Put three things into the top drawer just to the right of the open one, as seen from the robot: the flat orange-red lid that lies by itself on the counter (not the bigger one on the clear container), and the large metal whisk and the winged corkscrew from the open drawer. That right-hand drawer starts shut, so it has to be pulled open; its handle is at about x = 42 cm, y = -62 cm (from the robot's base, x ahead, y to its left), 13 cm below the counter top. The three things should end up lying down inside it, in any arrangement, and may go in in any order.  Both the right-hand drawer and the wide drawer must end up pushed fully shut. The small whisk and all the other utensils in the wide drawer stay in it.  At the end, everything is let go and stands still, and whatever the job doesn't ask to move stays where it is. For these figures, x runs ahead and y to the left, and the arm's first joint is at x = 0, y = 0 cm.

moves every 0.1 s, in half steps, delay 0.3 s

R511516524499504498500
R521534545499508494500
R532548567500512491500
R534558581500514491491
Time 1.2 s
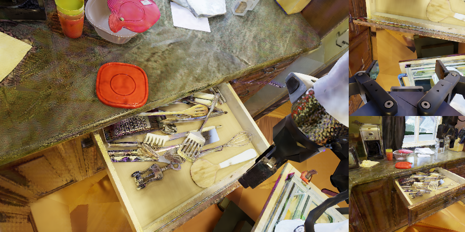C559 R577602278502598478579512560090e679526232

R534562586501514493492
R535560583502514495494
R536558580502512495500
R538556580502512495500
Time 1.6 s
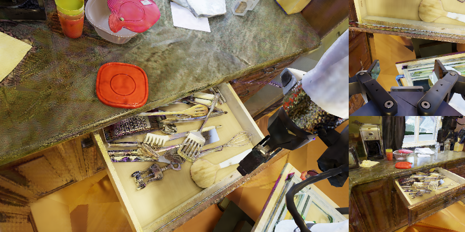C559 R581608285505597477583509556084e676525234

R539554579502512495500
R539556579503512496491
R542556580505512496491
R541556578505512496494
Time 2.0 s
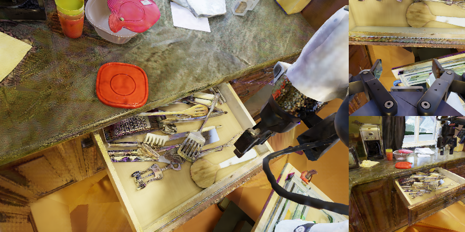C559 R586616296506597476587506549081e673525238

R543556577505512496500
R544556579506512495500
R546556578506510495500
R547556577507510497492
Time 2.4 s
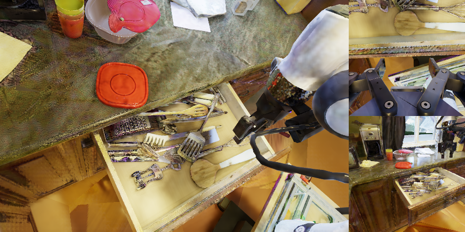C559 R592624307507597477591503542072e670525242

R547554577509510496492
R548554574509510496494
R551552575509510496500
R551554575510512493495
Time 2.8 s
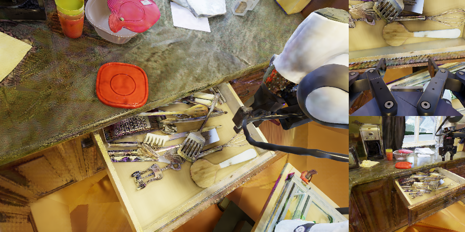C559 R598632318508597479593500536067e667525246

R553552575510512493495
R553552575512512492493
R555552574513512494500
R554552572513514494500
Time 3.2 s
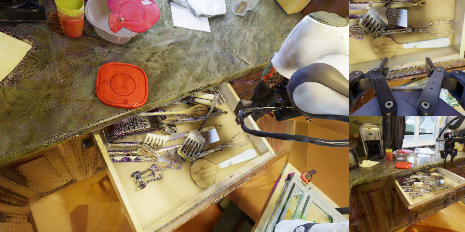C559 R605639328510598482595496531061e664526251

R556552571514514493500
R558550572515514491500
R557550570515514491500
R557548570515512491500
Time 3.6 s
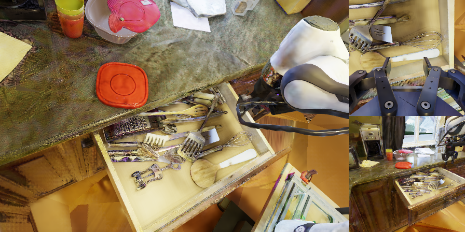C559 R613647339511598487596492525055e661527256

R558548572516512492500
R560548571518512491500
R562546570518512491500
R564546569519512489500
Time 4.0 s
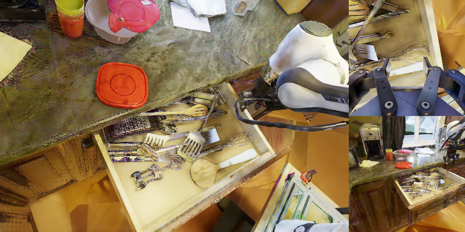C559 R621654349515599493597487519055e659528262

R563544568519510489500
R564544569519510489500
R566544570520508491500
R566542570520508491500
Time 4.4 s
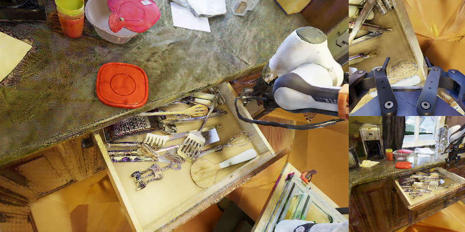C559 R630660359519598500597481513055e657530267

R568542570521508488500
R568542570523506487500
R566540570523504487500
R569540571522502485500
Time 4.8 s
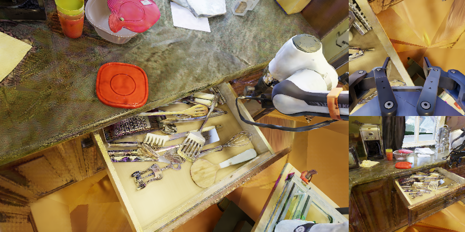C559 R639667368525597509597475507055e656532273

R572538572524502484500
R571536570523500483500
R571536570524496480500
R571534570523492478500
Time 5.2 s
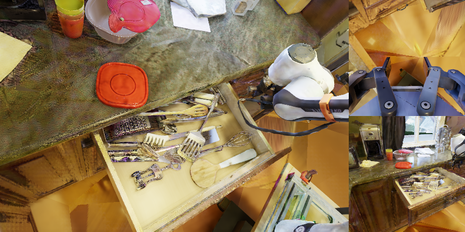C559 R650673376531593518595468502055e654536279

R566530569523490478500
R568526570524486471500
R572522572524480467500
R552516558518484474500
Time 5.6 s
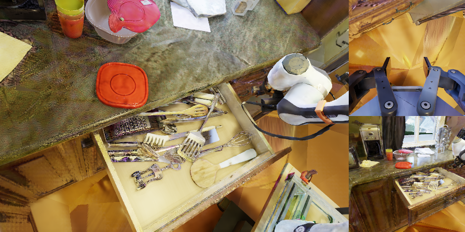C559 R661678384540587529591458501055e651540285

R545512554515480471500
R544508552513478467500
R546502551512472461500
R545502548512468459500
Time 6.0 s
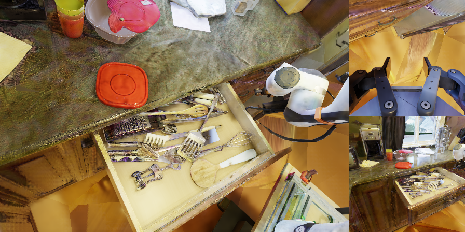C559 R671681392549577540583445503055e645546290

R541500545509466458500
R538498542506466457500
R535496541505464458500
R532494540505464455500
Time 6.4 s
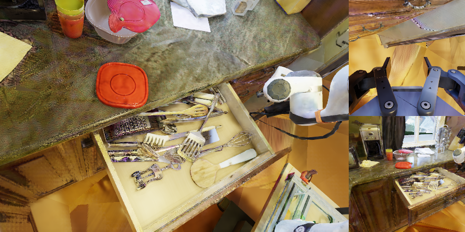C559 R678681396556565551571430511055e638552292

R530494539504462456500
R527494538505462458500
R522496538504460461500
R521496539502460462500
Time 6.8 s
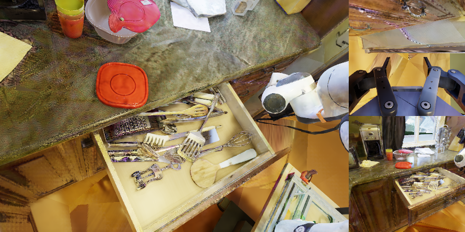C559 R683682400558553562552418522055e632558294

R518500538503458463500
R514504540501458464500
R511510541502456466500
R508516540503456468500
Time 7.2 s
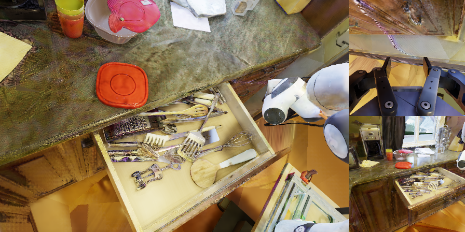C559 R687682404554542573529409531055e628563296

R507522543507454472500
R508526545509454476500
R510526555514452482500
R511522561517452490500
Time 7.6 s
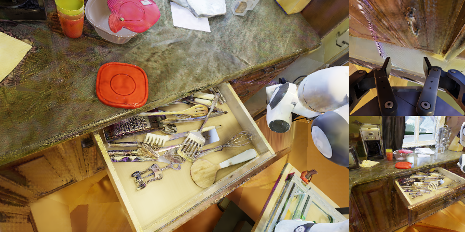C559 R689683409543533584505406535055e626568299

R507518565514466496500
R503516567507480501500e511556532
R499510567504490503500e505548524
R495504564504494503500
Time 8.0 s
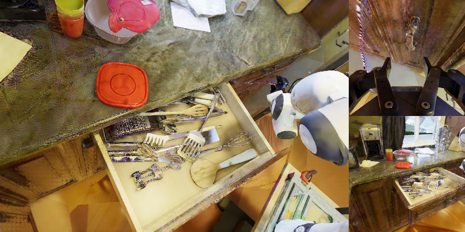C559 R690685415524524594487405528055e627575303

R498504547
R507506539
R514504533
R515502533e500528509
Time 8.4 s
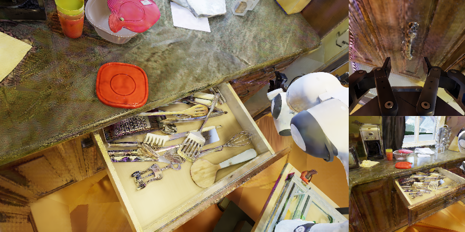C559 R690686423518521596485404523055e627582307

R515502526e494528505
R512504525496502502485
R507506523496500502485
R505506520496500502489
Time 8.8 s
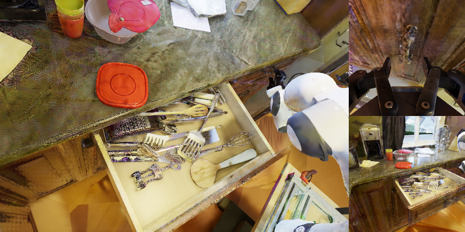C559 R691686427518520596485404523055e627584308

R505504520e489526501
R507502519e489528501
R505502515
R502504513
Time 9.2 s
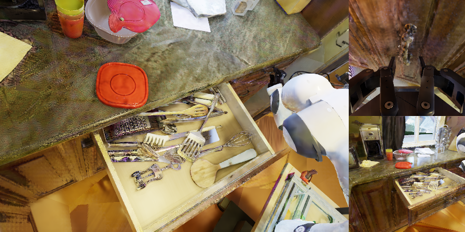C559 R691686429518520596486404523040e627587308

R502506508496500502460
R503504507496502502460
R505502506496502502463
R505500506498502501472
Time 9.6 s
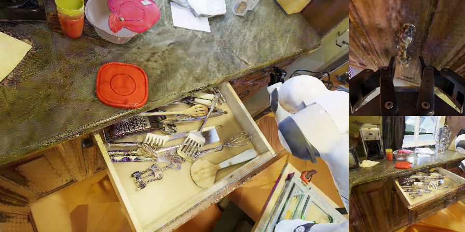C559 R692686431518520596485404523039e625590308

R503500505498502501482
R502492508501500502491
R502494508501500502491
R502494508501500502491
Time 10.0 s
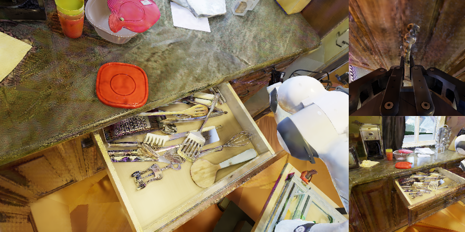C559 R692687431518522596486404525010e625590308

R502494508
R502494508
R502494508
R502494508
R502494508
R502494508
R502494508
R502494508
R502494508
R502494508
R502494508
R502494508
R502494508
R502494508
R502494508
R502494508
R502494508
R515496480
R527498454501498502491
R538500436
R552500409503496501491
R563500390500496500491e469502477
R565500385e464508475
R569500379499498498491
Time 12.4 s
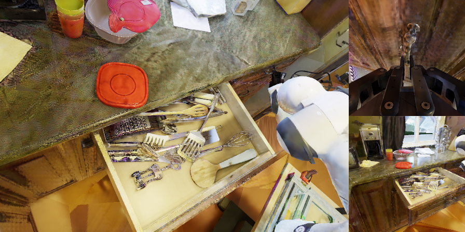C559 R693687429516522596486404524010e625591307

R569500379
R565500385
R565500385499496498491e465538477
R566500382e462552476
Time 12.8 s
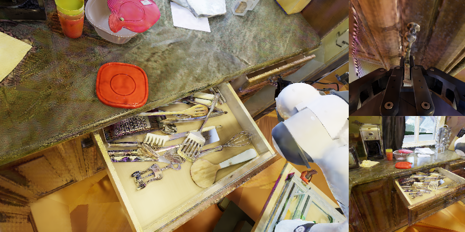C559 R699687418514522597486404524010e621592305

R564500388
R565500385
R566500382e467570476
R565500385e468574475
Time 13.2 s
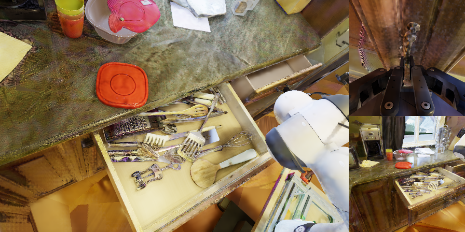C559 R706687406512521597486404523010e618595303

R567500380
R569500379
R569500379e490570487
R566500382e497562493
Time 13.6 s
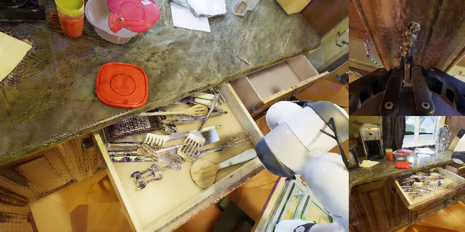C559 R713687394511522597485404523010e614602301

R561500391
R554500404
R547500416
R541500428
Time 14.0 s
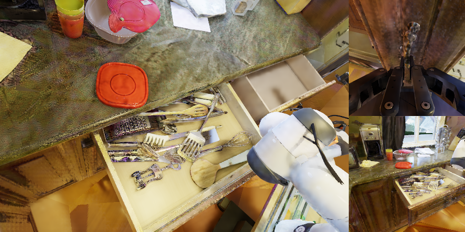C559 R720687382511522597485404523010e612610299

R536500436
R530500446
R521500461
R515500471
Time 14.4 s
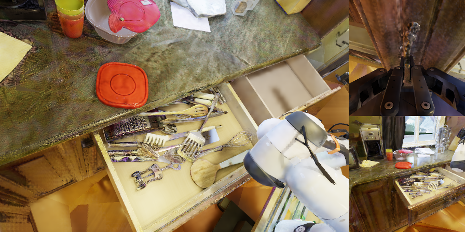C559 R724687375511522597485404524010e612614298

R510500480
R508500485
R504500489
R504500489
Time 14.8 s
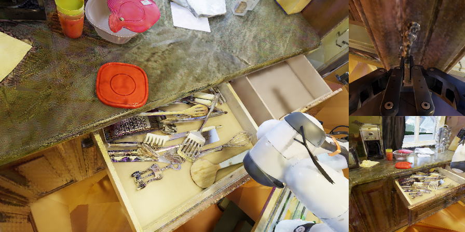C559 R725687373511522597485404524010e613615299

R504500489
R504500489
R504500489
R504500489
R504500489
R504500489
R505498491
R505498491
R505500491
R505500491
R503500492
R503500492
R502500495
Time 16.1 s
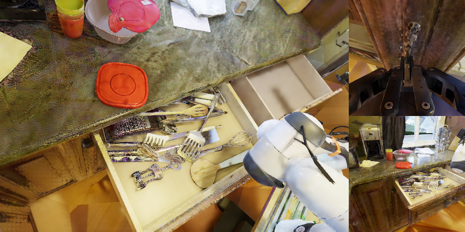C559 R725687373512522597484404523009e613615299

hold
hold
hold
hold
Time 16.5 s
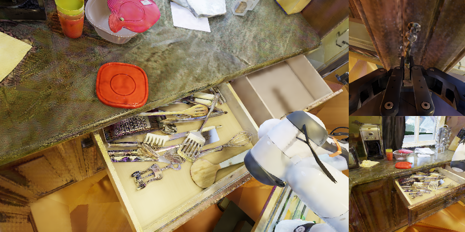C559 R726687372513522597484404523009e613614299

R498500501500498500514
R500500500500500500509
R500500500500500500528
R497494508502498499520
R496492511502498499516
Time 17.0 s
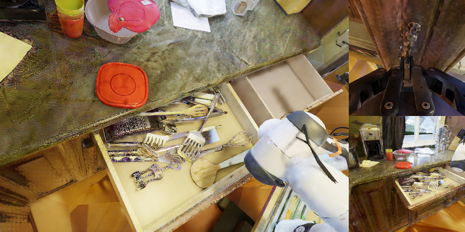C559 R726688371513522597484404524014e613614299

R494492512502498499507
R494492512
R496492511
R496492511
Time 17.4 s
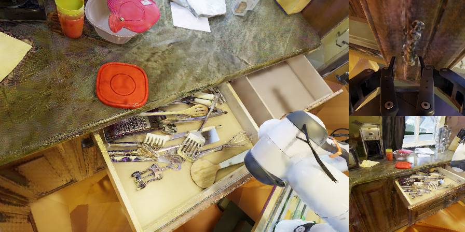C559 R727688370514523596484404525038e613614299

R497494508
R496498506
hold
hold
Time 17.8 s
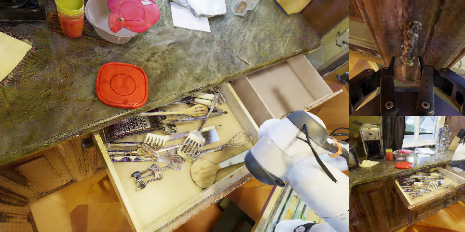C559 R726687371513522597484404524038e613614299

R511494481494506496500
R523486465490510494500
R500486462488508493500
R472490464487504491500
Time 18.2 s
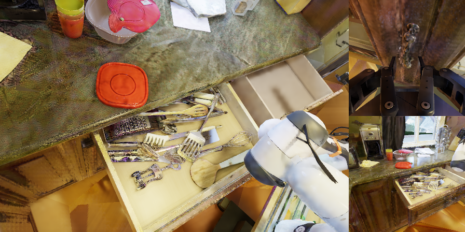C559 R726687372513521597484404523038e612614299

R450494468488502493500
R439494469488502493500e442468428
R441490464488502493500e442466424
R445486459490504494500
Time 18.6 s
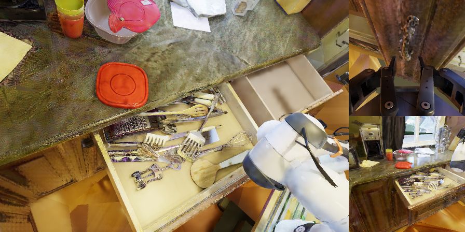C559 R727686368517525595482406528038e610613295

R455478457492504493500
R463472455496508495500e460462428
R473460457497510495500e462460429
R478452462502510495500
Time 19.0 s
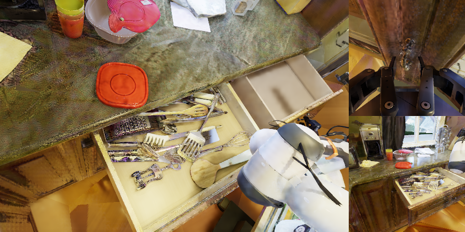C559 R718685365518530594479408533038e602610285

R478438468506510495500
R481428474509512496500
R482412484514514493500e476444425
R478400495518514491500e479440419
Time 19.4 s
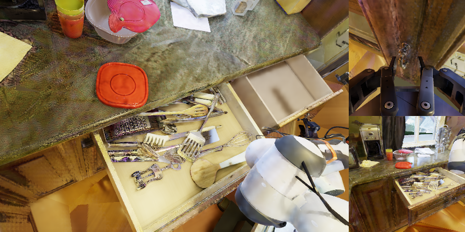C559 R713682360522531592478409536038e596606275

R464386508524512491500
R453378518529510491500
R437376525533510491500
R428378530534508493500
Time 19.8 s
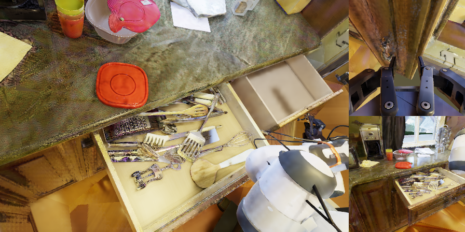C559 R710670360528525593478408531038e593600265

R412392533534506497500
R400402536531504501500
R398422537528504502500e508456423
R402438535522504505500e509460436
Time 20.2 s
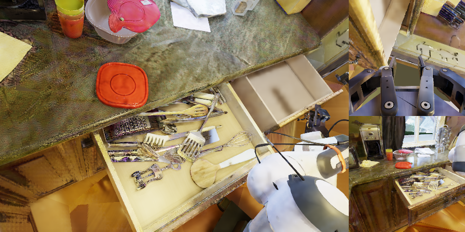C559 R701653364533508594476404517038e590595251

R411450531518504505500
R414458529516504506500
R412462528514502507500
R409466528512502507500e511474462
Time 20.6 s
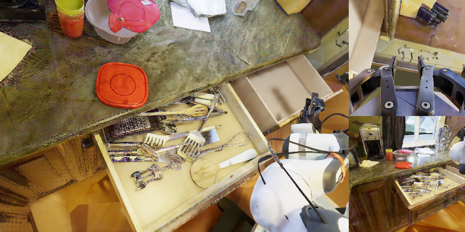C559 R686642369534496594478403504038e591591238

R404470526510500506500e512470464
R403472524508500507500
R405474523506500508500
R404478521503500507500
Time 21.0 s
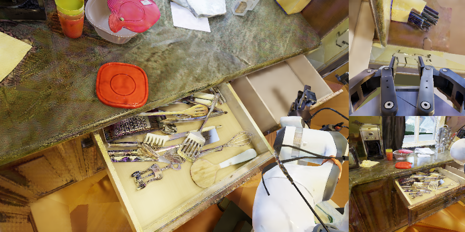C559 R674638372536491593482402497038e592588231

R401480520502500508500
R402480518499500507500e517460479
R399482517496500506500e518454483
R399484515494500507500
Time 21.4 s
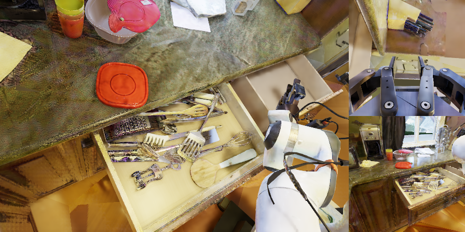C559 R660636375536490593486401495038e593586225

R403486515494500507500
R400486514492500506500
R400488512489498505500
R401488511489498505500
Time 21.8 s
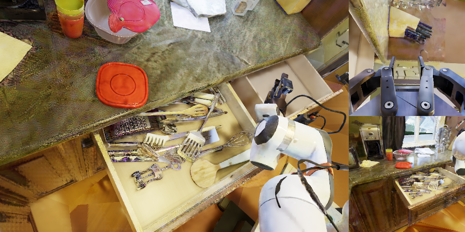C559 R645634376536493593490401496038e595583221

R399490510486498504500e527434505
R398490508486498504500e529428510
R400492508484496503500
R399492506482496504495
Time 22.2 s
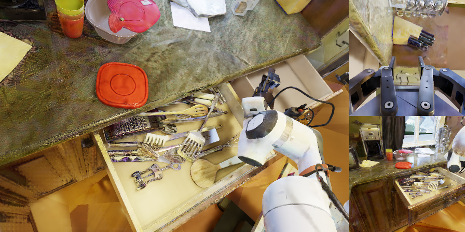C559 R631634378535498594493400501038e597578220

R401492505481496502495
R402494504479496503500
R399496501478494501500
R396498500476492500500
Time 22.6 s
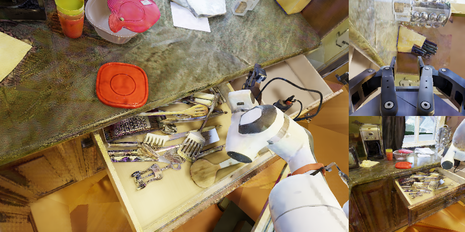C559 R617633378533505594494400507034e600571220

R397500498476492500500
R395502497476490500492
R393506493473490499492
R395506494473490499495e543432553
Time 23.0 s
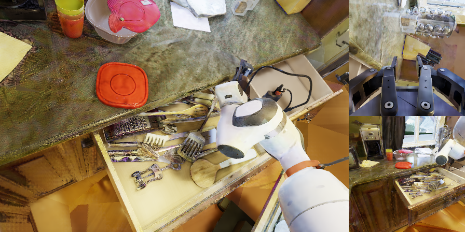C559 R603632379530514594494401516033e604564222

R395506492472488498500
R395506492472488498500
R398504491472488498500
R397502487472486498492
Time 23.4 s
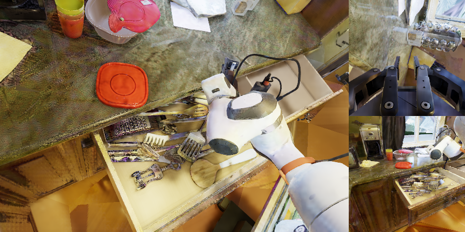C559 R588633377524525594493404527025e608557226

R397500484472486498492
R400500481474484497494
R399498477474484497500
R399498473474482497500
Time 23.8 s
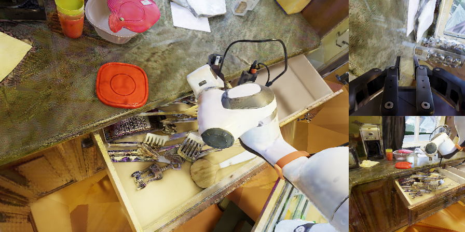C559 R573633376517537591490408539020e612550233

R400500472473480495500
R401500469473478495492
R401502467473476495492
R402504467476476496495
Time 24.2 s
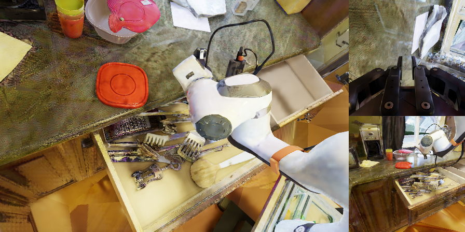C559 R559633374509548588486414548017e616546239

R401506463476472496500
R398510462477470498500
R400514461479468497500
R398518462479468497492
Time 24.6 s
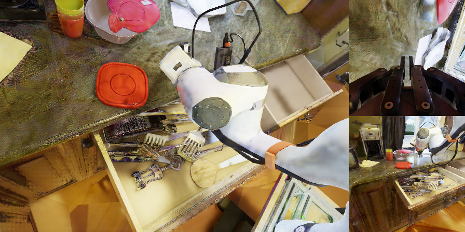C559 R545631371500558582480420556009e619543246

R396524463479466499491
R399528464481466498494
R399536468482466500500
R400542472482466500500
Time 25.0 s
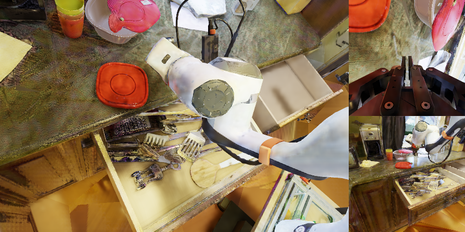C559 R531630367487565575472425560004e621542251

R404548475484468499500
R427550481488476499500
R438560490490480498500
R444570493490482498500
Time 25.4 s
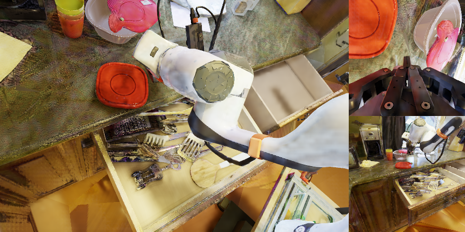C559 R517629364474571566464430561001e621544257

R446574494490484498500
R451574494491486500500
R455572493493488499500
R460570490492488497500
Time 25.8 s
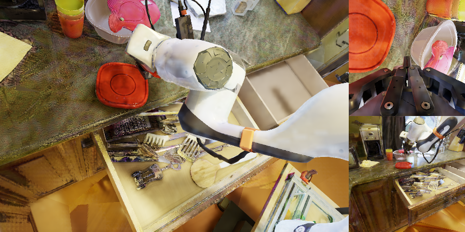C559 R510629364466572560459431560001e620546262

R464568488492490497500
R465568488492490497500
R466568489492492497500
R468568489492492497500
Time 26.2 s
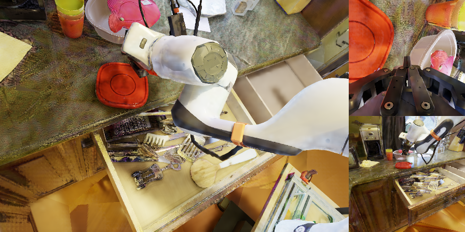C559 R506632365462573557457431559001e618548266

R473566486492494497500
R479564483494496496500
R483562482494496496500
R484560481493496494500
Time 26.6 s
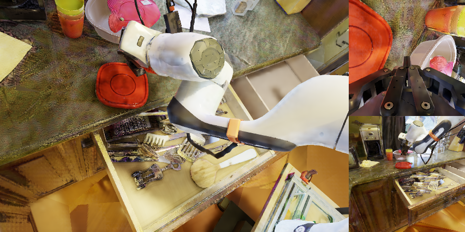C559 R503633366459573555456432559001e618550268

R486560480493498494500
R487560482493498494500
R489556485496498495500
R491538491
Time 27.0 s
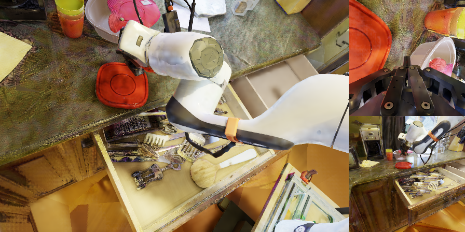C559 R502633366459573554456432558001e617551269

R495518498
hold
R501490502
R503490501
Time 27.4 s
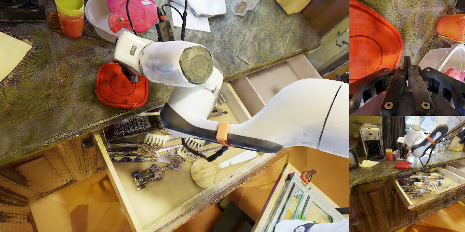C559 R501641363460575552454434560001e615553270

R505494497
R505498496
R506498495
R506498495
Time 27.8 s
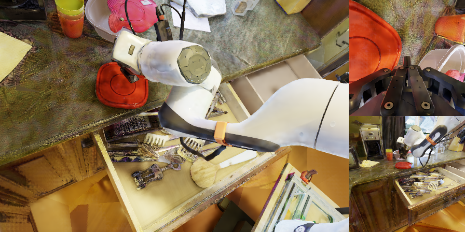C559 R500641364459575552454434559001e615554270

R506498495
R506498495
R506498495
R506500495
R505502496
R503502496
hold
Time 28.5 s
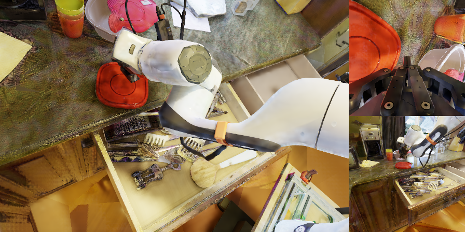C559 R500640364459575552454434559001e615554270

hold
hold
hold
hold
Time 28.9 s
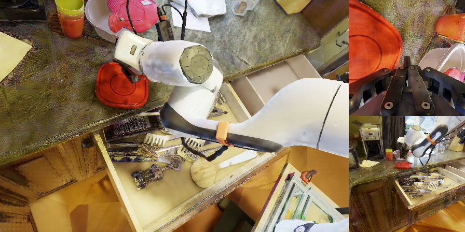C559 R501640364460575552454434560001e615554270

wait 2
R483508521
R469518541
R454526562
R442536578
R439552577
R440564570
R450566553
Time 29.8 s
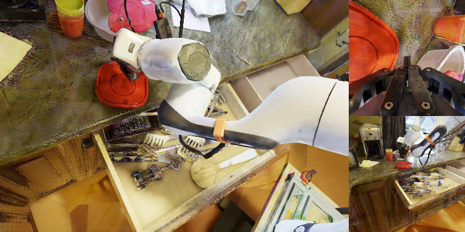C559 R499641366459575552454434559001e614556272

R461564538
R471550527
R480538518
R488524508
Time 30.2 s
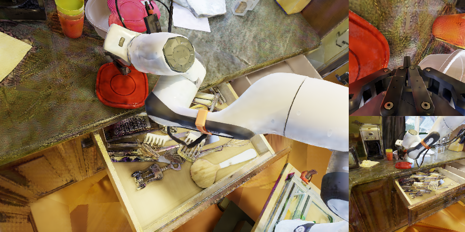C559 R493648374459575552454433558001e610565278

R497516499
R510512484
R522510467
R534510455
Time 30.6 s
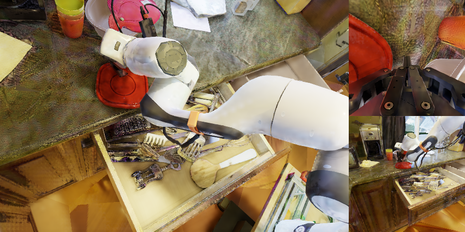C559 R492652375459575552453434558001e608570279

R546504447
R553502444497506499500
R559500441497506499500
R560502441497506499500
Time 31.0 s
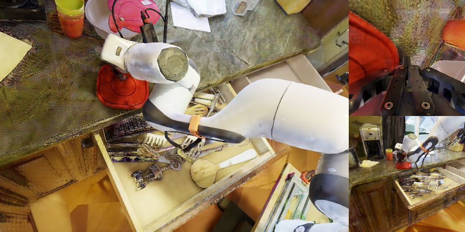C559 R493654371458575552453433558001e608567277

R560502441
R553504448
R545502459
R532502474
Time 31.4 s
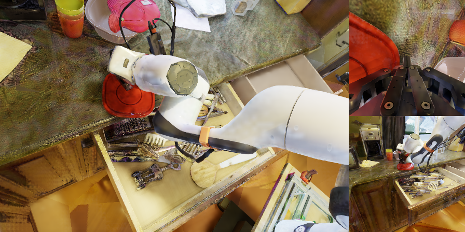C559 R499653364459575552453433558001e610561272

R522502485
R514488496
R506478504
R504458505
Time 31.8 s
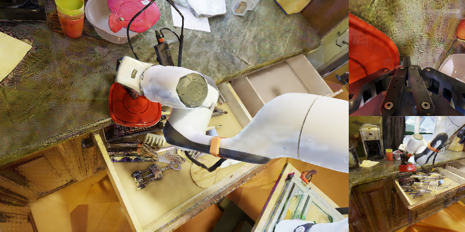C559 R504653358459575552453434559001e612556267

R505446502
R520430477502510499500
R535420452504518498500
R537432425504528498500
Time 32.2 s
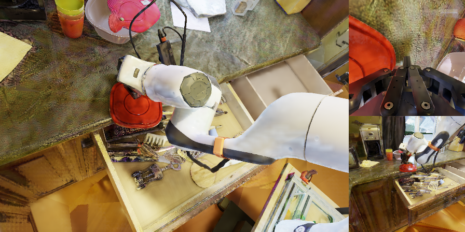C559 R504650358458575552454433559001e613554266

R534448404504536500500
R529468411503536501500
R528484414505538502500
R526490419510540502500
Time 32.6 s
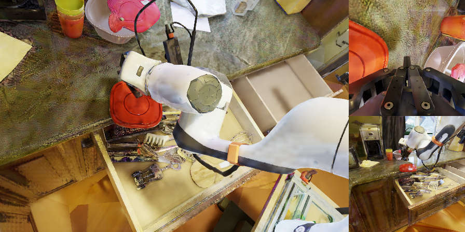C559 R506640352461573557458431559001e616548259

R524490438510536502500
R522488434515536504500
R522486434520538506500
R518484449520532506500
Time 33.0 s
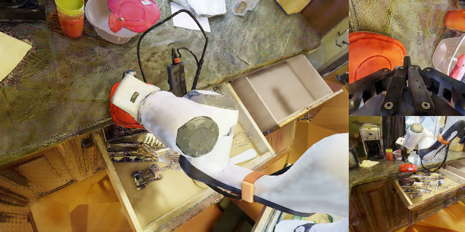C559 R509638337470571563468430564001e618544245

R518488445528532509514
R522490443534532511511
R515488462531526510508
R519500465534522511521
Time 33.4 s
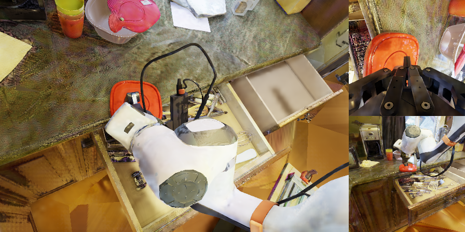C559 R513639325479568571479426564002e619543233

R520504473536520512521
R523506483536518512521
R517508490534514511531
R507504497531510510521
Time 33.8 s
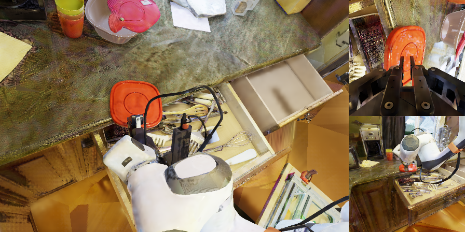C559 R517642316486559580487419558016e619546223

R502498504528508507514
R497492508524506509505
R493488508521504508500
R490484507519502508500
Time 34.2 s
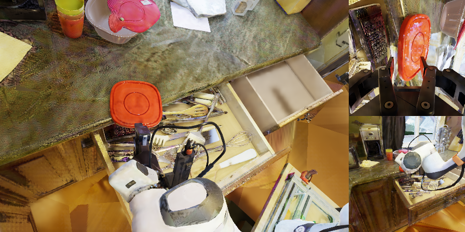C559 R522648312490550586492413549048e617551214

R489484505519502507500
R488484503517502508500
R489484501517502508500
R485480501515502508500
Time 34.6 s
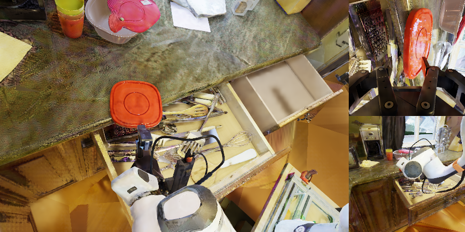C559 R525651313491545589493411544050e616555209

R483476501515502508500
R481472502512500507500
R479470503512500507500
R479468503512500506500
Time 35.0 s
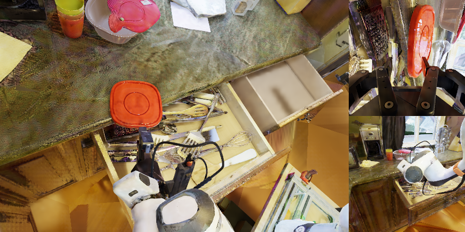C559 R526653312491542590493409542050e615558207

R479468503510500506500
R481472502510500506500
R483480501507500506500
R487488502
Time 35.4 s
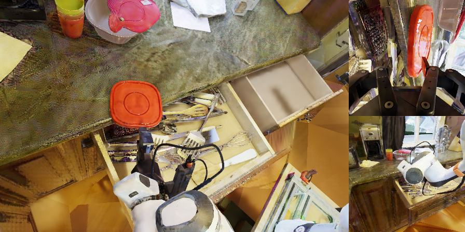C559 R526653313491541591494409540050e615558206

R494496501
hold
hold
hold
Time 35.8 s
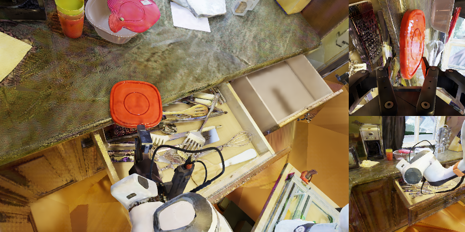C559 R524650313490537592497407537050e615559206

hold
hold
hold
R500510524
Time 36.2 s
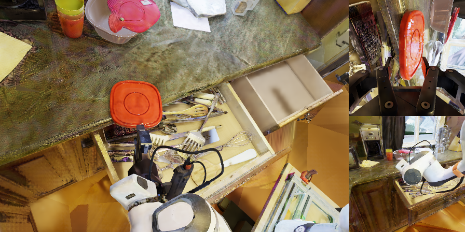C559 R523650313490536593497407536050e614560206

R503520547
R499528564
R491536570
R484536560
R482534546
R481530529
R482526517
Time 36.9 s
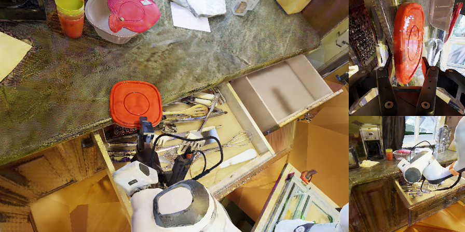C559 R525651321492536593497407536050e611562208

R483522506496496500460
R485518501496496500460
R487518500494496501460
R488516499494496501463
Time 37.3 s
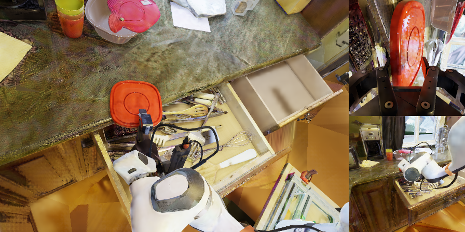C559 R524653327492535593497406535049e608565210

R491516500494496501472
R493514499496498500481
R495518498496498500483
R498520496496498500483
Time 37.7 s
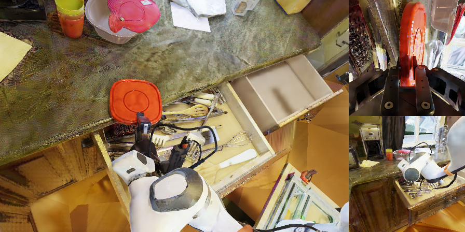C559 R523653327492535593497406535019e608565210

R499520494495498498484
R499520494
R501518493
R501518493
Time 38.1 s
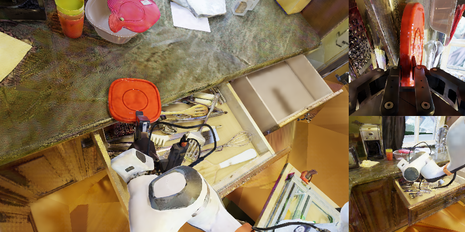C559 R523653328491535593497406535016e607565211

R501518493
R501502493
R501486493
R505456497
R512428501
R518404505
R527392505495500498486
R536388505495500498488
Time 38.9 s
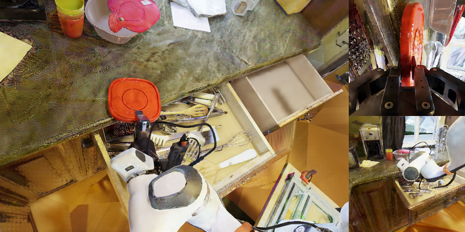C559 R522651328491535593497406535015e608564211

R542384505496502497488
R540412501496502495488
R538444495497502495490e550442516
R534468493497504495490
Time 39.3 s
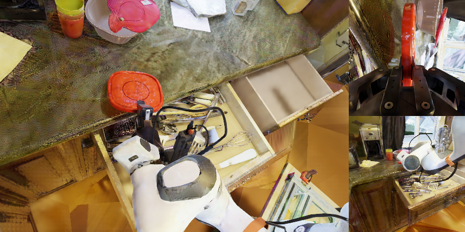C559 R522638330489536593498407536012e612558213

R532478494500504496490
R528480493502506495490
R526480494502506495490
R524480495503506496490
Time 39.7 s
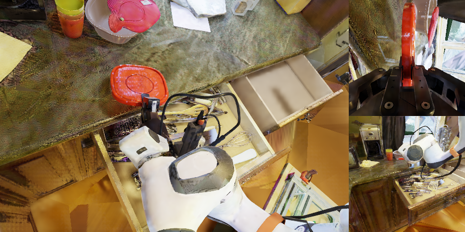C559 R523632331487538592498407538012e616551215

R519482498
R513488500
R506494504
R502498504
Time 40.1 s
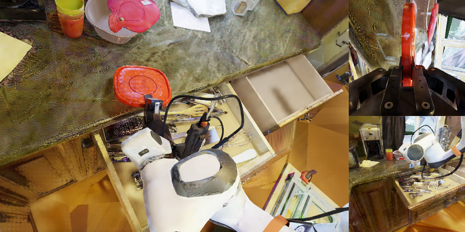C559 R525631330490537592497407537012e618550215

R497498504
R496500502
R496500502
R496500502
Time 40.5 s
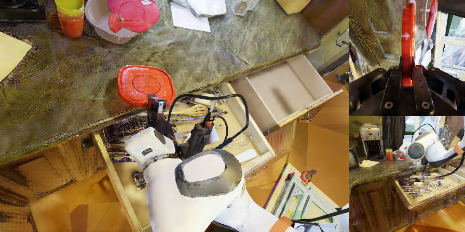C559 R527629330491538592497407538012e620548216

R496500502
R496500502
R496500502
R496500502
R496500502
R523488511498508492490
R549478523494516487490
R569470529490522483490
R581468530482526480490
R587468530475526479490
R579476522474524482490
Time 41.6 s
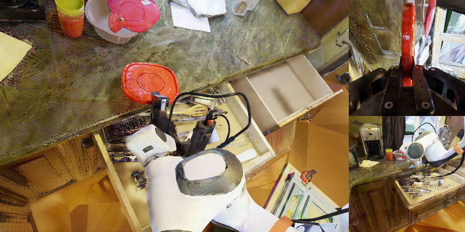C559 R531628332496536593495407536012e620547216

R579478522469524481490
R582480523469524481490
R569482520470522483490
R572482521468522484490
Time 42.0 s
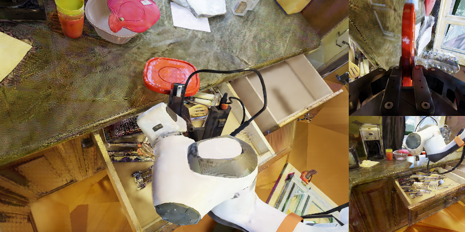C559 R543622338513541590490410543012e624542222

R575484522468524484490
R566486518472522487490
R568488519470522488490e523480553
R571488519467522487490e521482554
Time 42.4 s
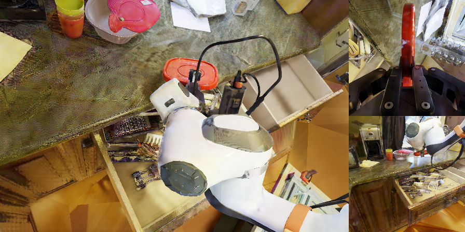C559 R555619343528549583487417554012e628538228

R563492517468520489490
R566492518467520491490
R570492518465520492490
R564494514468520493490
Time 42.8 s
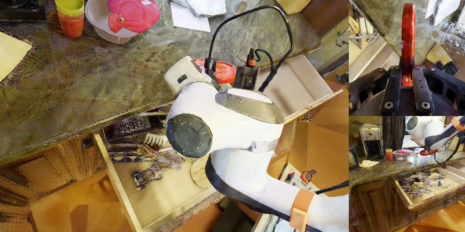C559 R567616348542555573486425565012e630536234

R568498517467520496490
R570500518465520497490
R568500517465518497490
R570502518466518498490
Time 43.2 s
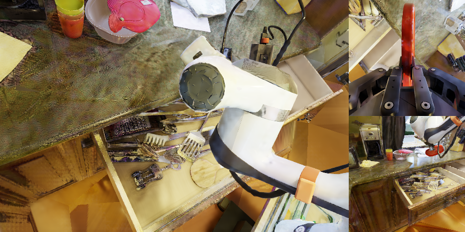C559 R579615352553561559489436576012e631535240

R573504519467518500490
R570506518468518502490
R572508517467518505490
R573512519468518506490
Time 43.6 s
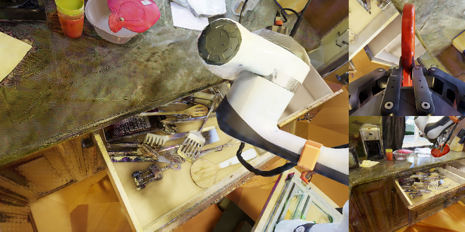C559 R592615357560566544495448585012e632535244

R570512518470518507490
R570516518471516509490e513500542
R569518520474516510490e513500541
R566520518476516511490
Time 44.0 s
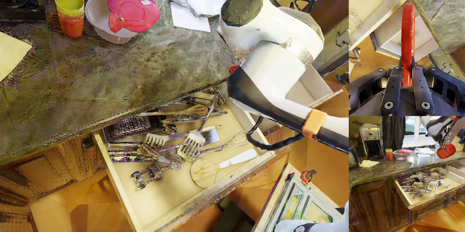C559 R606616361564571528503462592012e632535250

R566524518477516513490
R566526518480514514490
R564526518480514514490
R565532520484514512490
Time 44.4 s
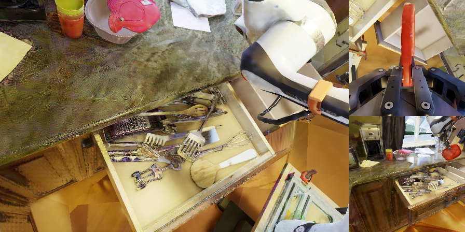C559 R619618365564575514511473596012e633535255

R566536522485514511490
R565540525489512510490
R565546529491512509490
R565554534494512507490
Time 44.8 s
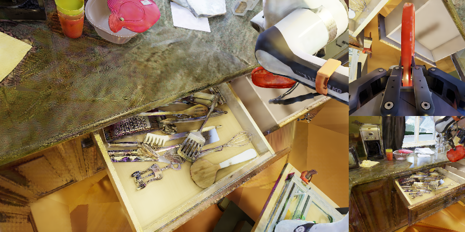C559 R632621368561579502519483597012e635535260

R562558537496510506490
R564562541500510504490
R564566541502510504490e484524541
R562568542504510505490e487524542
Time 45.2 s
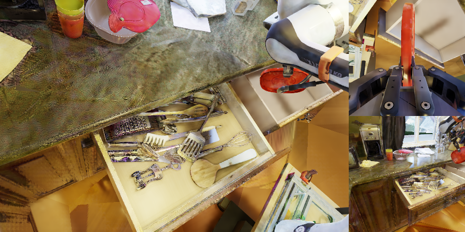C559 R644625371559581493526490596012e635536264

R560572542506508504490
R560574542508508503490
R557574542510508502490
R556578544512506501490
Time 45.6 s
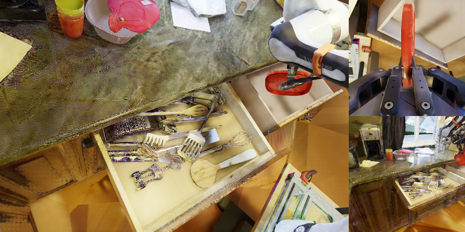C559 R655632375558581489531490595012e634539270

R557580546515506499490
R557580546514506498490
R557582546518506496490
R559582550522504494490
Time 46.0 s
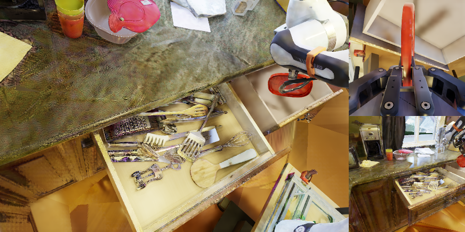C559 R665640380558581490534487593012e632542275

R557580550524504495490
R560578551528506493490
R561576553532506494490
R561572553535506495490e481546540
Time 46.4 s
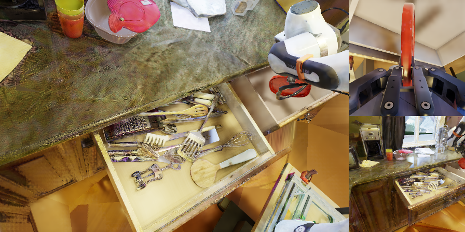C559 R675649386561579494534480592012e629547280

R565568553539506495490e482544537
R570562555544504495490
R564550547540504496490
R569542543544504499490
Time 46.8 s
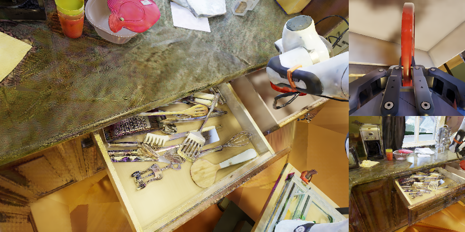C559 R684658393564577504534467588012e626553285

R573534543549506501490
R575524537555506505490
R574518531557508508490
R564516527557510513490
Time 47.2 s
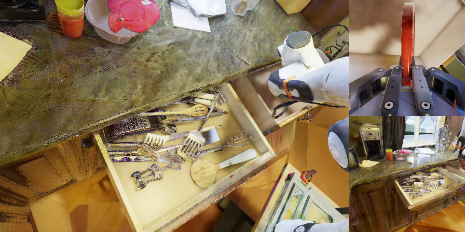C559 R692665399565574517535451580012e624559289

R552512526559512517490
R537512540556514520490
R527514552555514523490
R513530560541510516490
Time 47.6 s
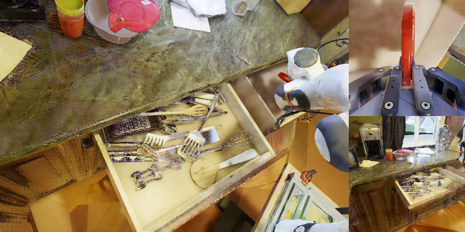C559 R702668404563570534539434564012e623564293

R506546564527506511490
R502550561516504506490
R499548558512502503490
R500536542512502501490
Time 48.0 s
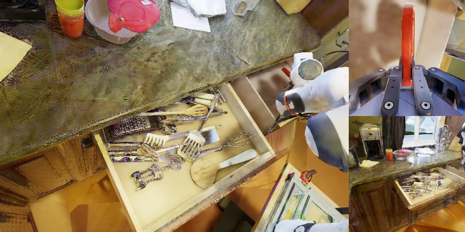C559 R705671409559567545548426547012e624569297

R502526528510502502490
R503520516510502502515
R502516510508502503515
R495526503506502504530
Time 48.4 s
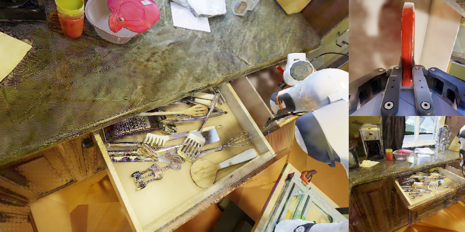C559 R703678414558567546549425545012e624575301

R488538497505502506522
R482552491502502510513
R481558489501502511500
R489544492502502510500
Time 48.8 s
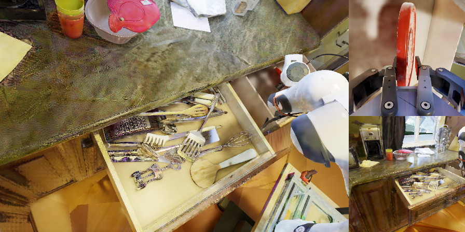C559 R702680414558567546549426545034e623578302

R494536492502502510500
R494530492501502511500
R492528493501502511500
R492524493502502513500
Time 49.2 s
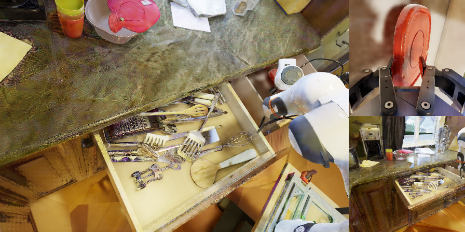C559 R698687412556570544552428547043e623579302

R490514494502502513500
R490506494502502513500
R488502493500502513500
R488500488500502513500
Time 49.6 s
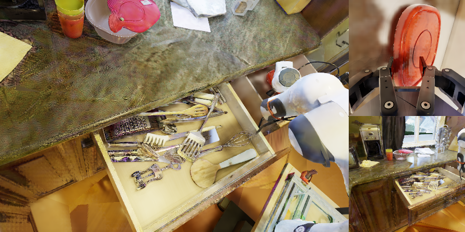C559 R697692410555572543553430548043e623579303

R488500484497502512500
R492500484496502511500
R499500483495502509500
R503500483497502508500
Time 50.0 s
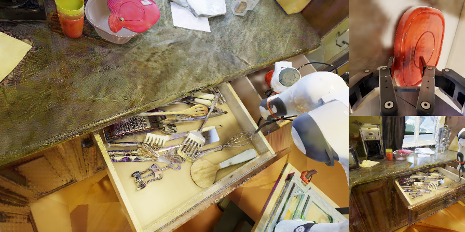C559 R694693410553574543556432548043e625578303

R506500484496502506500
R508502483496502506500
R506502484498502505500
R505500487
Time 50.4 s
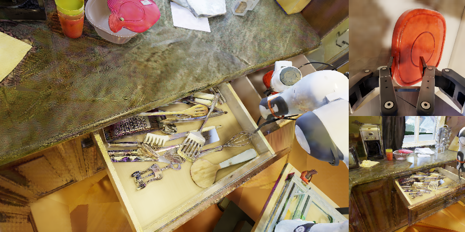C559 R693692410551575543557434548043e626576303

R503498492
R500498496
hold
hold
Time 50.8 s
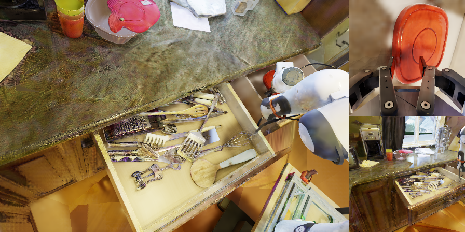C559 R694693408550576541558435549043e627575303

hold
R502502504
R502502504
R502500504
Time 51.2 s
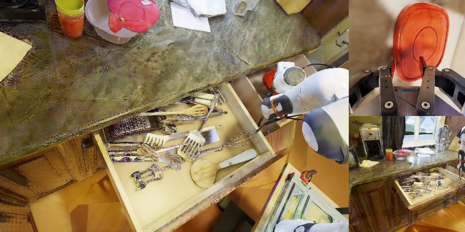C559 R694692407549577541559436549043e628573303

R502502504
R502502504
R502502504
R484466490506500490500
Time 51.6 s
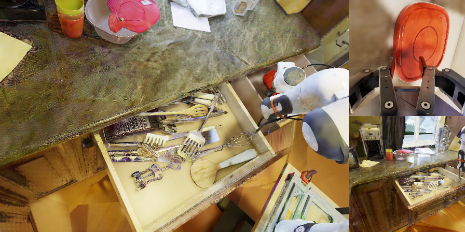C559 R694692407549577541560436549043e627573302

R467432476513502485500
R448396469518500476500
R433376470520498473500
R428372465519496471500
R431374462517496470500
R436378453511496468500
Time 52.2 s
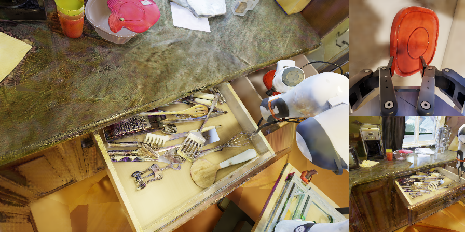C559 R689684406553572545554430547043e619573295

R436382448509496467500
R432386439504496467500
R426390433502496466500
R421396427496494469500
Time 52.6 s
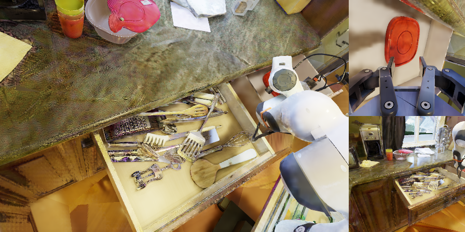C559 R677667400559561553541421545043e605573276

R419400421492492469500
R425410425489494472500
R433420428489494476500
R442430439491496480500
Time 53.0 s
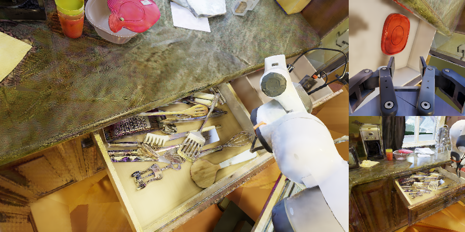C559 R665654391565553554528417548043e597574255

R443436441490496483500
R441440440489496485500
R440442442488496488500
R435446438486496489500e539450428
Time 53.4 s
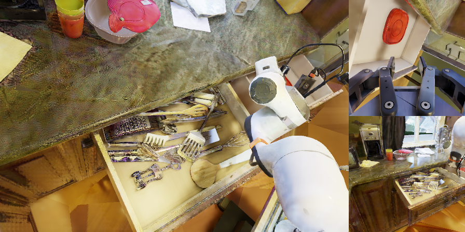C559 R654646380568549554516418555043e596573238

R433452432483496492500
R433458434482498495500
R428462432479498499505
R426466433477498502505
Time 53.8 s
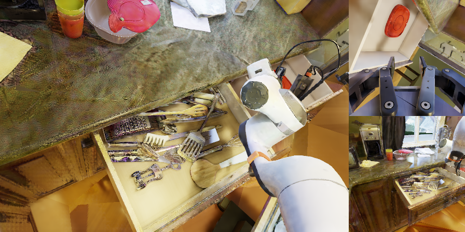C559 R645641371570547553507421561043e599571226

R426466438477496502500
R424468437478496504504
R421470436476496505500
R424472437476496505500
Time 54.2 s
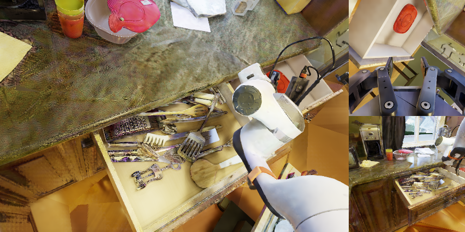C559 R636639361570551550503428569048e604565218

R421474436474496506505
R420478434473496508505
R422480437473496508500
R419484436472496511504
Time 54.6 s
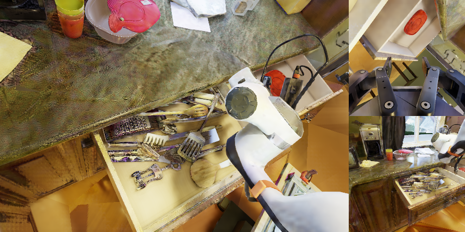C559 R626638351568556546499437578053e611559213

R417486433470496512500
R421488436471496514500e556434529
R418490435469496515505e556434535
R417494433467496515505
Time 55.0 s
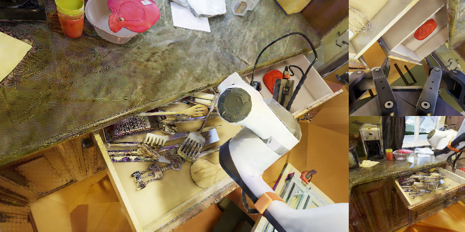C559 R616638342566563541495449586060e616553211

R418494435467496515500
R416498434468494517500
R415500432468494517500
R421500436470494516500
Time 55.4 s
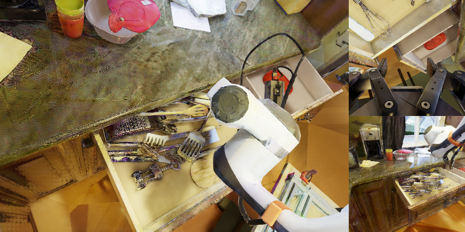C559 R606640333561572534492462592067e622547214

R420502434468494517509
R418502435466494518509
R425500440471494518506
R424500443469494519500e537460569
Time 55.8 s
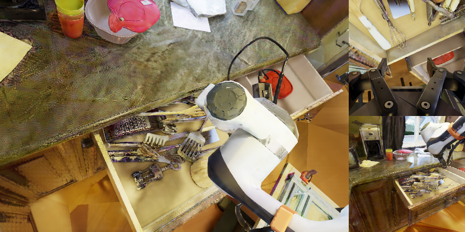C559 R595643324554580526488476596068e626542218

R423502444470494521500e536462571
R429502447472496520500
R425504449471496523500
R421506451472494524500
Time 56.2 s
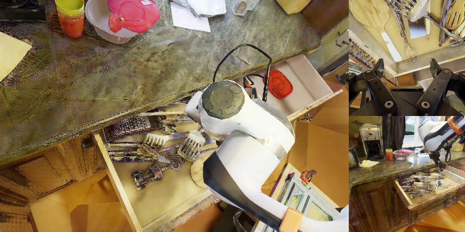C559 R585647315545587517483490598076e629539223

R427506457476494525500
R422510462477494526500
R419516461481492529500
R424516465482492528500
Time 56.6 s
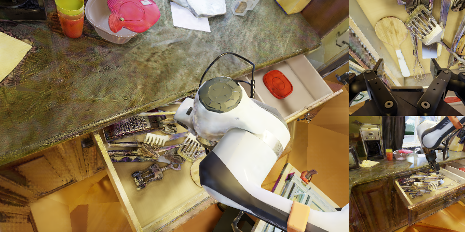C559 R575651306536593505478503598076e631536230

R423524468485492529500
R422530471488492530500
R425534473490492529500
R430544478494492529500e486506518
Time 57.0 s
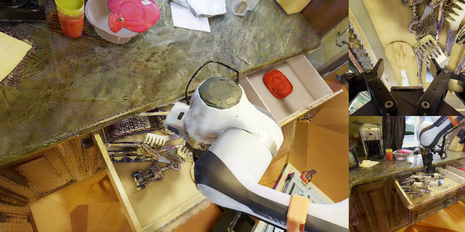C559 R564655299523597496471510595076e632535234

R436552482498490528500e480510514
R442554485500492524500
R461540492501494517500
R471538498504496514500
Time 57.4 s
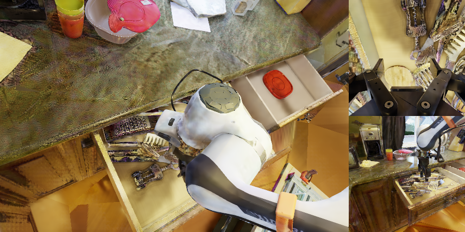C559 R552661294508599491464511593076e630536236

R477538502506496513500
R478538501506498513500
R484536503507498510500
R488530503505500506500
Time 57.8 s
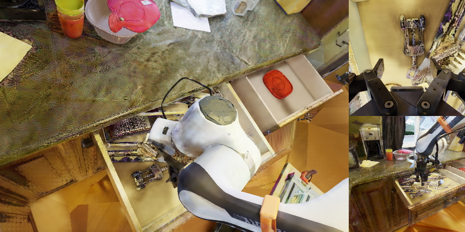C559 R546668291497599490458508591076e627538237

R491526504505500506500
R491522504504500505500
R492522506504500505500
R491522504504500505500
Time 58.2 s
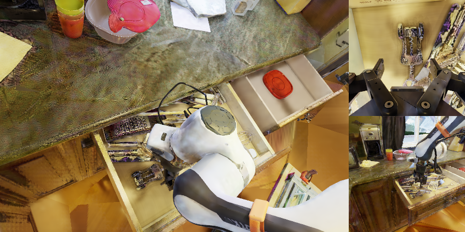C559 R543672290491599492456504590076e625539236

R494520505
R496516506
R499510507
R500506509
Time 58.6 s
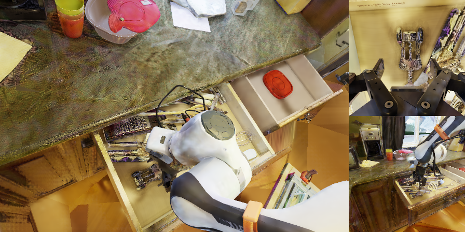C559 R541675289488599492455502589076e624540236

R500504509
R500504509
R501504506
R500504504
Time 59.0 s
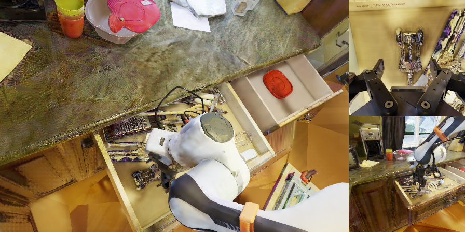C559 R541676289488599493455501589076e623540236

hold
hold
hold
hold
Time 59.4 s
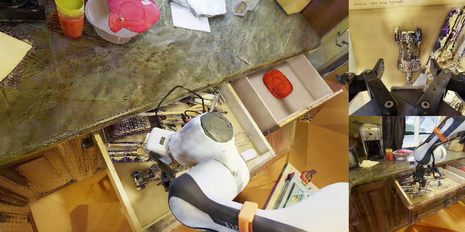C559 R541676290488599494455500589076e623541236

hold
R498528501
R498558501
R498556501
R501568506
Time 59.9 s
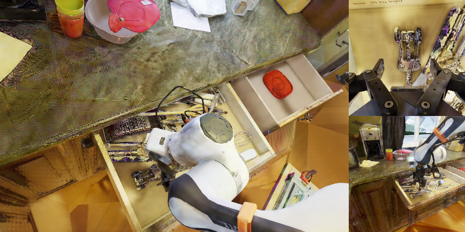C559 R541677290488599494455500590076e622541236

R497570508
R494566507503494501500
R494562507503494501500
R494550507503494501500
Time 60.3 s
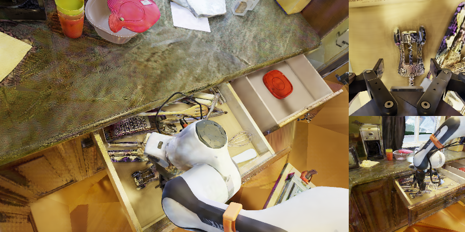C559 R542685289488599493458501591076e618545236

R492538506
R492522506
R492512506e492508511
R494504505499494503460e497502512
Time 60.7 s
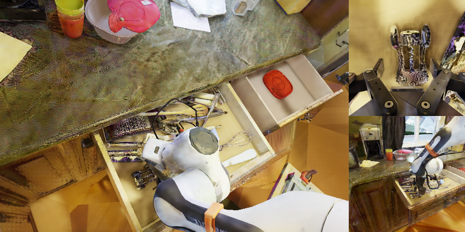C559 R542694289488599494457500590076e612550236

R495500504499494503460
R497498504499494503460
R497496504501496502460
R497498499500496500460
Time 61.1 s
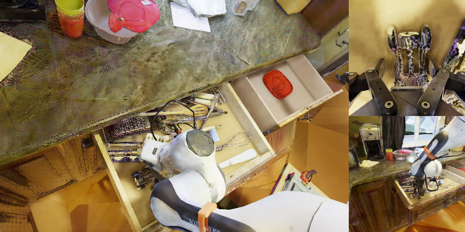C559 R541696289488599494457500590068e610551236

R501500497500498500460
R501500497500498500460
R501500497500498500460
hold
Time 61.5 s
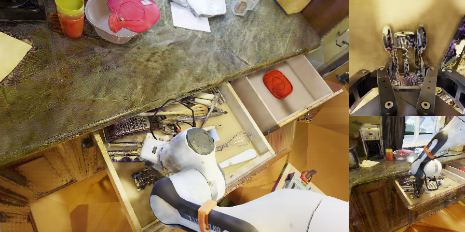C559 R541696290488599494456500590049e610551237

hold
hold
hold
R500498491500506500490
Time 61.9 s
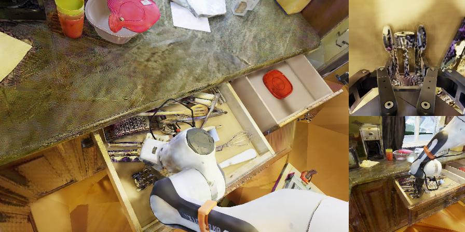C559 R541696290488599494455500589049e610551237

R500496482500510500490
R502492471500518500490
R503490459500526500490
R507480459500528500490
R514470460500526500490
R520440477500520500490
R524412495500514500490
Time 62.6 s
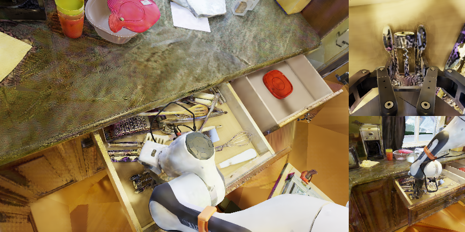C559 R540696287487599495461500592049e611551235

R526388508498510501490
R528376509496506502490
R534374502493506499490
R538378495490504498490
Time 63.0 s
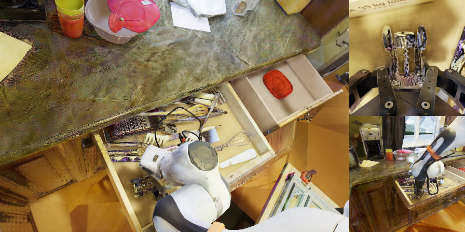C559 R540691284487599498468498595049e615548232

R533412486490504498490e591436543
R529446482490504498490e566456537
R525472482490504498490
R521486488492504497490
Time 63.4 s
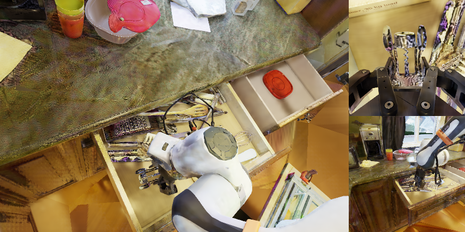C559 R541675288486599500468496595049e624540233

R516490492494504496490
R514490496496504497490
R511490495
R507490497
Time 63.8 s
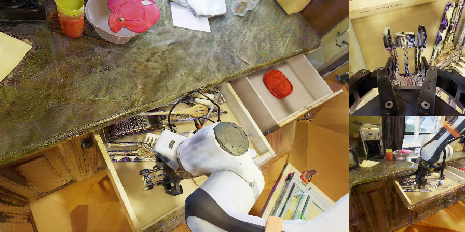C559 R543671286486599498469498595049e630536236

R505492496
R501494497
hold
hold
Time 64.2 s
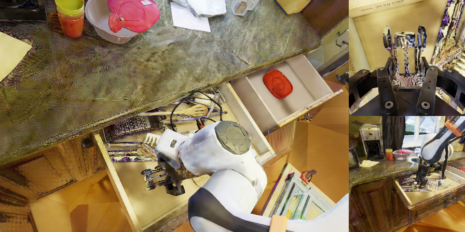C559 R545670286487599497470499595049e632535237

R499504498
R498504501
R499504503
R498502505
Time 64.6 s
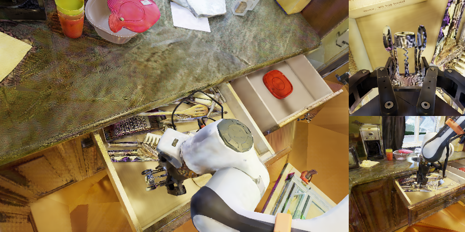C559 R545669286486599496470500596049e633534238

R498502505
R498502505
R497504504
R497504504
R499490531501508497490
R501474557503518496490
R501462577502524495490
R507458585503530492490
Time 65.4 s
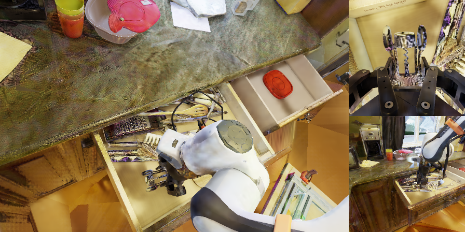C559 R545669286487599496471500596049e633534238

R512460587503532488490
R517468583503532488490
R527474580504532485490
R536480580506534484490
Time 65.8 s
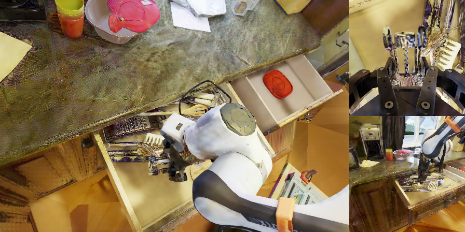C559 R547665296489599499482499598049e633534239

R537484573506532484490
R544486570506534484490e484508508
R550488569504534485490e486508509
R550490563502532486490
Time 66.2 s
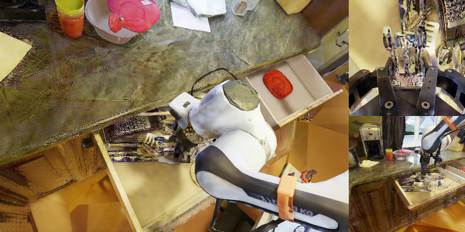C559 R552661309495600502499498600049e632535240

R557490564502534486490
R563490563502534486490
R561492560502532486490
R567494557502532486490
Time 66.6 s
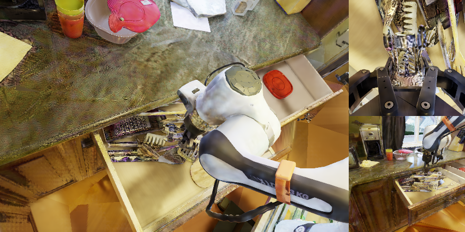C559 R560660318502600505516495599049e630535240

R571494557502534486490e491506513
R570494555504534485490e492506515
R575494555503534488490
R576494553503534488490
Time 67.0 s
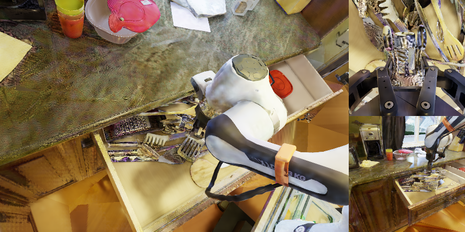C559 R571660327509600505532493595049e629536241

R577496550504534489490
R580498548504534489490
R582498547504534489490
R581498546503532488490
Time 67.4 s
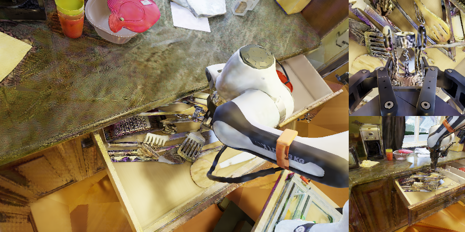C559 R582659335515599505547488587049e628536243

R584498547506532488490
R585498548506532488490
R584498547506532488490
R584496547506532488490e487510519
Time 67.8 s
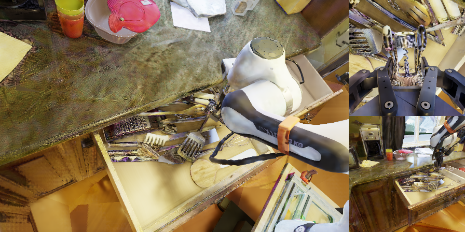C559 R594659342520598504561484578049e627537244

R585494548506534488490e486510522
R583494545506532490490
R584492547506532490490
R582490547508532489490
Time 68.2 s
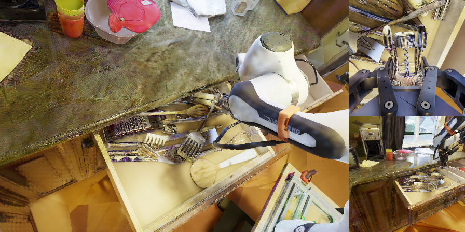C559 R607659349525597504572478566049e625539246

R582492547508532489490
R582490547508532489490
R582488552511532490490
R578486552511532490490
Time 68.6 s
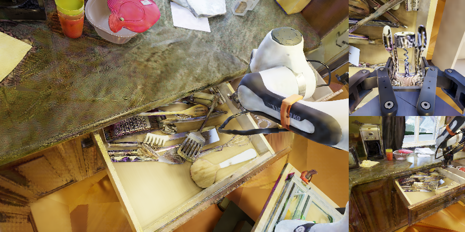C559 R620658356530595504580473553049e623540249

R577486554512532492490
R577488556512534492490e483522539
R575488555512532492490e484522541
R576490557513532494490
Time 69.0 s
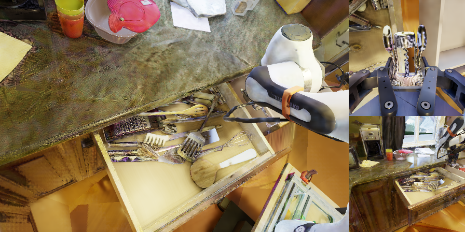C559 R633657362534594503586467538049e621542252

R575492560514532493490
R572496559514532493490
R573500561516532492490
R574504562516532492490
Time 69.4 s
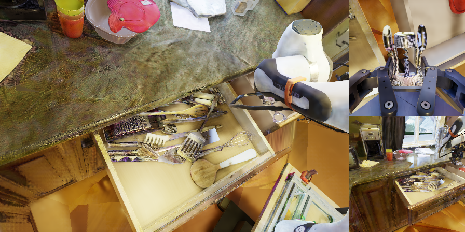C559 R646655368538592503590462521049e619545257

R569506562517530494490
R572510563519532493490
R573514565520532495490
R569518562520530495490e492540563
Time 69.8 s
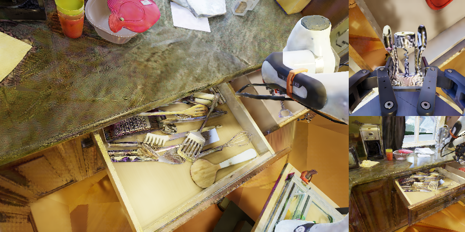C559 R658653374542591502591458503049e617548263

R571524562520530495490
R575530560521532497490
R566532555519530498490
R569542552519530498490
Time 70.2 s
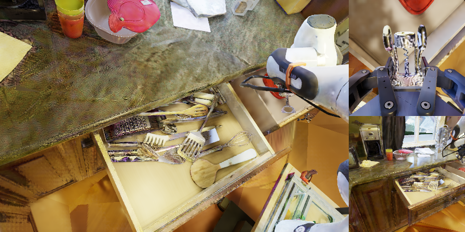C559 R670654381546589503588455485049e616553270

R569552552520532500490
R562556548520528500490
R558570543521530503490
R554580539522532505490
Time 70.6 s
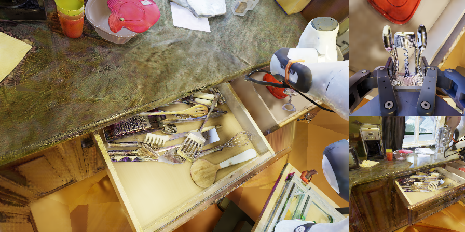C559 R681658386548588503583456467049e616557277

R541572531519528507490
R531576528521530512490e521532554
R523578525523534516490
R506576526528538522490
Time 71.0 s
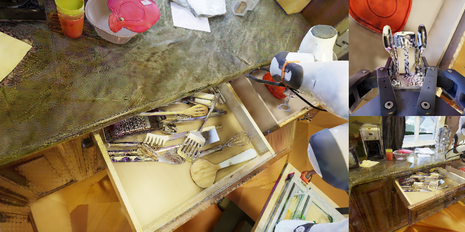C559 R690666389548588503577460450049e616563285

R496570524530538526490
R484560527529538528490
R476554529528538531490
R472554529525538535490
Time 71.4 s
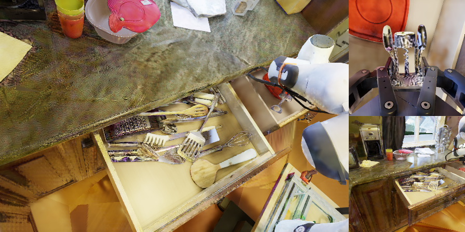C559 R694676391543590505569471433049e618567291

R471556527522536536490
R480542523516526530490
R484538518512516521490
R488532517509508514490
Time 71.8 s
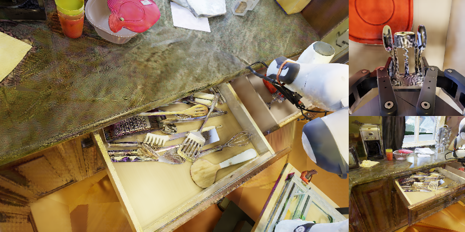C559 R691684393532594509557488418049e621568294

R486532513508504512490
R487530510505502511490
R492528511504502509490
R494526512503502507490
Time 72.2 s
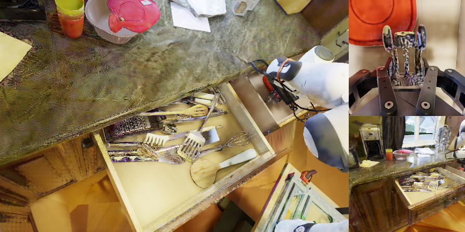C559 R690689394526596511550496414049e624569297

R497526512505500506490
R499524512504500505490
R501524511
R502524510
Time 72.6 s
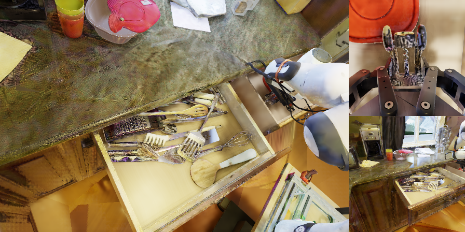C559 R688692394524596511549497413049e624570298

R503522512
R503520512
R503516512
R503514512
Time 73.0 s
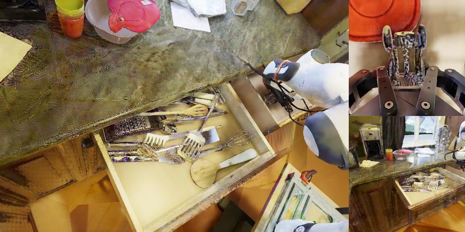C559 R688694394524596511549497413049e625570299

R503514512
R504512509
R504508505
R504504503
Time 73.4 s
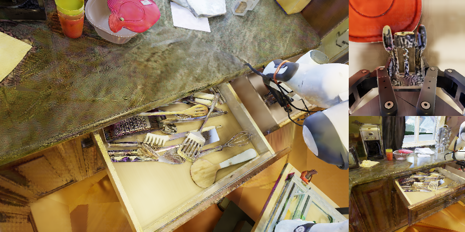C559 R688695394524597511549498413049e625571299

hold
hold
hold
hold
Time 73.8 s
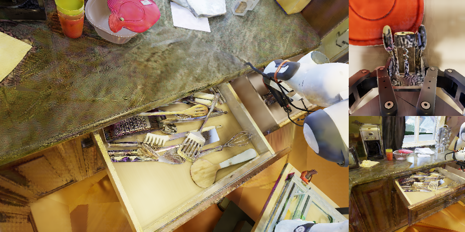C559 R689696396522597512549500413049e626571301

hold
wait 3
R500500500500500500515
R503500501500500500515
R494468483498498486515
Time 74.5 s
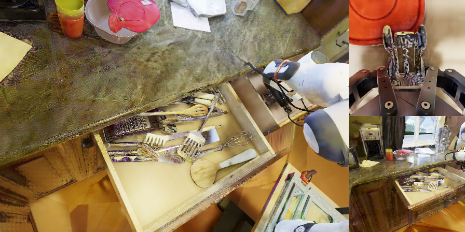C559 R689696396522597512550500413049e626571301

R486438465494494469509
R471420443493490457500
R456418421494490450500
R445414411497494453500
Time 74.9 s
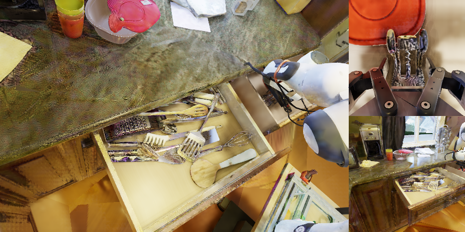C559 R689695396524596513551499414064e624571299

R447406408503498454500
R455394410509506467500
R460386411514514478500
R457390405514520493506
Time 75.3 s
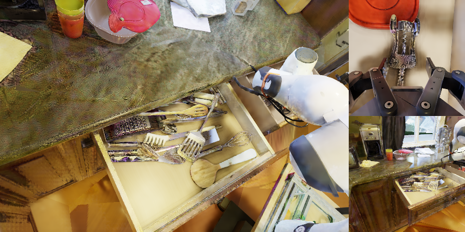C559 R680683389542589515556487418064e611571284

R452398399512522503506e492444358
R449422398508520512510e508436372
R445446398504518518506
R447466401500516522500
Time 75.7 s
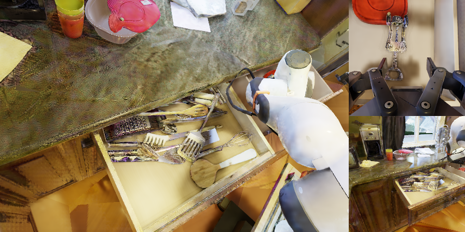C559 R671668379552583521553488416068e600570262

R445484402496516524506
R440494402493516528506
R439502407493514528500
R436512406492514530500
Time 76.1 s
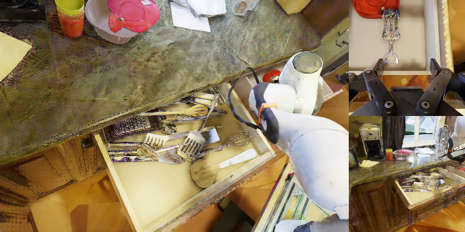C559 R663659367550584522549494413077e600566245

R435522405492514530500
R439526407491514528500
R440536411490512527500
R442542415490512525500
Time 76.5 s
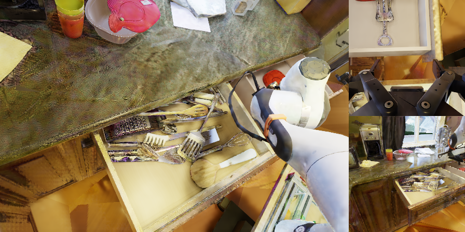C559 R654659356542588520546498411082e603561234

R446544419489512523500
R459534437490510520500
R466536447492510517500e532462498
R471538458493510514500
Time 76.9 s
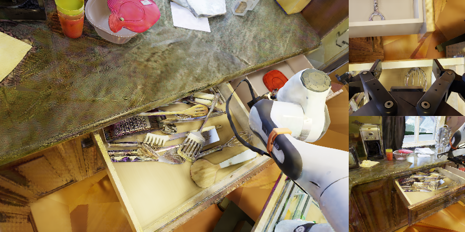C559 R646663346534592517544500410082e607558226

R474538464494508512500
R475536470496508511500
R477530475498508510500
R482524480499508507500
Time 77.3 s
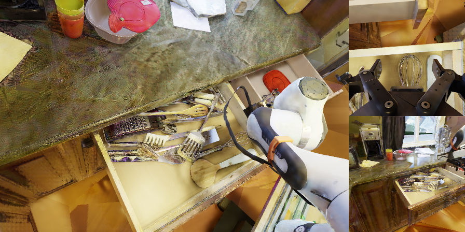C559 R642668339530594513543499410082e609555224

R483522482499506507500
R483520484499506507500
R483520484499506507500
R486518484499508507500
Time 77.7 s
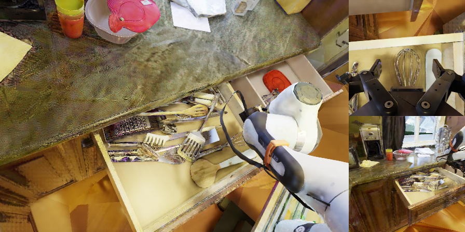C559 R640672337528595512543499410082e610555224

R490514487499508507500
R491510491499508507500
R494506492499506507500
R494506492499506507500
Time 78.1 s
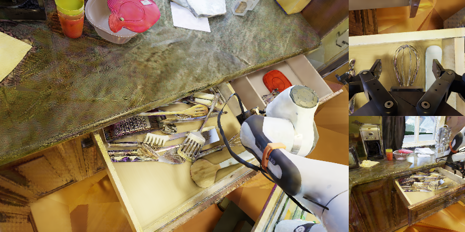C559 R638674335528595512543499410082e610555224

R495504494499506507500
R495504494499506507500
R495504494499506507500
R496502495500504504500
hold
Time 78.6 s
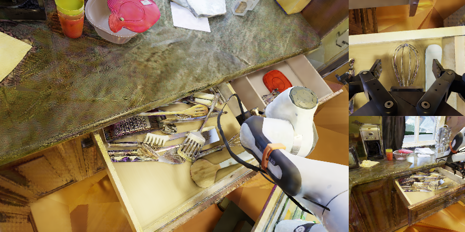C559 R638675335527595512542499409082e610554224

hold
R503496501
R504496503
R504496503
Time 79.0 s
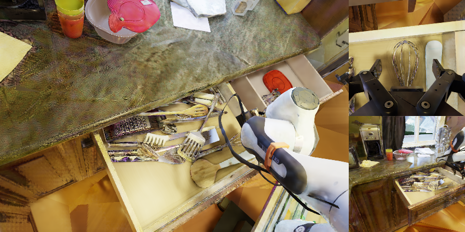C559 R637676334525596511540500408082e612552226

R503498501
hold
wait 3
R503528501
R503558501
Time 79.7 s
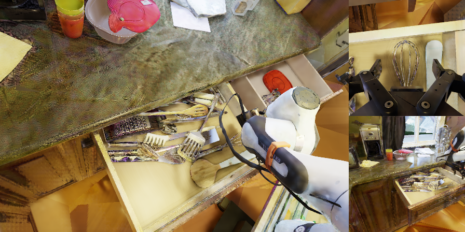C559 R637675334525596511540500408082e612552226

R503580501
R498588501
R493576503
R490562507498500505500
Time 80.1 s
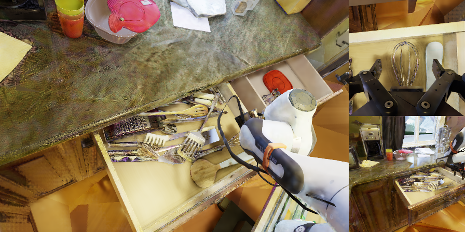C559 R638679334527596512541500409082e611553228

R488548508499500507500
R490540507498498505500
R492528506
R493520503
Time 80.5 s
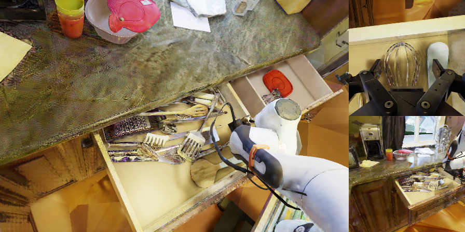C559 R639689333528595511539500408082e607556234

R495514504500498504460
R497512504500498504460
R499512503499498503460
R498512501497498504460
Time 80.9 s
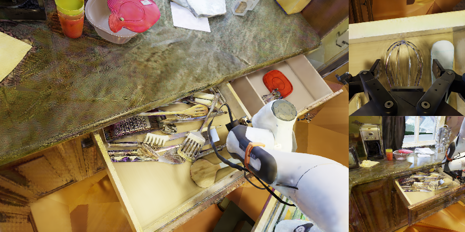C559 R638692334527596511539500408080e606557237

R500510500499500503460
R499510498499500503460
R498510496498500501460
R498510496498500501460
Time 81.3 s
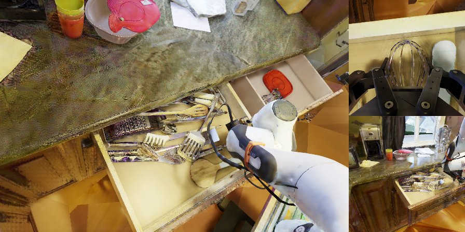C559 R638692334526596512540500408059e606557238

R497510495
R497510495
R497510495
R497510495
R501500493498494501490
R502490490498488501490
R505480482498480501490
R509468476498476501490
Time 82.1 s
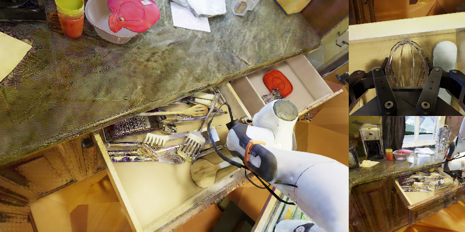C559 R638692335526596512540501408058e606557238

R506432480496478502490
R506402480495482503490
R506380484492486502490
R504370489493492503490
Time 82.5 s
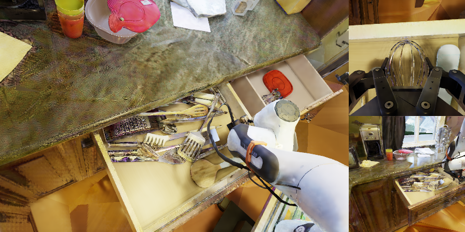C559 R638689336525595515546502411058e607555236

R503406488493496503490
R502446486
R503478483
R505492482
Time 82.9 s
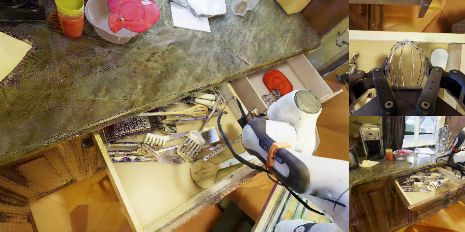C559 R638673337524596517553502415058e613550226

R504492485
R502492486
R501492488
R501494493
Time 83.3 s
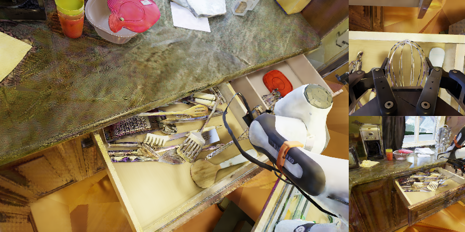C559 R638669337523596516553501415058e616549224

R501496497
hold
hold
hold
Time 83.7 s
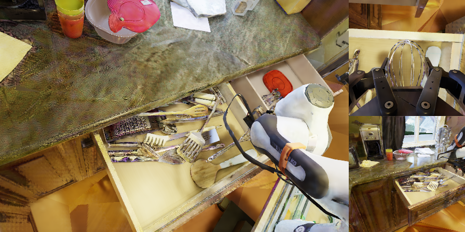C559 R638668335523596514554500416058e616548222

hold
hold
hold
hold
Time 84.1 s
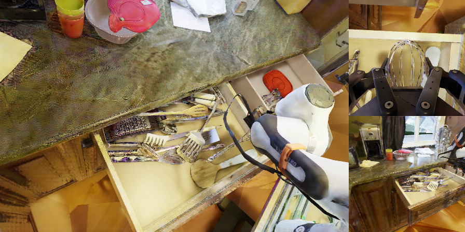C559 R638668335523596514554500416058e616549222

R508472523489498501490
R517444545481496502490
R531422576471494500490
R540414598466494498490
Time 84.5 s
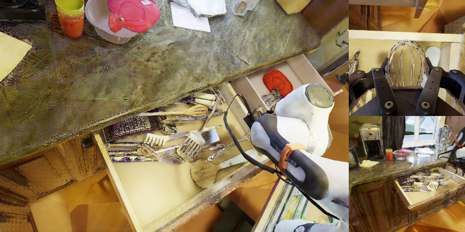C559 R638668335524596514553499415058e616549223

R548432601463492497490
R546454598462492498490
R534476581464492499490
R533494575464492499490
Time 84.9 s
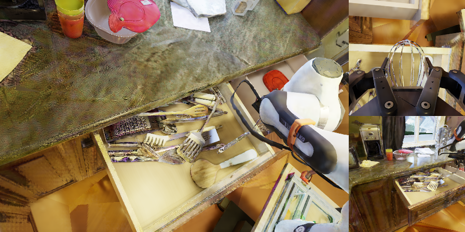C559 R645658343529596503554486417058e615548231

R535502570464494499490
R535508565465494501490
R543514564467494500490
R551518562470494501490
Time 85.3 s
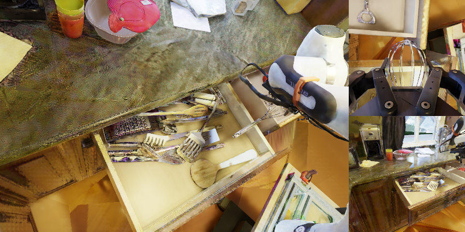C559 R655653354533593487553470420058e615548252

R551520556471494500490
R556528553472494498490
R558534552472494498490
R556538549474494497490e522560602
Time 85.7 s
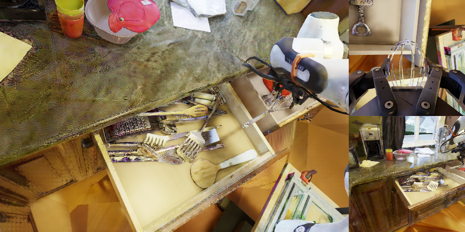C559 R664654362534590474552458425058e618551270

R561542549477494498490e527560600
R562546548478494500490
R558544543481496502490
R560546547484496503490
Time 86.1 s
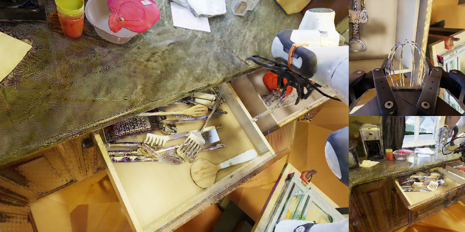C559 R675658369536586464550450430058e620558284

R561548549484494503490
R554548548485494505490
R555550551486494504490
R556550553489492505490
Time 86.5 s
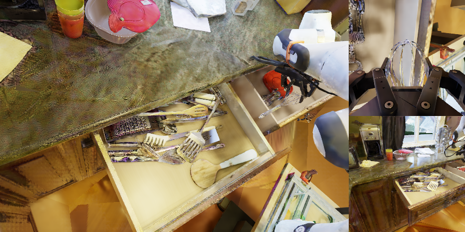C559 R686662375538583459549444433058e625565295

R553548552492492506490
R556544553495492509490
R559538554499492512490
R556534553502492513490
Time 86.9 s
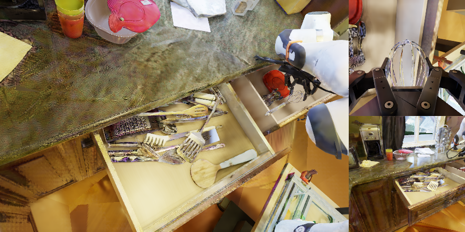C559 R697667381539581456549441435058e630572304

R558528557507490514490
R560526562511490515490
R556524562513488514490e559508527
R547542571520484510490e543506520
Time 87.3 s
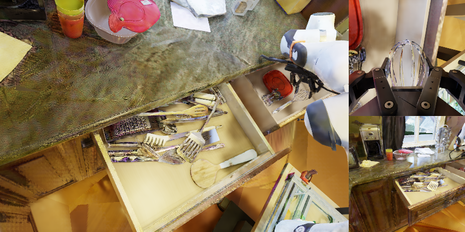C559 R709669387540581457550441436058e637577310

R538558580528478507490
R517556565523480507490
R488570545525482501490
R470580530525486501490
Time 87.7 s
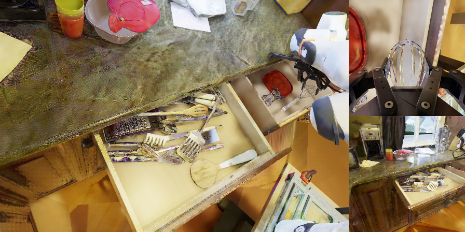C559 R720669395541584465552447434058e643579314

R460586519526490499490
R463572506520494500490
R472566498512496501490
R482560495506498504490
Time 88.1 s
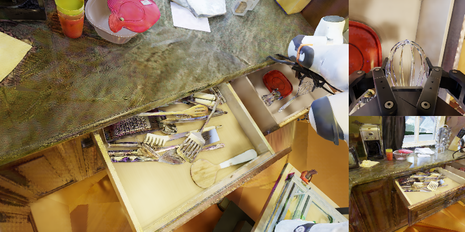C559 R722675403545587479556454431058e643580314

R489556496505498506490
R492552497505498506490
R492548497505498506490
R490548498503498507490
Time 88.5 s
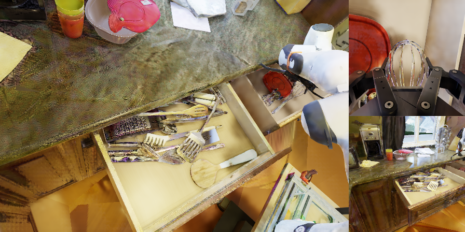C559 R719682403548586484556456430058e639582313

R490548498503498507490
R488544499503498507490
R491544500503500507490
R491542500503500507490
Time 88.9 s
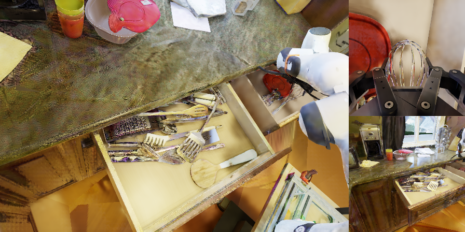C559 R719685403548586484556456430058e638583313

R491538500503500507490
R490534502503498507490
R490532502503498507490
R488530503504498509490
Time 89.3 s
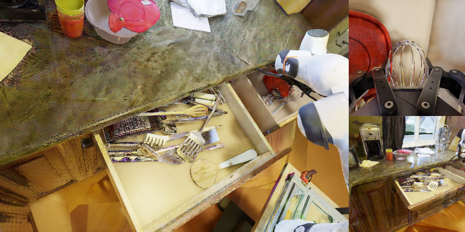C559 R719687402548586484556456430058e638584313

R488530503504498509490
R492526502503498507490
R496516500
R499506498
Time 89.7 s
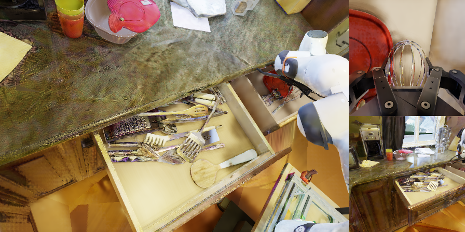C559 R719688403547587485556457430058e638584313

hold
hold
hold
R499496498
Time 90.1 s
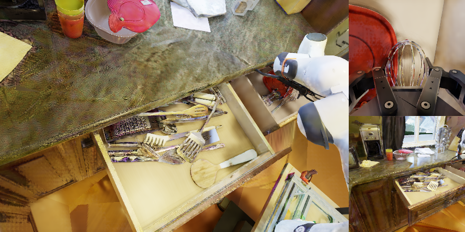C559 R718691403545588486557459429058e639585314

R499496498
R499496498
R499496498
R499496498
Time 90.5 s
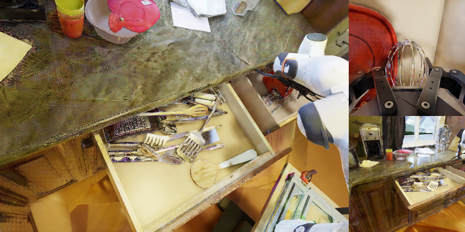C559 R718691403545588486558459430058e639585314

R499496498
hold
hold
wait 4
R500502500499500498518
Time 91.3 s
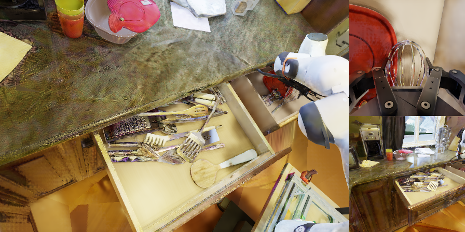C559 R718691403545588486558460430058e639584314

R503502501500500500518
R490472494495496485518
R478442486493490470512
R464414462488492461500
R450400437488496455500
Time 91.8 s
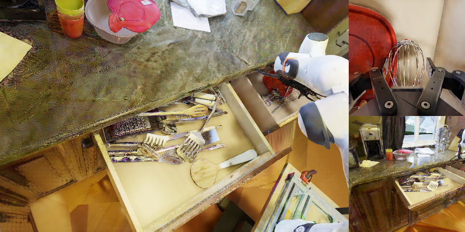C559 R718691403545588486558459430069e638584313

R440398420491504458500
R437398413495510461500
R431402411502516466500
R428406413509520472500
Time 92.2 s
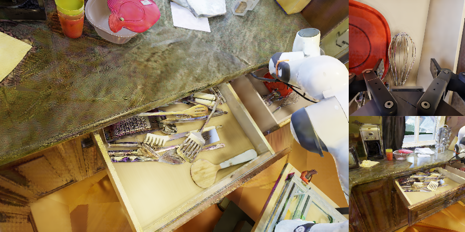C559 R713680399559580486555448435076e628583307

R432420417516524477500e438462412
R436430422518526483500
R444442429518526487500
R451444428522530490500
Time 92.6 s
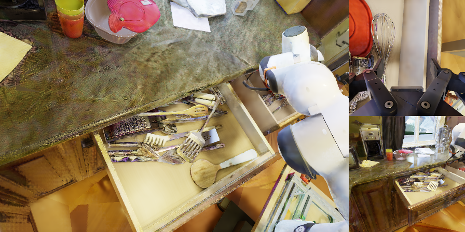C559 R702667387569570483544440433076e614580294

R454446427525534493500
R459450433523532493500
R459454427525534497500
R457458423529538502500
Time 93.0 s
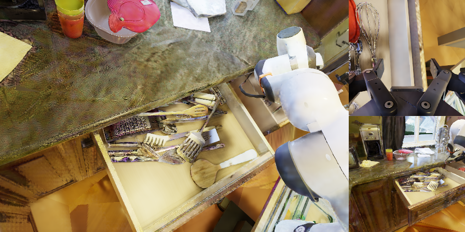C559 R693661376571567480532443424076e607576283

R465466439526534503500
R467468434527536505500
R468468429529540506500
R473470420532546507500
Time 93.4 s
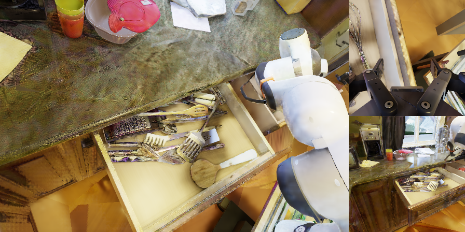C559 R689656365569568477519451415076e603573273

R472472414532548507500e503452428
R472476414533550509500e508452428
R473482415533550509500
R475486419534552511500
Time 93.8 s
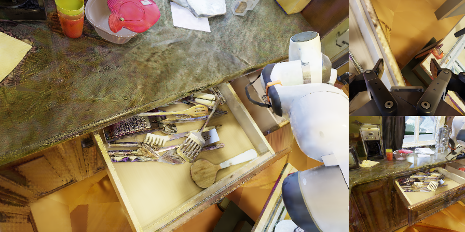C559 R687653353563572473505461408076e602569264

R478490420534552511500
R480492425532552511507
R480496430532552511507
R481498436532552511507
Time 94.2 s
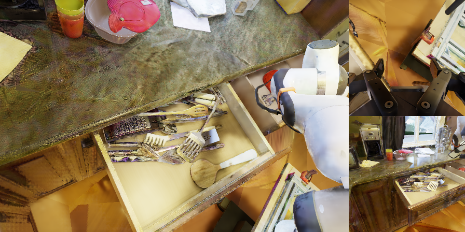C559 R685653339554579470485473405076e601565254

R481502441531552510500
R482504449531552510500
R483506455533550509500
R485510463533550509500
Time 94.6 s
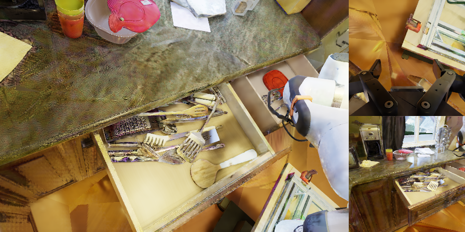C559 R685655325541585468464483408085e602562246

R486512471533550509500
R487516482533550509500
R489520492533550509500
R492526506533550509500
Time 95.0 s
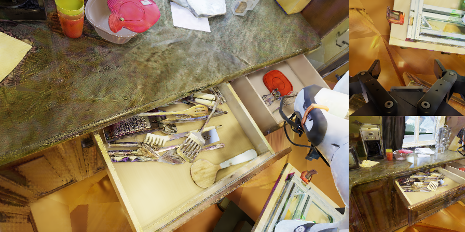C559 R683660314528591470444490418086e603561239

R494528516532548507500
R494516525528536502500
R494514529522528500500
R492514535520522500500
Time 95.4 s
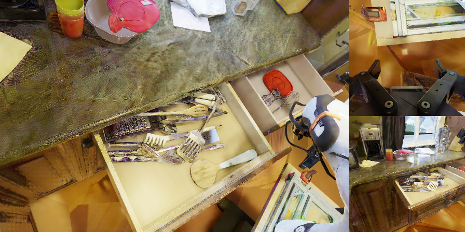C559 R682666308514596475427493432086e603561236

R491514537517518499500e495508503
R491514537517516499500e494508505
R494510538514516498500
R499508540514514498500
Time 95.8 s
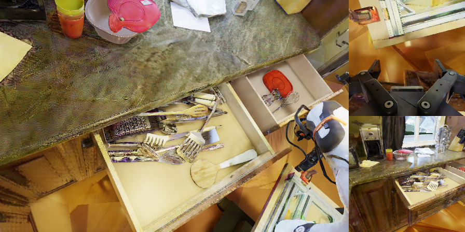C559 R682671306508598480419495442086e603561235

R499506540514514498500
R500506542514514498500
R498502543512512497500
R498496543512510497500
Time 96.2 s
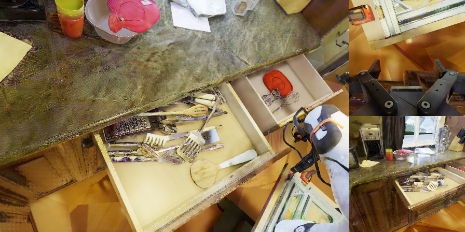C559 R681674305506598482416496446086e602562236

R496492544510508498500e496504511
R496490544510508498500
R496490544510506498500
R498488543510506498500
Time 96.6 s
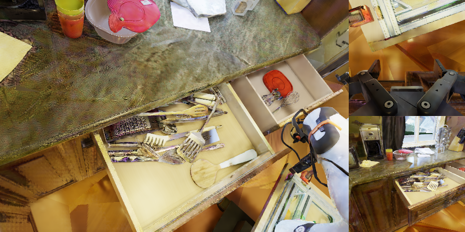C559 R682676305506598484415497448086e602562236

R497488541508504498500
R497490532505504497500
R499492521
R500496509
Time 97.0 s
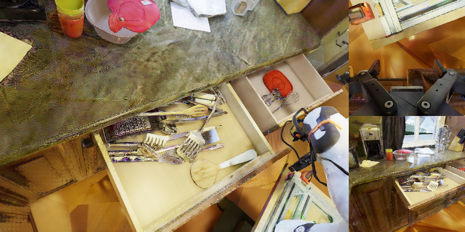C559 R681676307506599486414498450086e602562236

hold
R503500496
R502500495
R502500495
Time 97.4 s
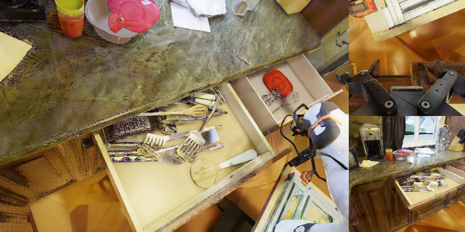C559 R681675311506599488413500451086e602563238

R502500495
R502502495
R499502494
R499502494
R500500496
R500500496
hold
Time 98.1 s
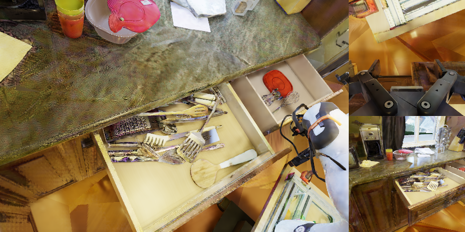C559 R681675311507599488413500451086e601563238

hold
hold
hold
hold
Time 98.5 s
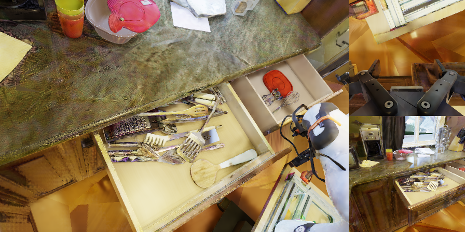C559 R682675310507599488413500451086e601563238

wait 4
R487504519504500505500
R476508538510500506500
R470512549513498509500
R470514554515498508500
R474516552515496508500
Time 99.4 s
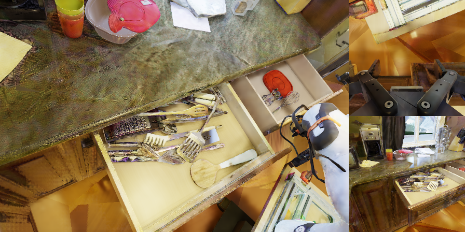C559 R681675311507599488413500451086e601563237

R476518551515498508500
R470520563519498513500
R458520580524498518500
R447518598530500521500
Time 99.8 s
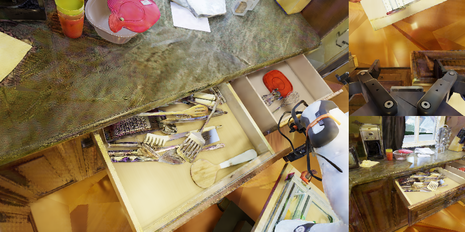C559 R677676316504600495413501451086e601563237

R438512611533500524500
R442508602531500523500
R445504595527500520500
R452502585524500518500
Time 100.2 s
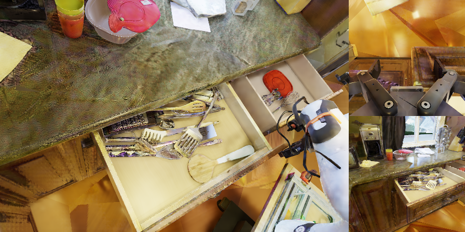C559 R674678323499600505413502451086e602562239

R458502575521500517500
R460502570520498515500
R462502569520498515500
R460502570520498515500
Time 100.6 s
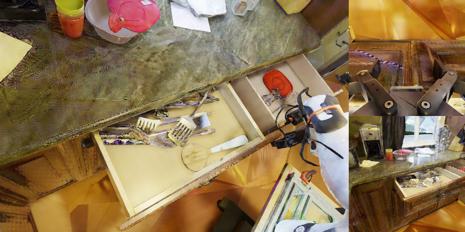C559 R668679333491598518413501451086e603560243

R452502585526500518500
R441500601532498520500
R442498598529498519500
R433494611530498521500e529472561
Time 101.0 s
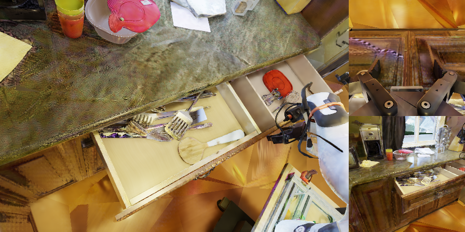C559 R665680339486595526413501451086e604559246

R427490621530498521500e529476566
R428490620530498521500
R425488626530496521500
R423488627530496521500
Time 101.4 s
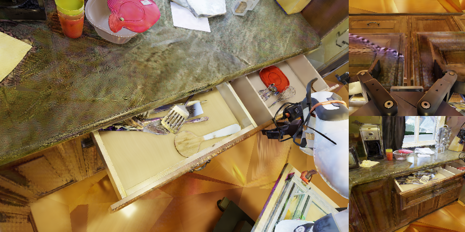C559 R660681347480591537413501452086e604560250

R428488620527496520500
R427486621529498519500
R425486622529496519500
R430486615526496518500e514506558
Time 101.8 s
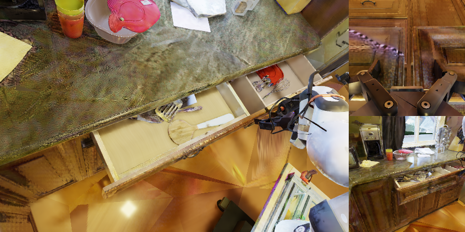C559 R654681359474584548413501452086e604561256

R429486617526496518500e511512561
R427486621529494519500
R430486615528494518500
R428486618529494519500
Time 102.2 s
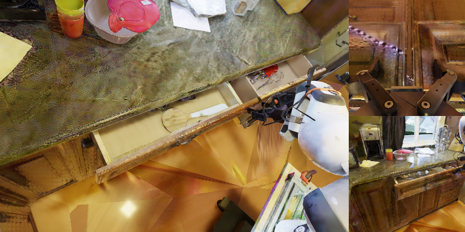C559 R647681371470576557412501452086e605562261

R427486621529494519500
R430486615528494518500
R436486603520494515500e512518554
R443486591513494509500e519508549
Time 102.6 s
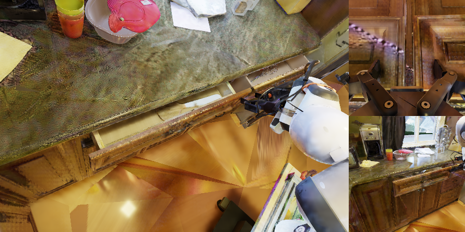C559 R640681382465567565412500452086e604566267

R451484579510496506500
R457484569507496506500
R466486554506498504500
R470490549
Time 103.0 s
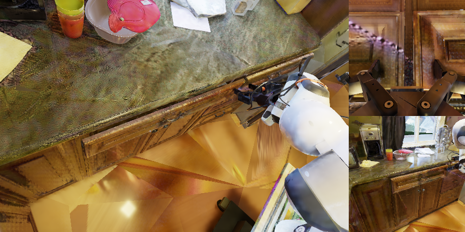C559 R634681392461560569413500451086e604570272

R473492546
R475496541e519492526
R475496541e520490528
R476496542
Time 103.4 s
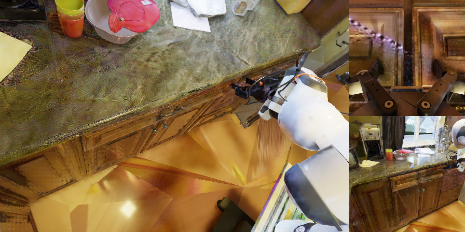C559 R631680397459559570413500450086e605570274

R478496537502494504500
R481496529502486504500
R487496519501490502500
R488494512502494504500
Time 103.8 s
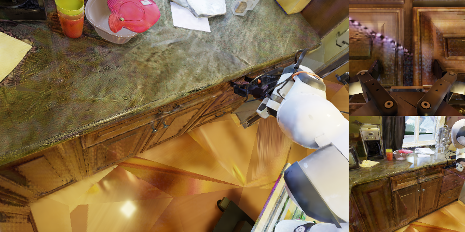C559 R630680399460558570413500450086e605570275

R485492511502496504500
R485494509502496504500
R485494509502496504500e524476518
R485494509502496504500e524476518
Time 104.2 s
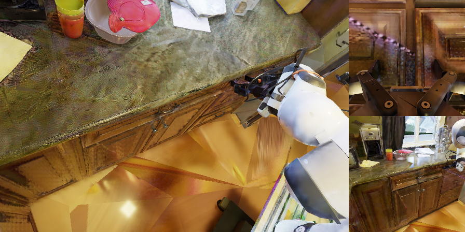C559 R631680400459559570414500449086e606570276

R485494509502496504500
R485492509502496504500
R485492509
R485492509
R485492509
R485494509
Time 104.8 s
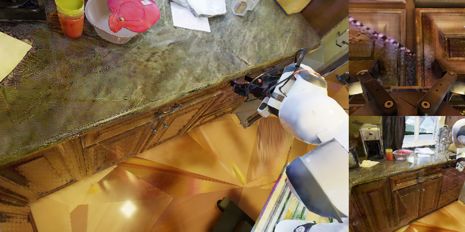C559 R631680400459559570414500449086e606570277

R485494509
R485494509
R485494509
R485494509
R499494494
R514496478500500500500
R528482456
R536470436
R538462427e546414472
R524466433e543420475
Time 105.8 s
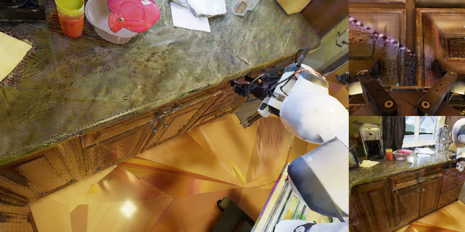C559 R631680400459558570414501449086e607569277

R516468435498496505500
R512472441498496505500
R512474446
R509478449
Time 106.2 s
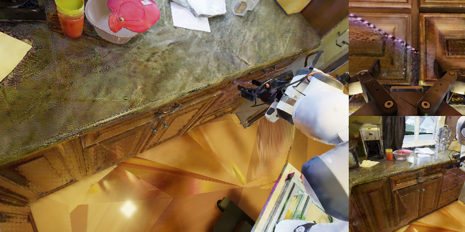C559 R637676394461559571413502450086e610563274

R505482454
R503484459
R502486462
R503486465
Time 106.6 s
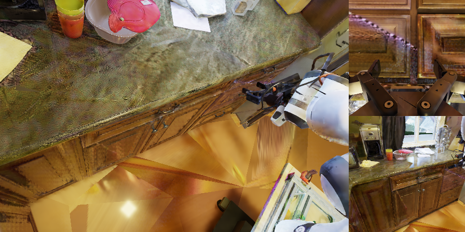C559 R640673389460558571413501450086e613557272

R503486465
R503488470
R499490474
R497492479
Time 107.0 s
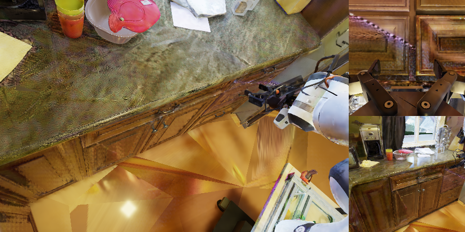C559 R641672386460559571413501450086e614554270

R496494482
R497494484
R497496484
R498494486
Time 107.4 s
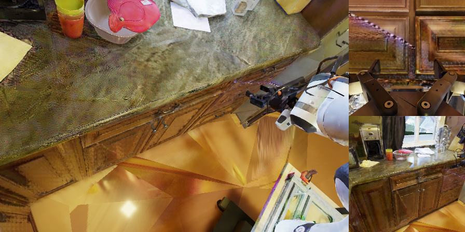C559 R641671384460558571413501450086e615553269

R498496490
R497496495
hold
hold
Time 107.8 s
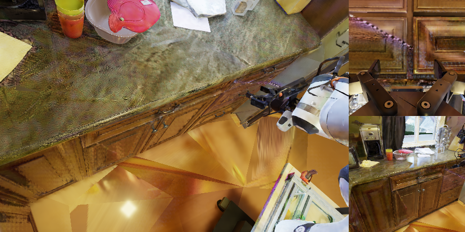C559 R641671383459558570414500449086e616552269

hold
hold
hold
R502502504
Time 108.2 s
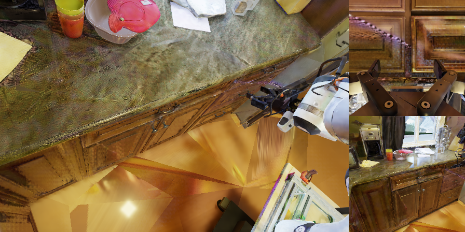C559 R641670382458558570414499449086e617550268

R502502504
R502502504
R502502504
R502502504
R502502504
R502502504
R502502504
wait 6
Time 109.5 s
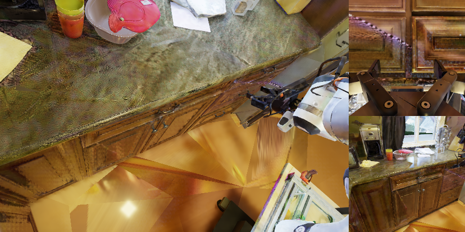C559 R641670382458558570414500448086e617551269

hold
hold
hold
hold
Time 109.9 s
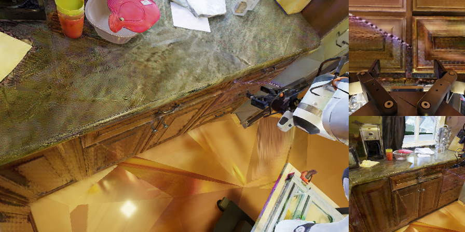C559 R641670383458558570414500448086e617551269

done
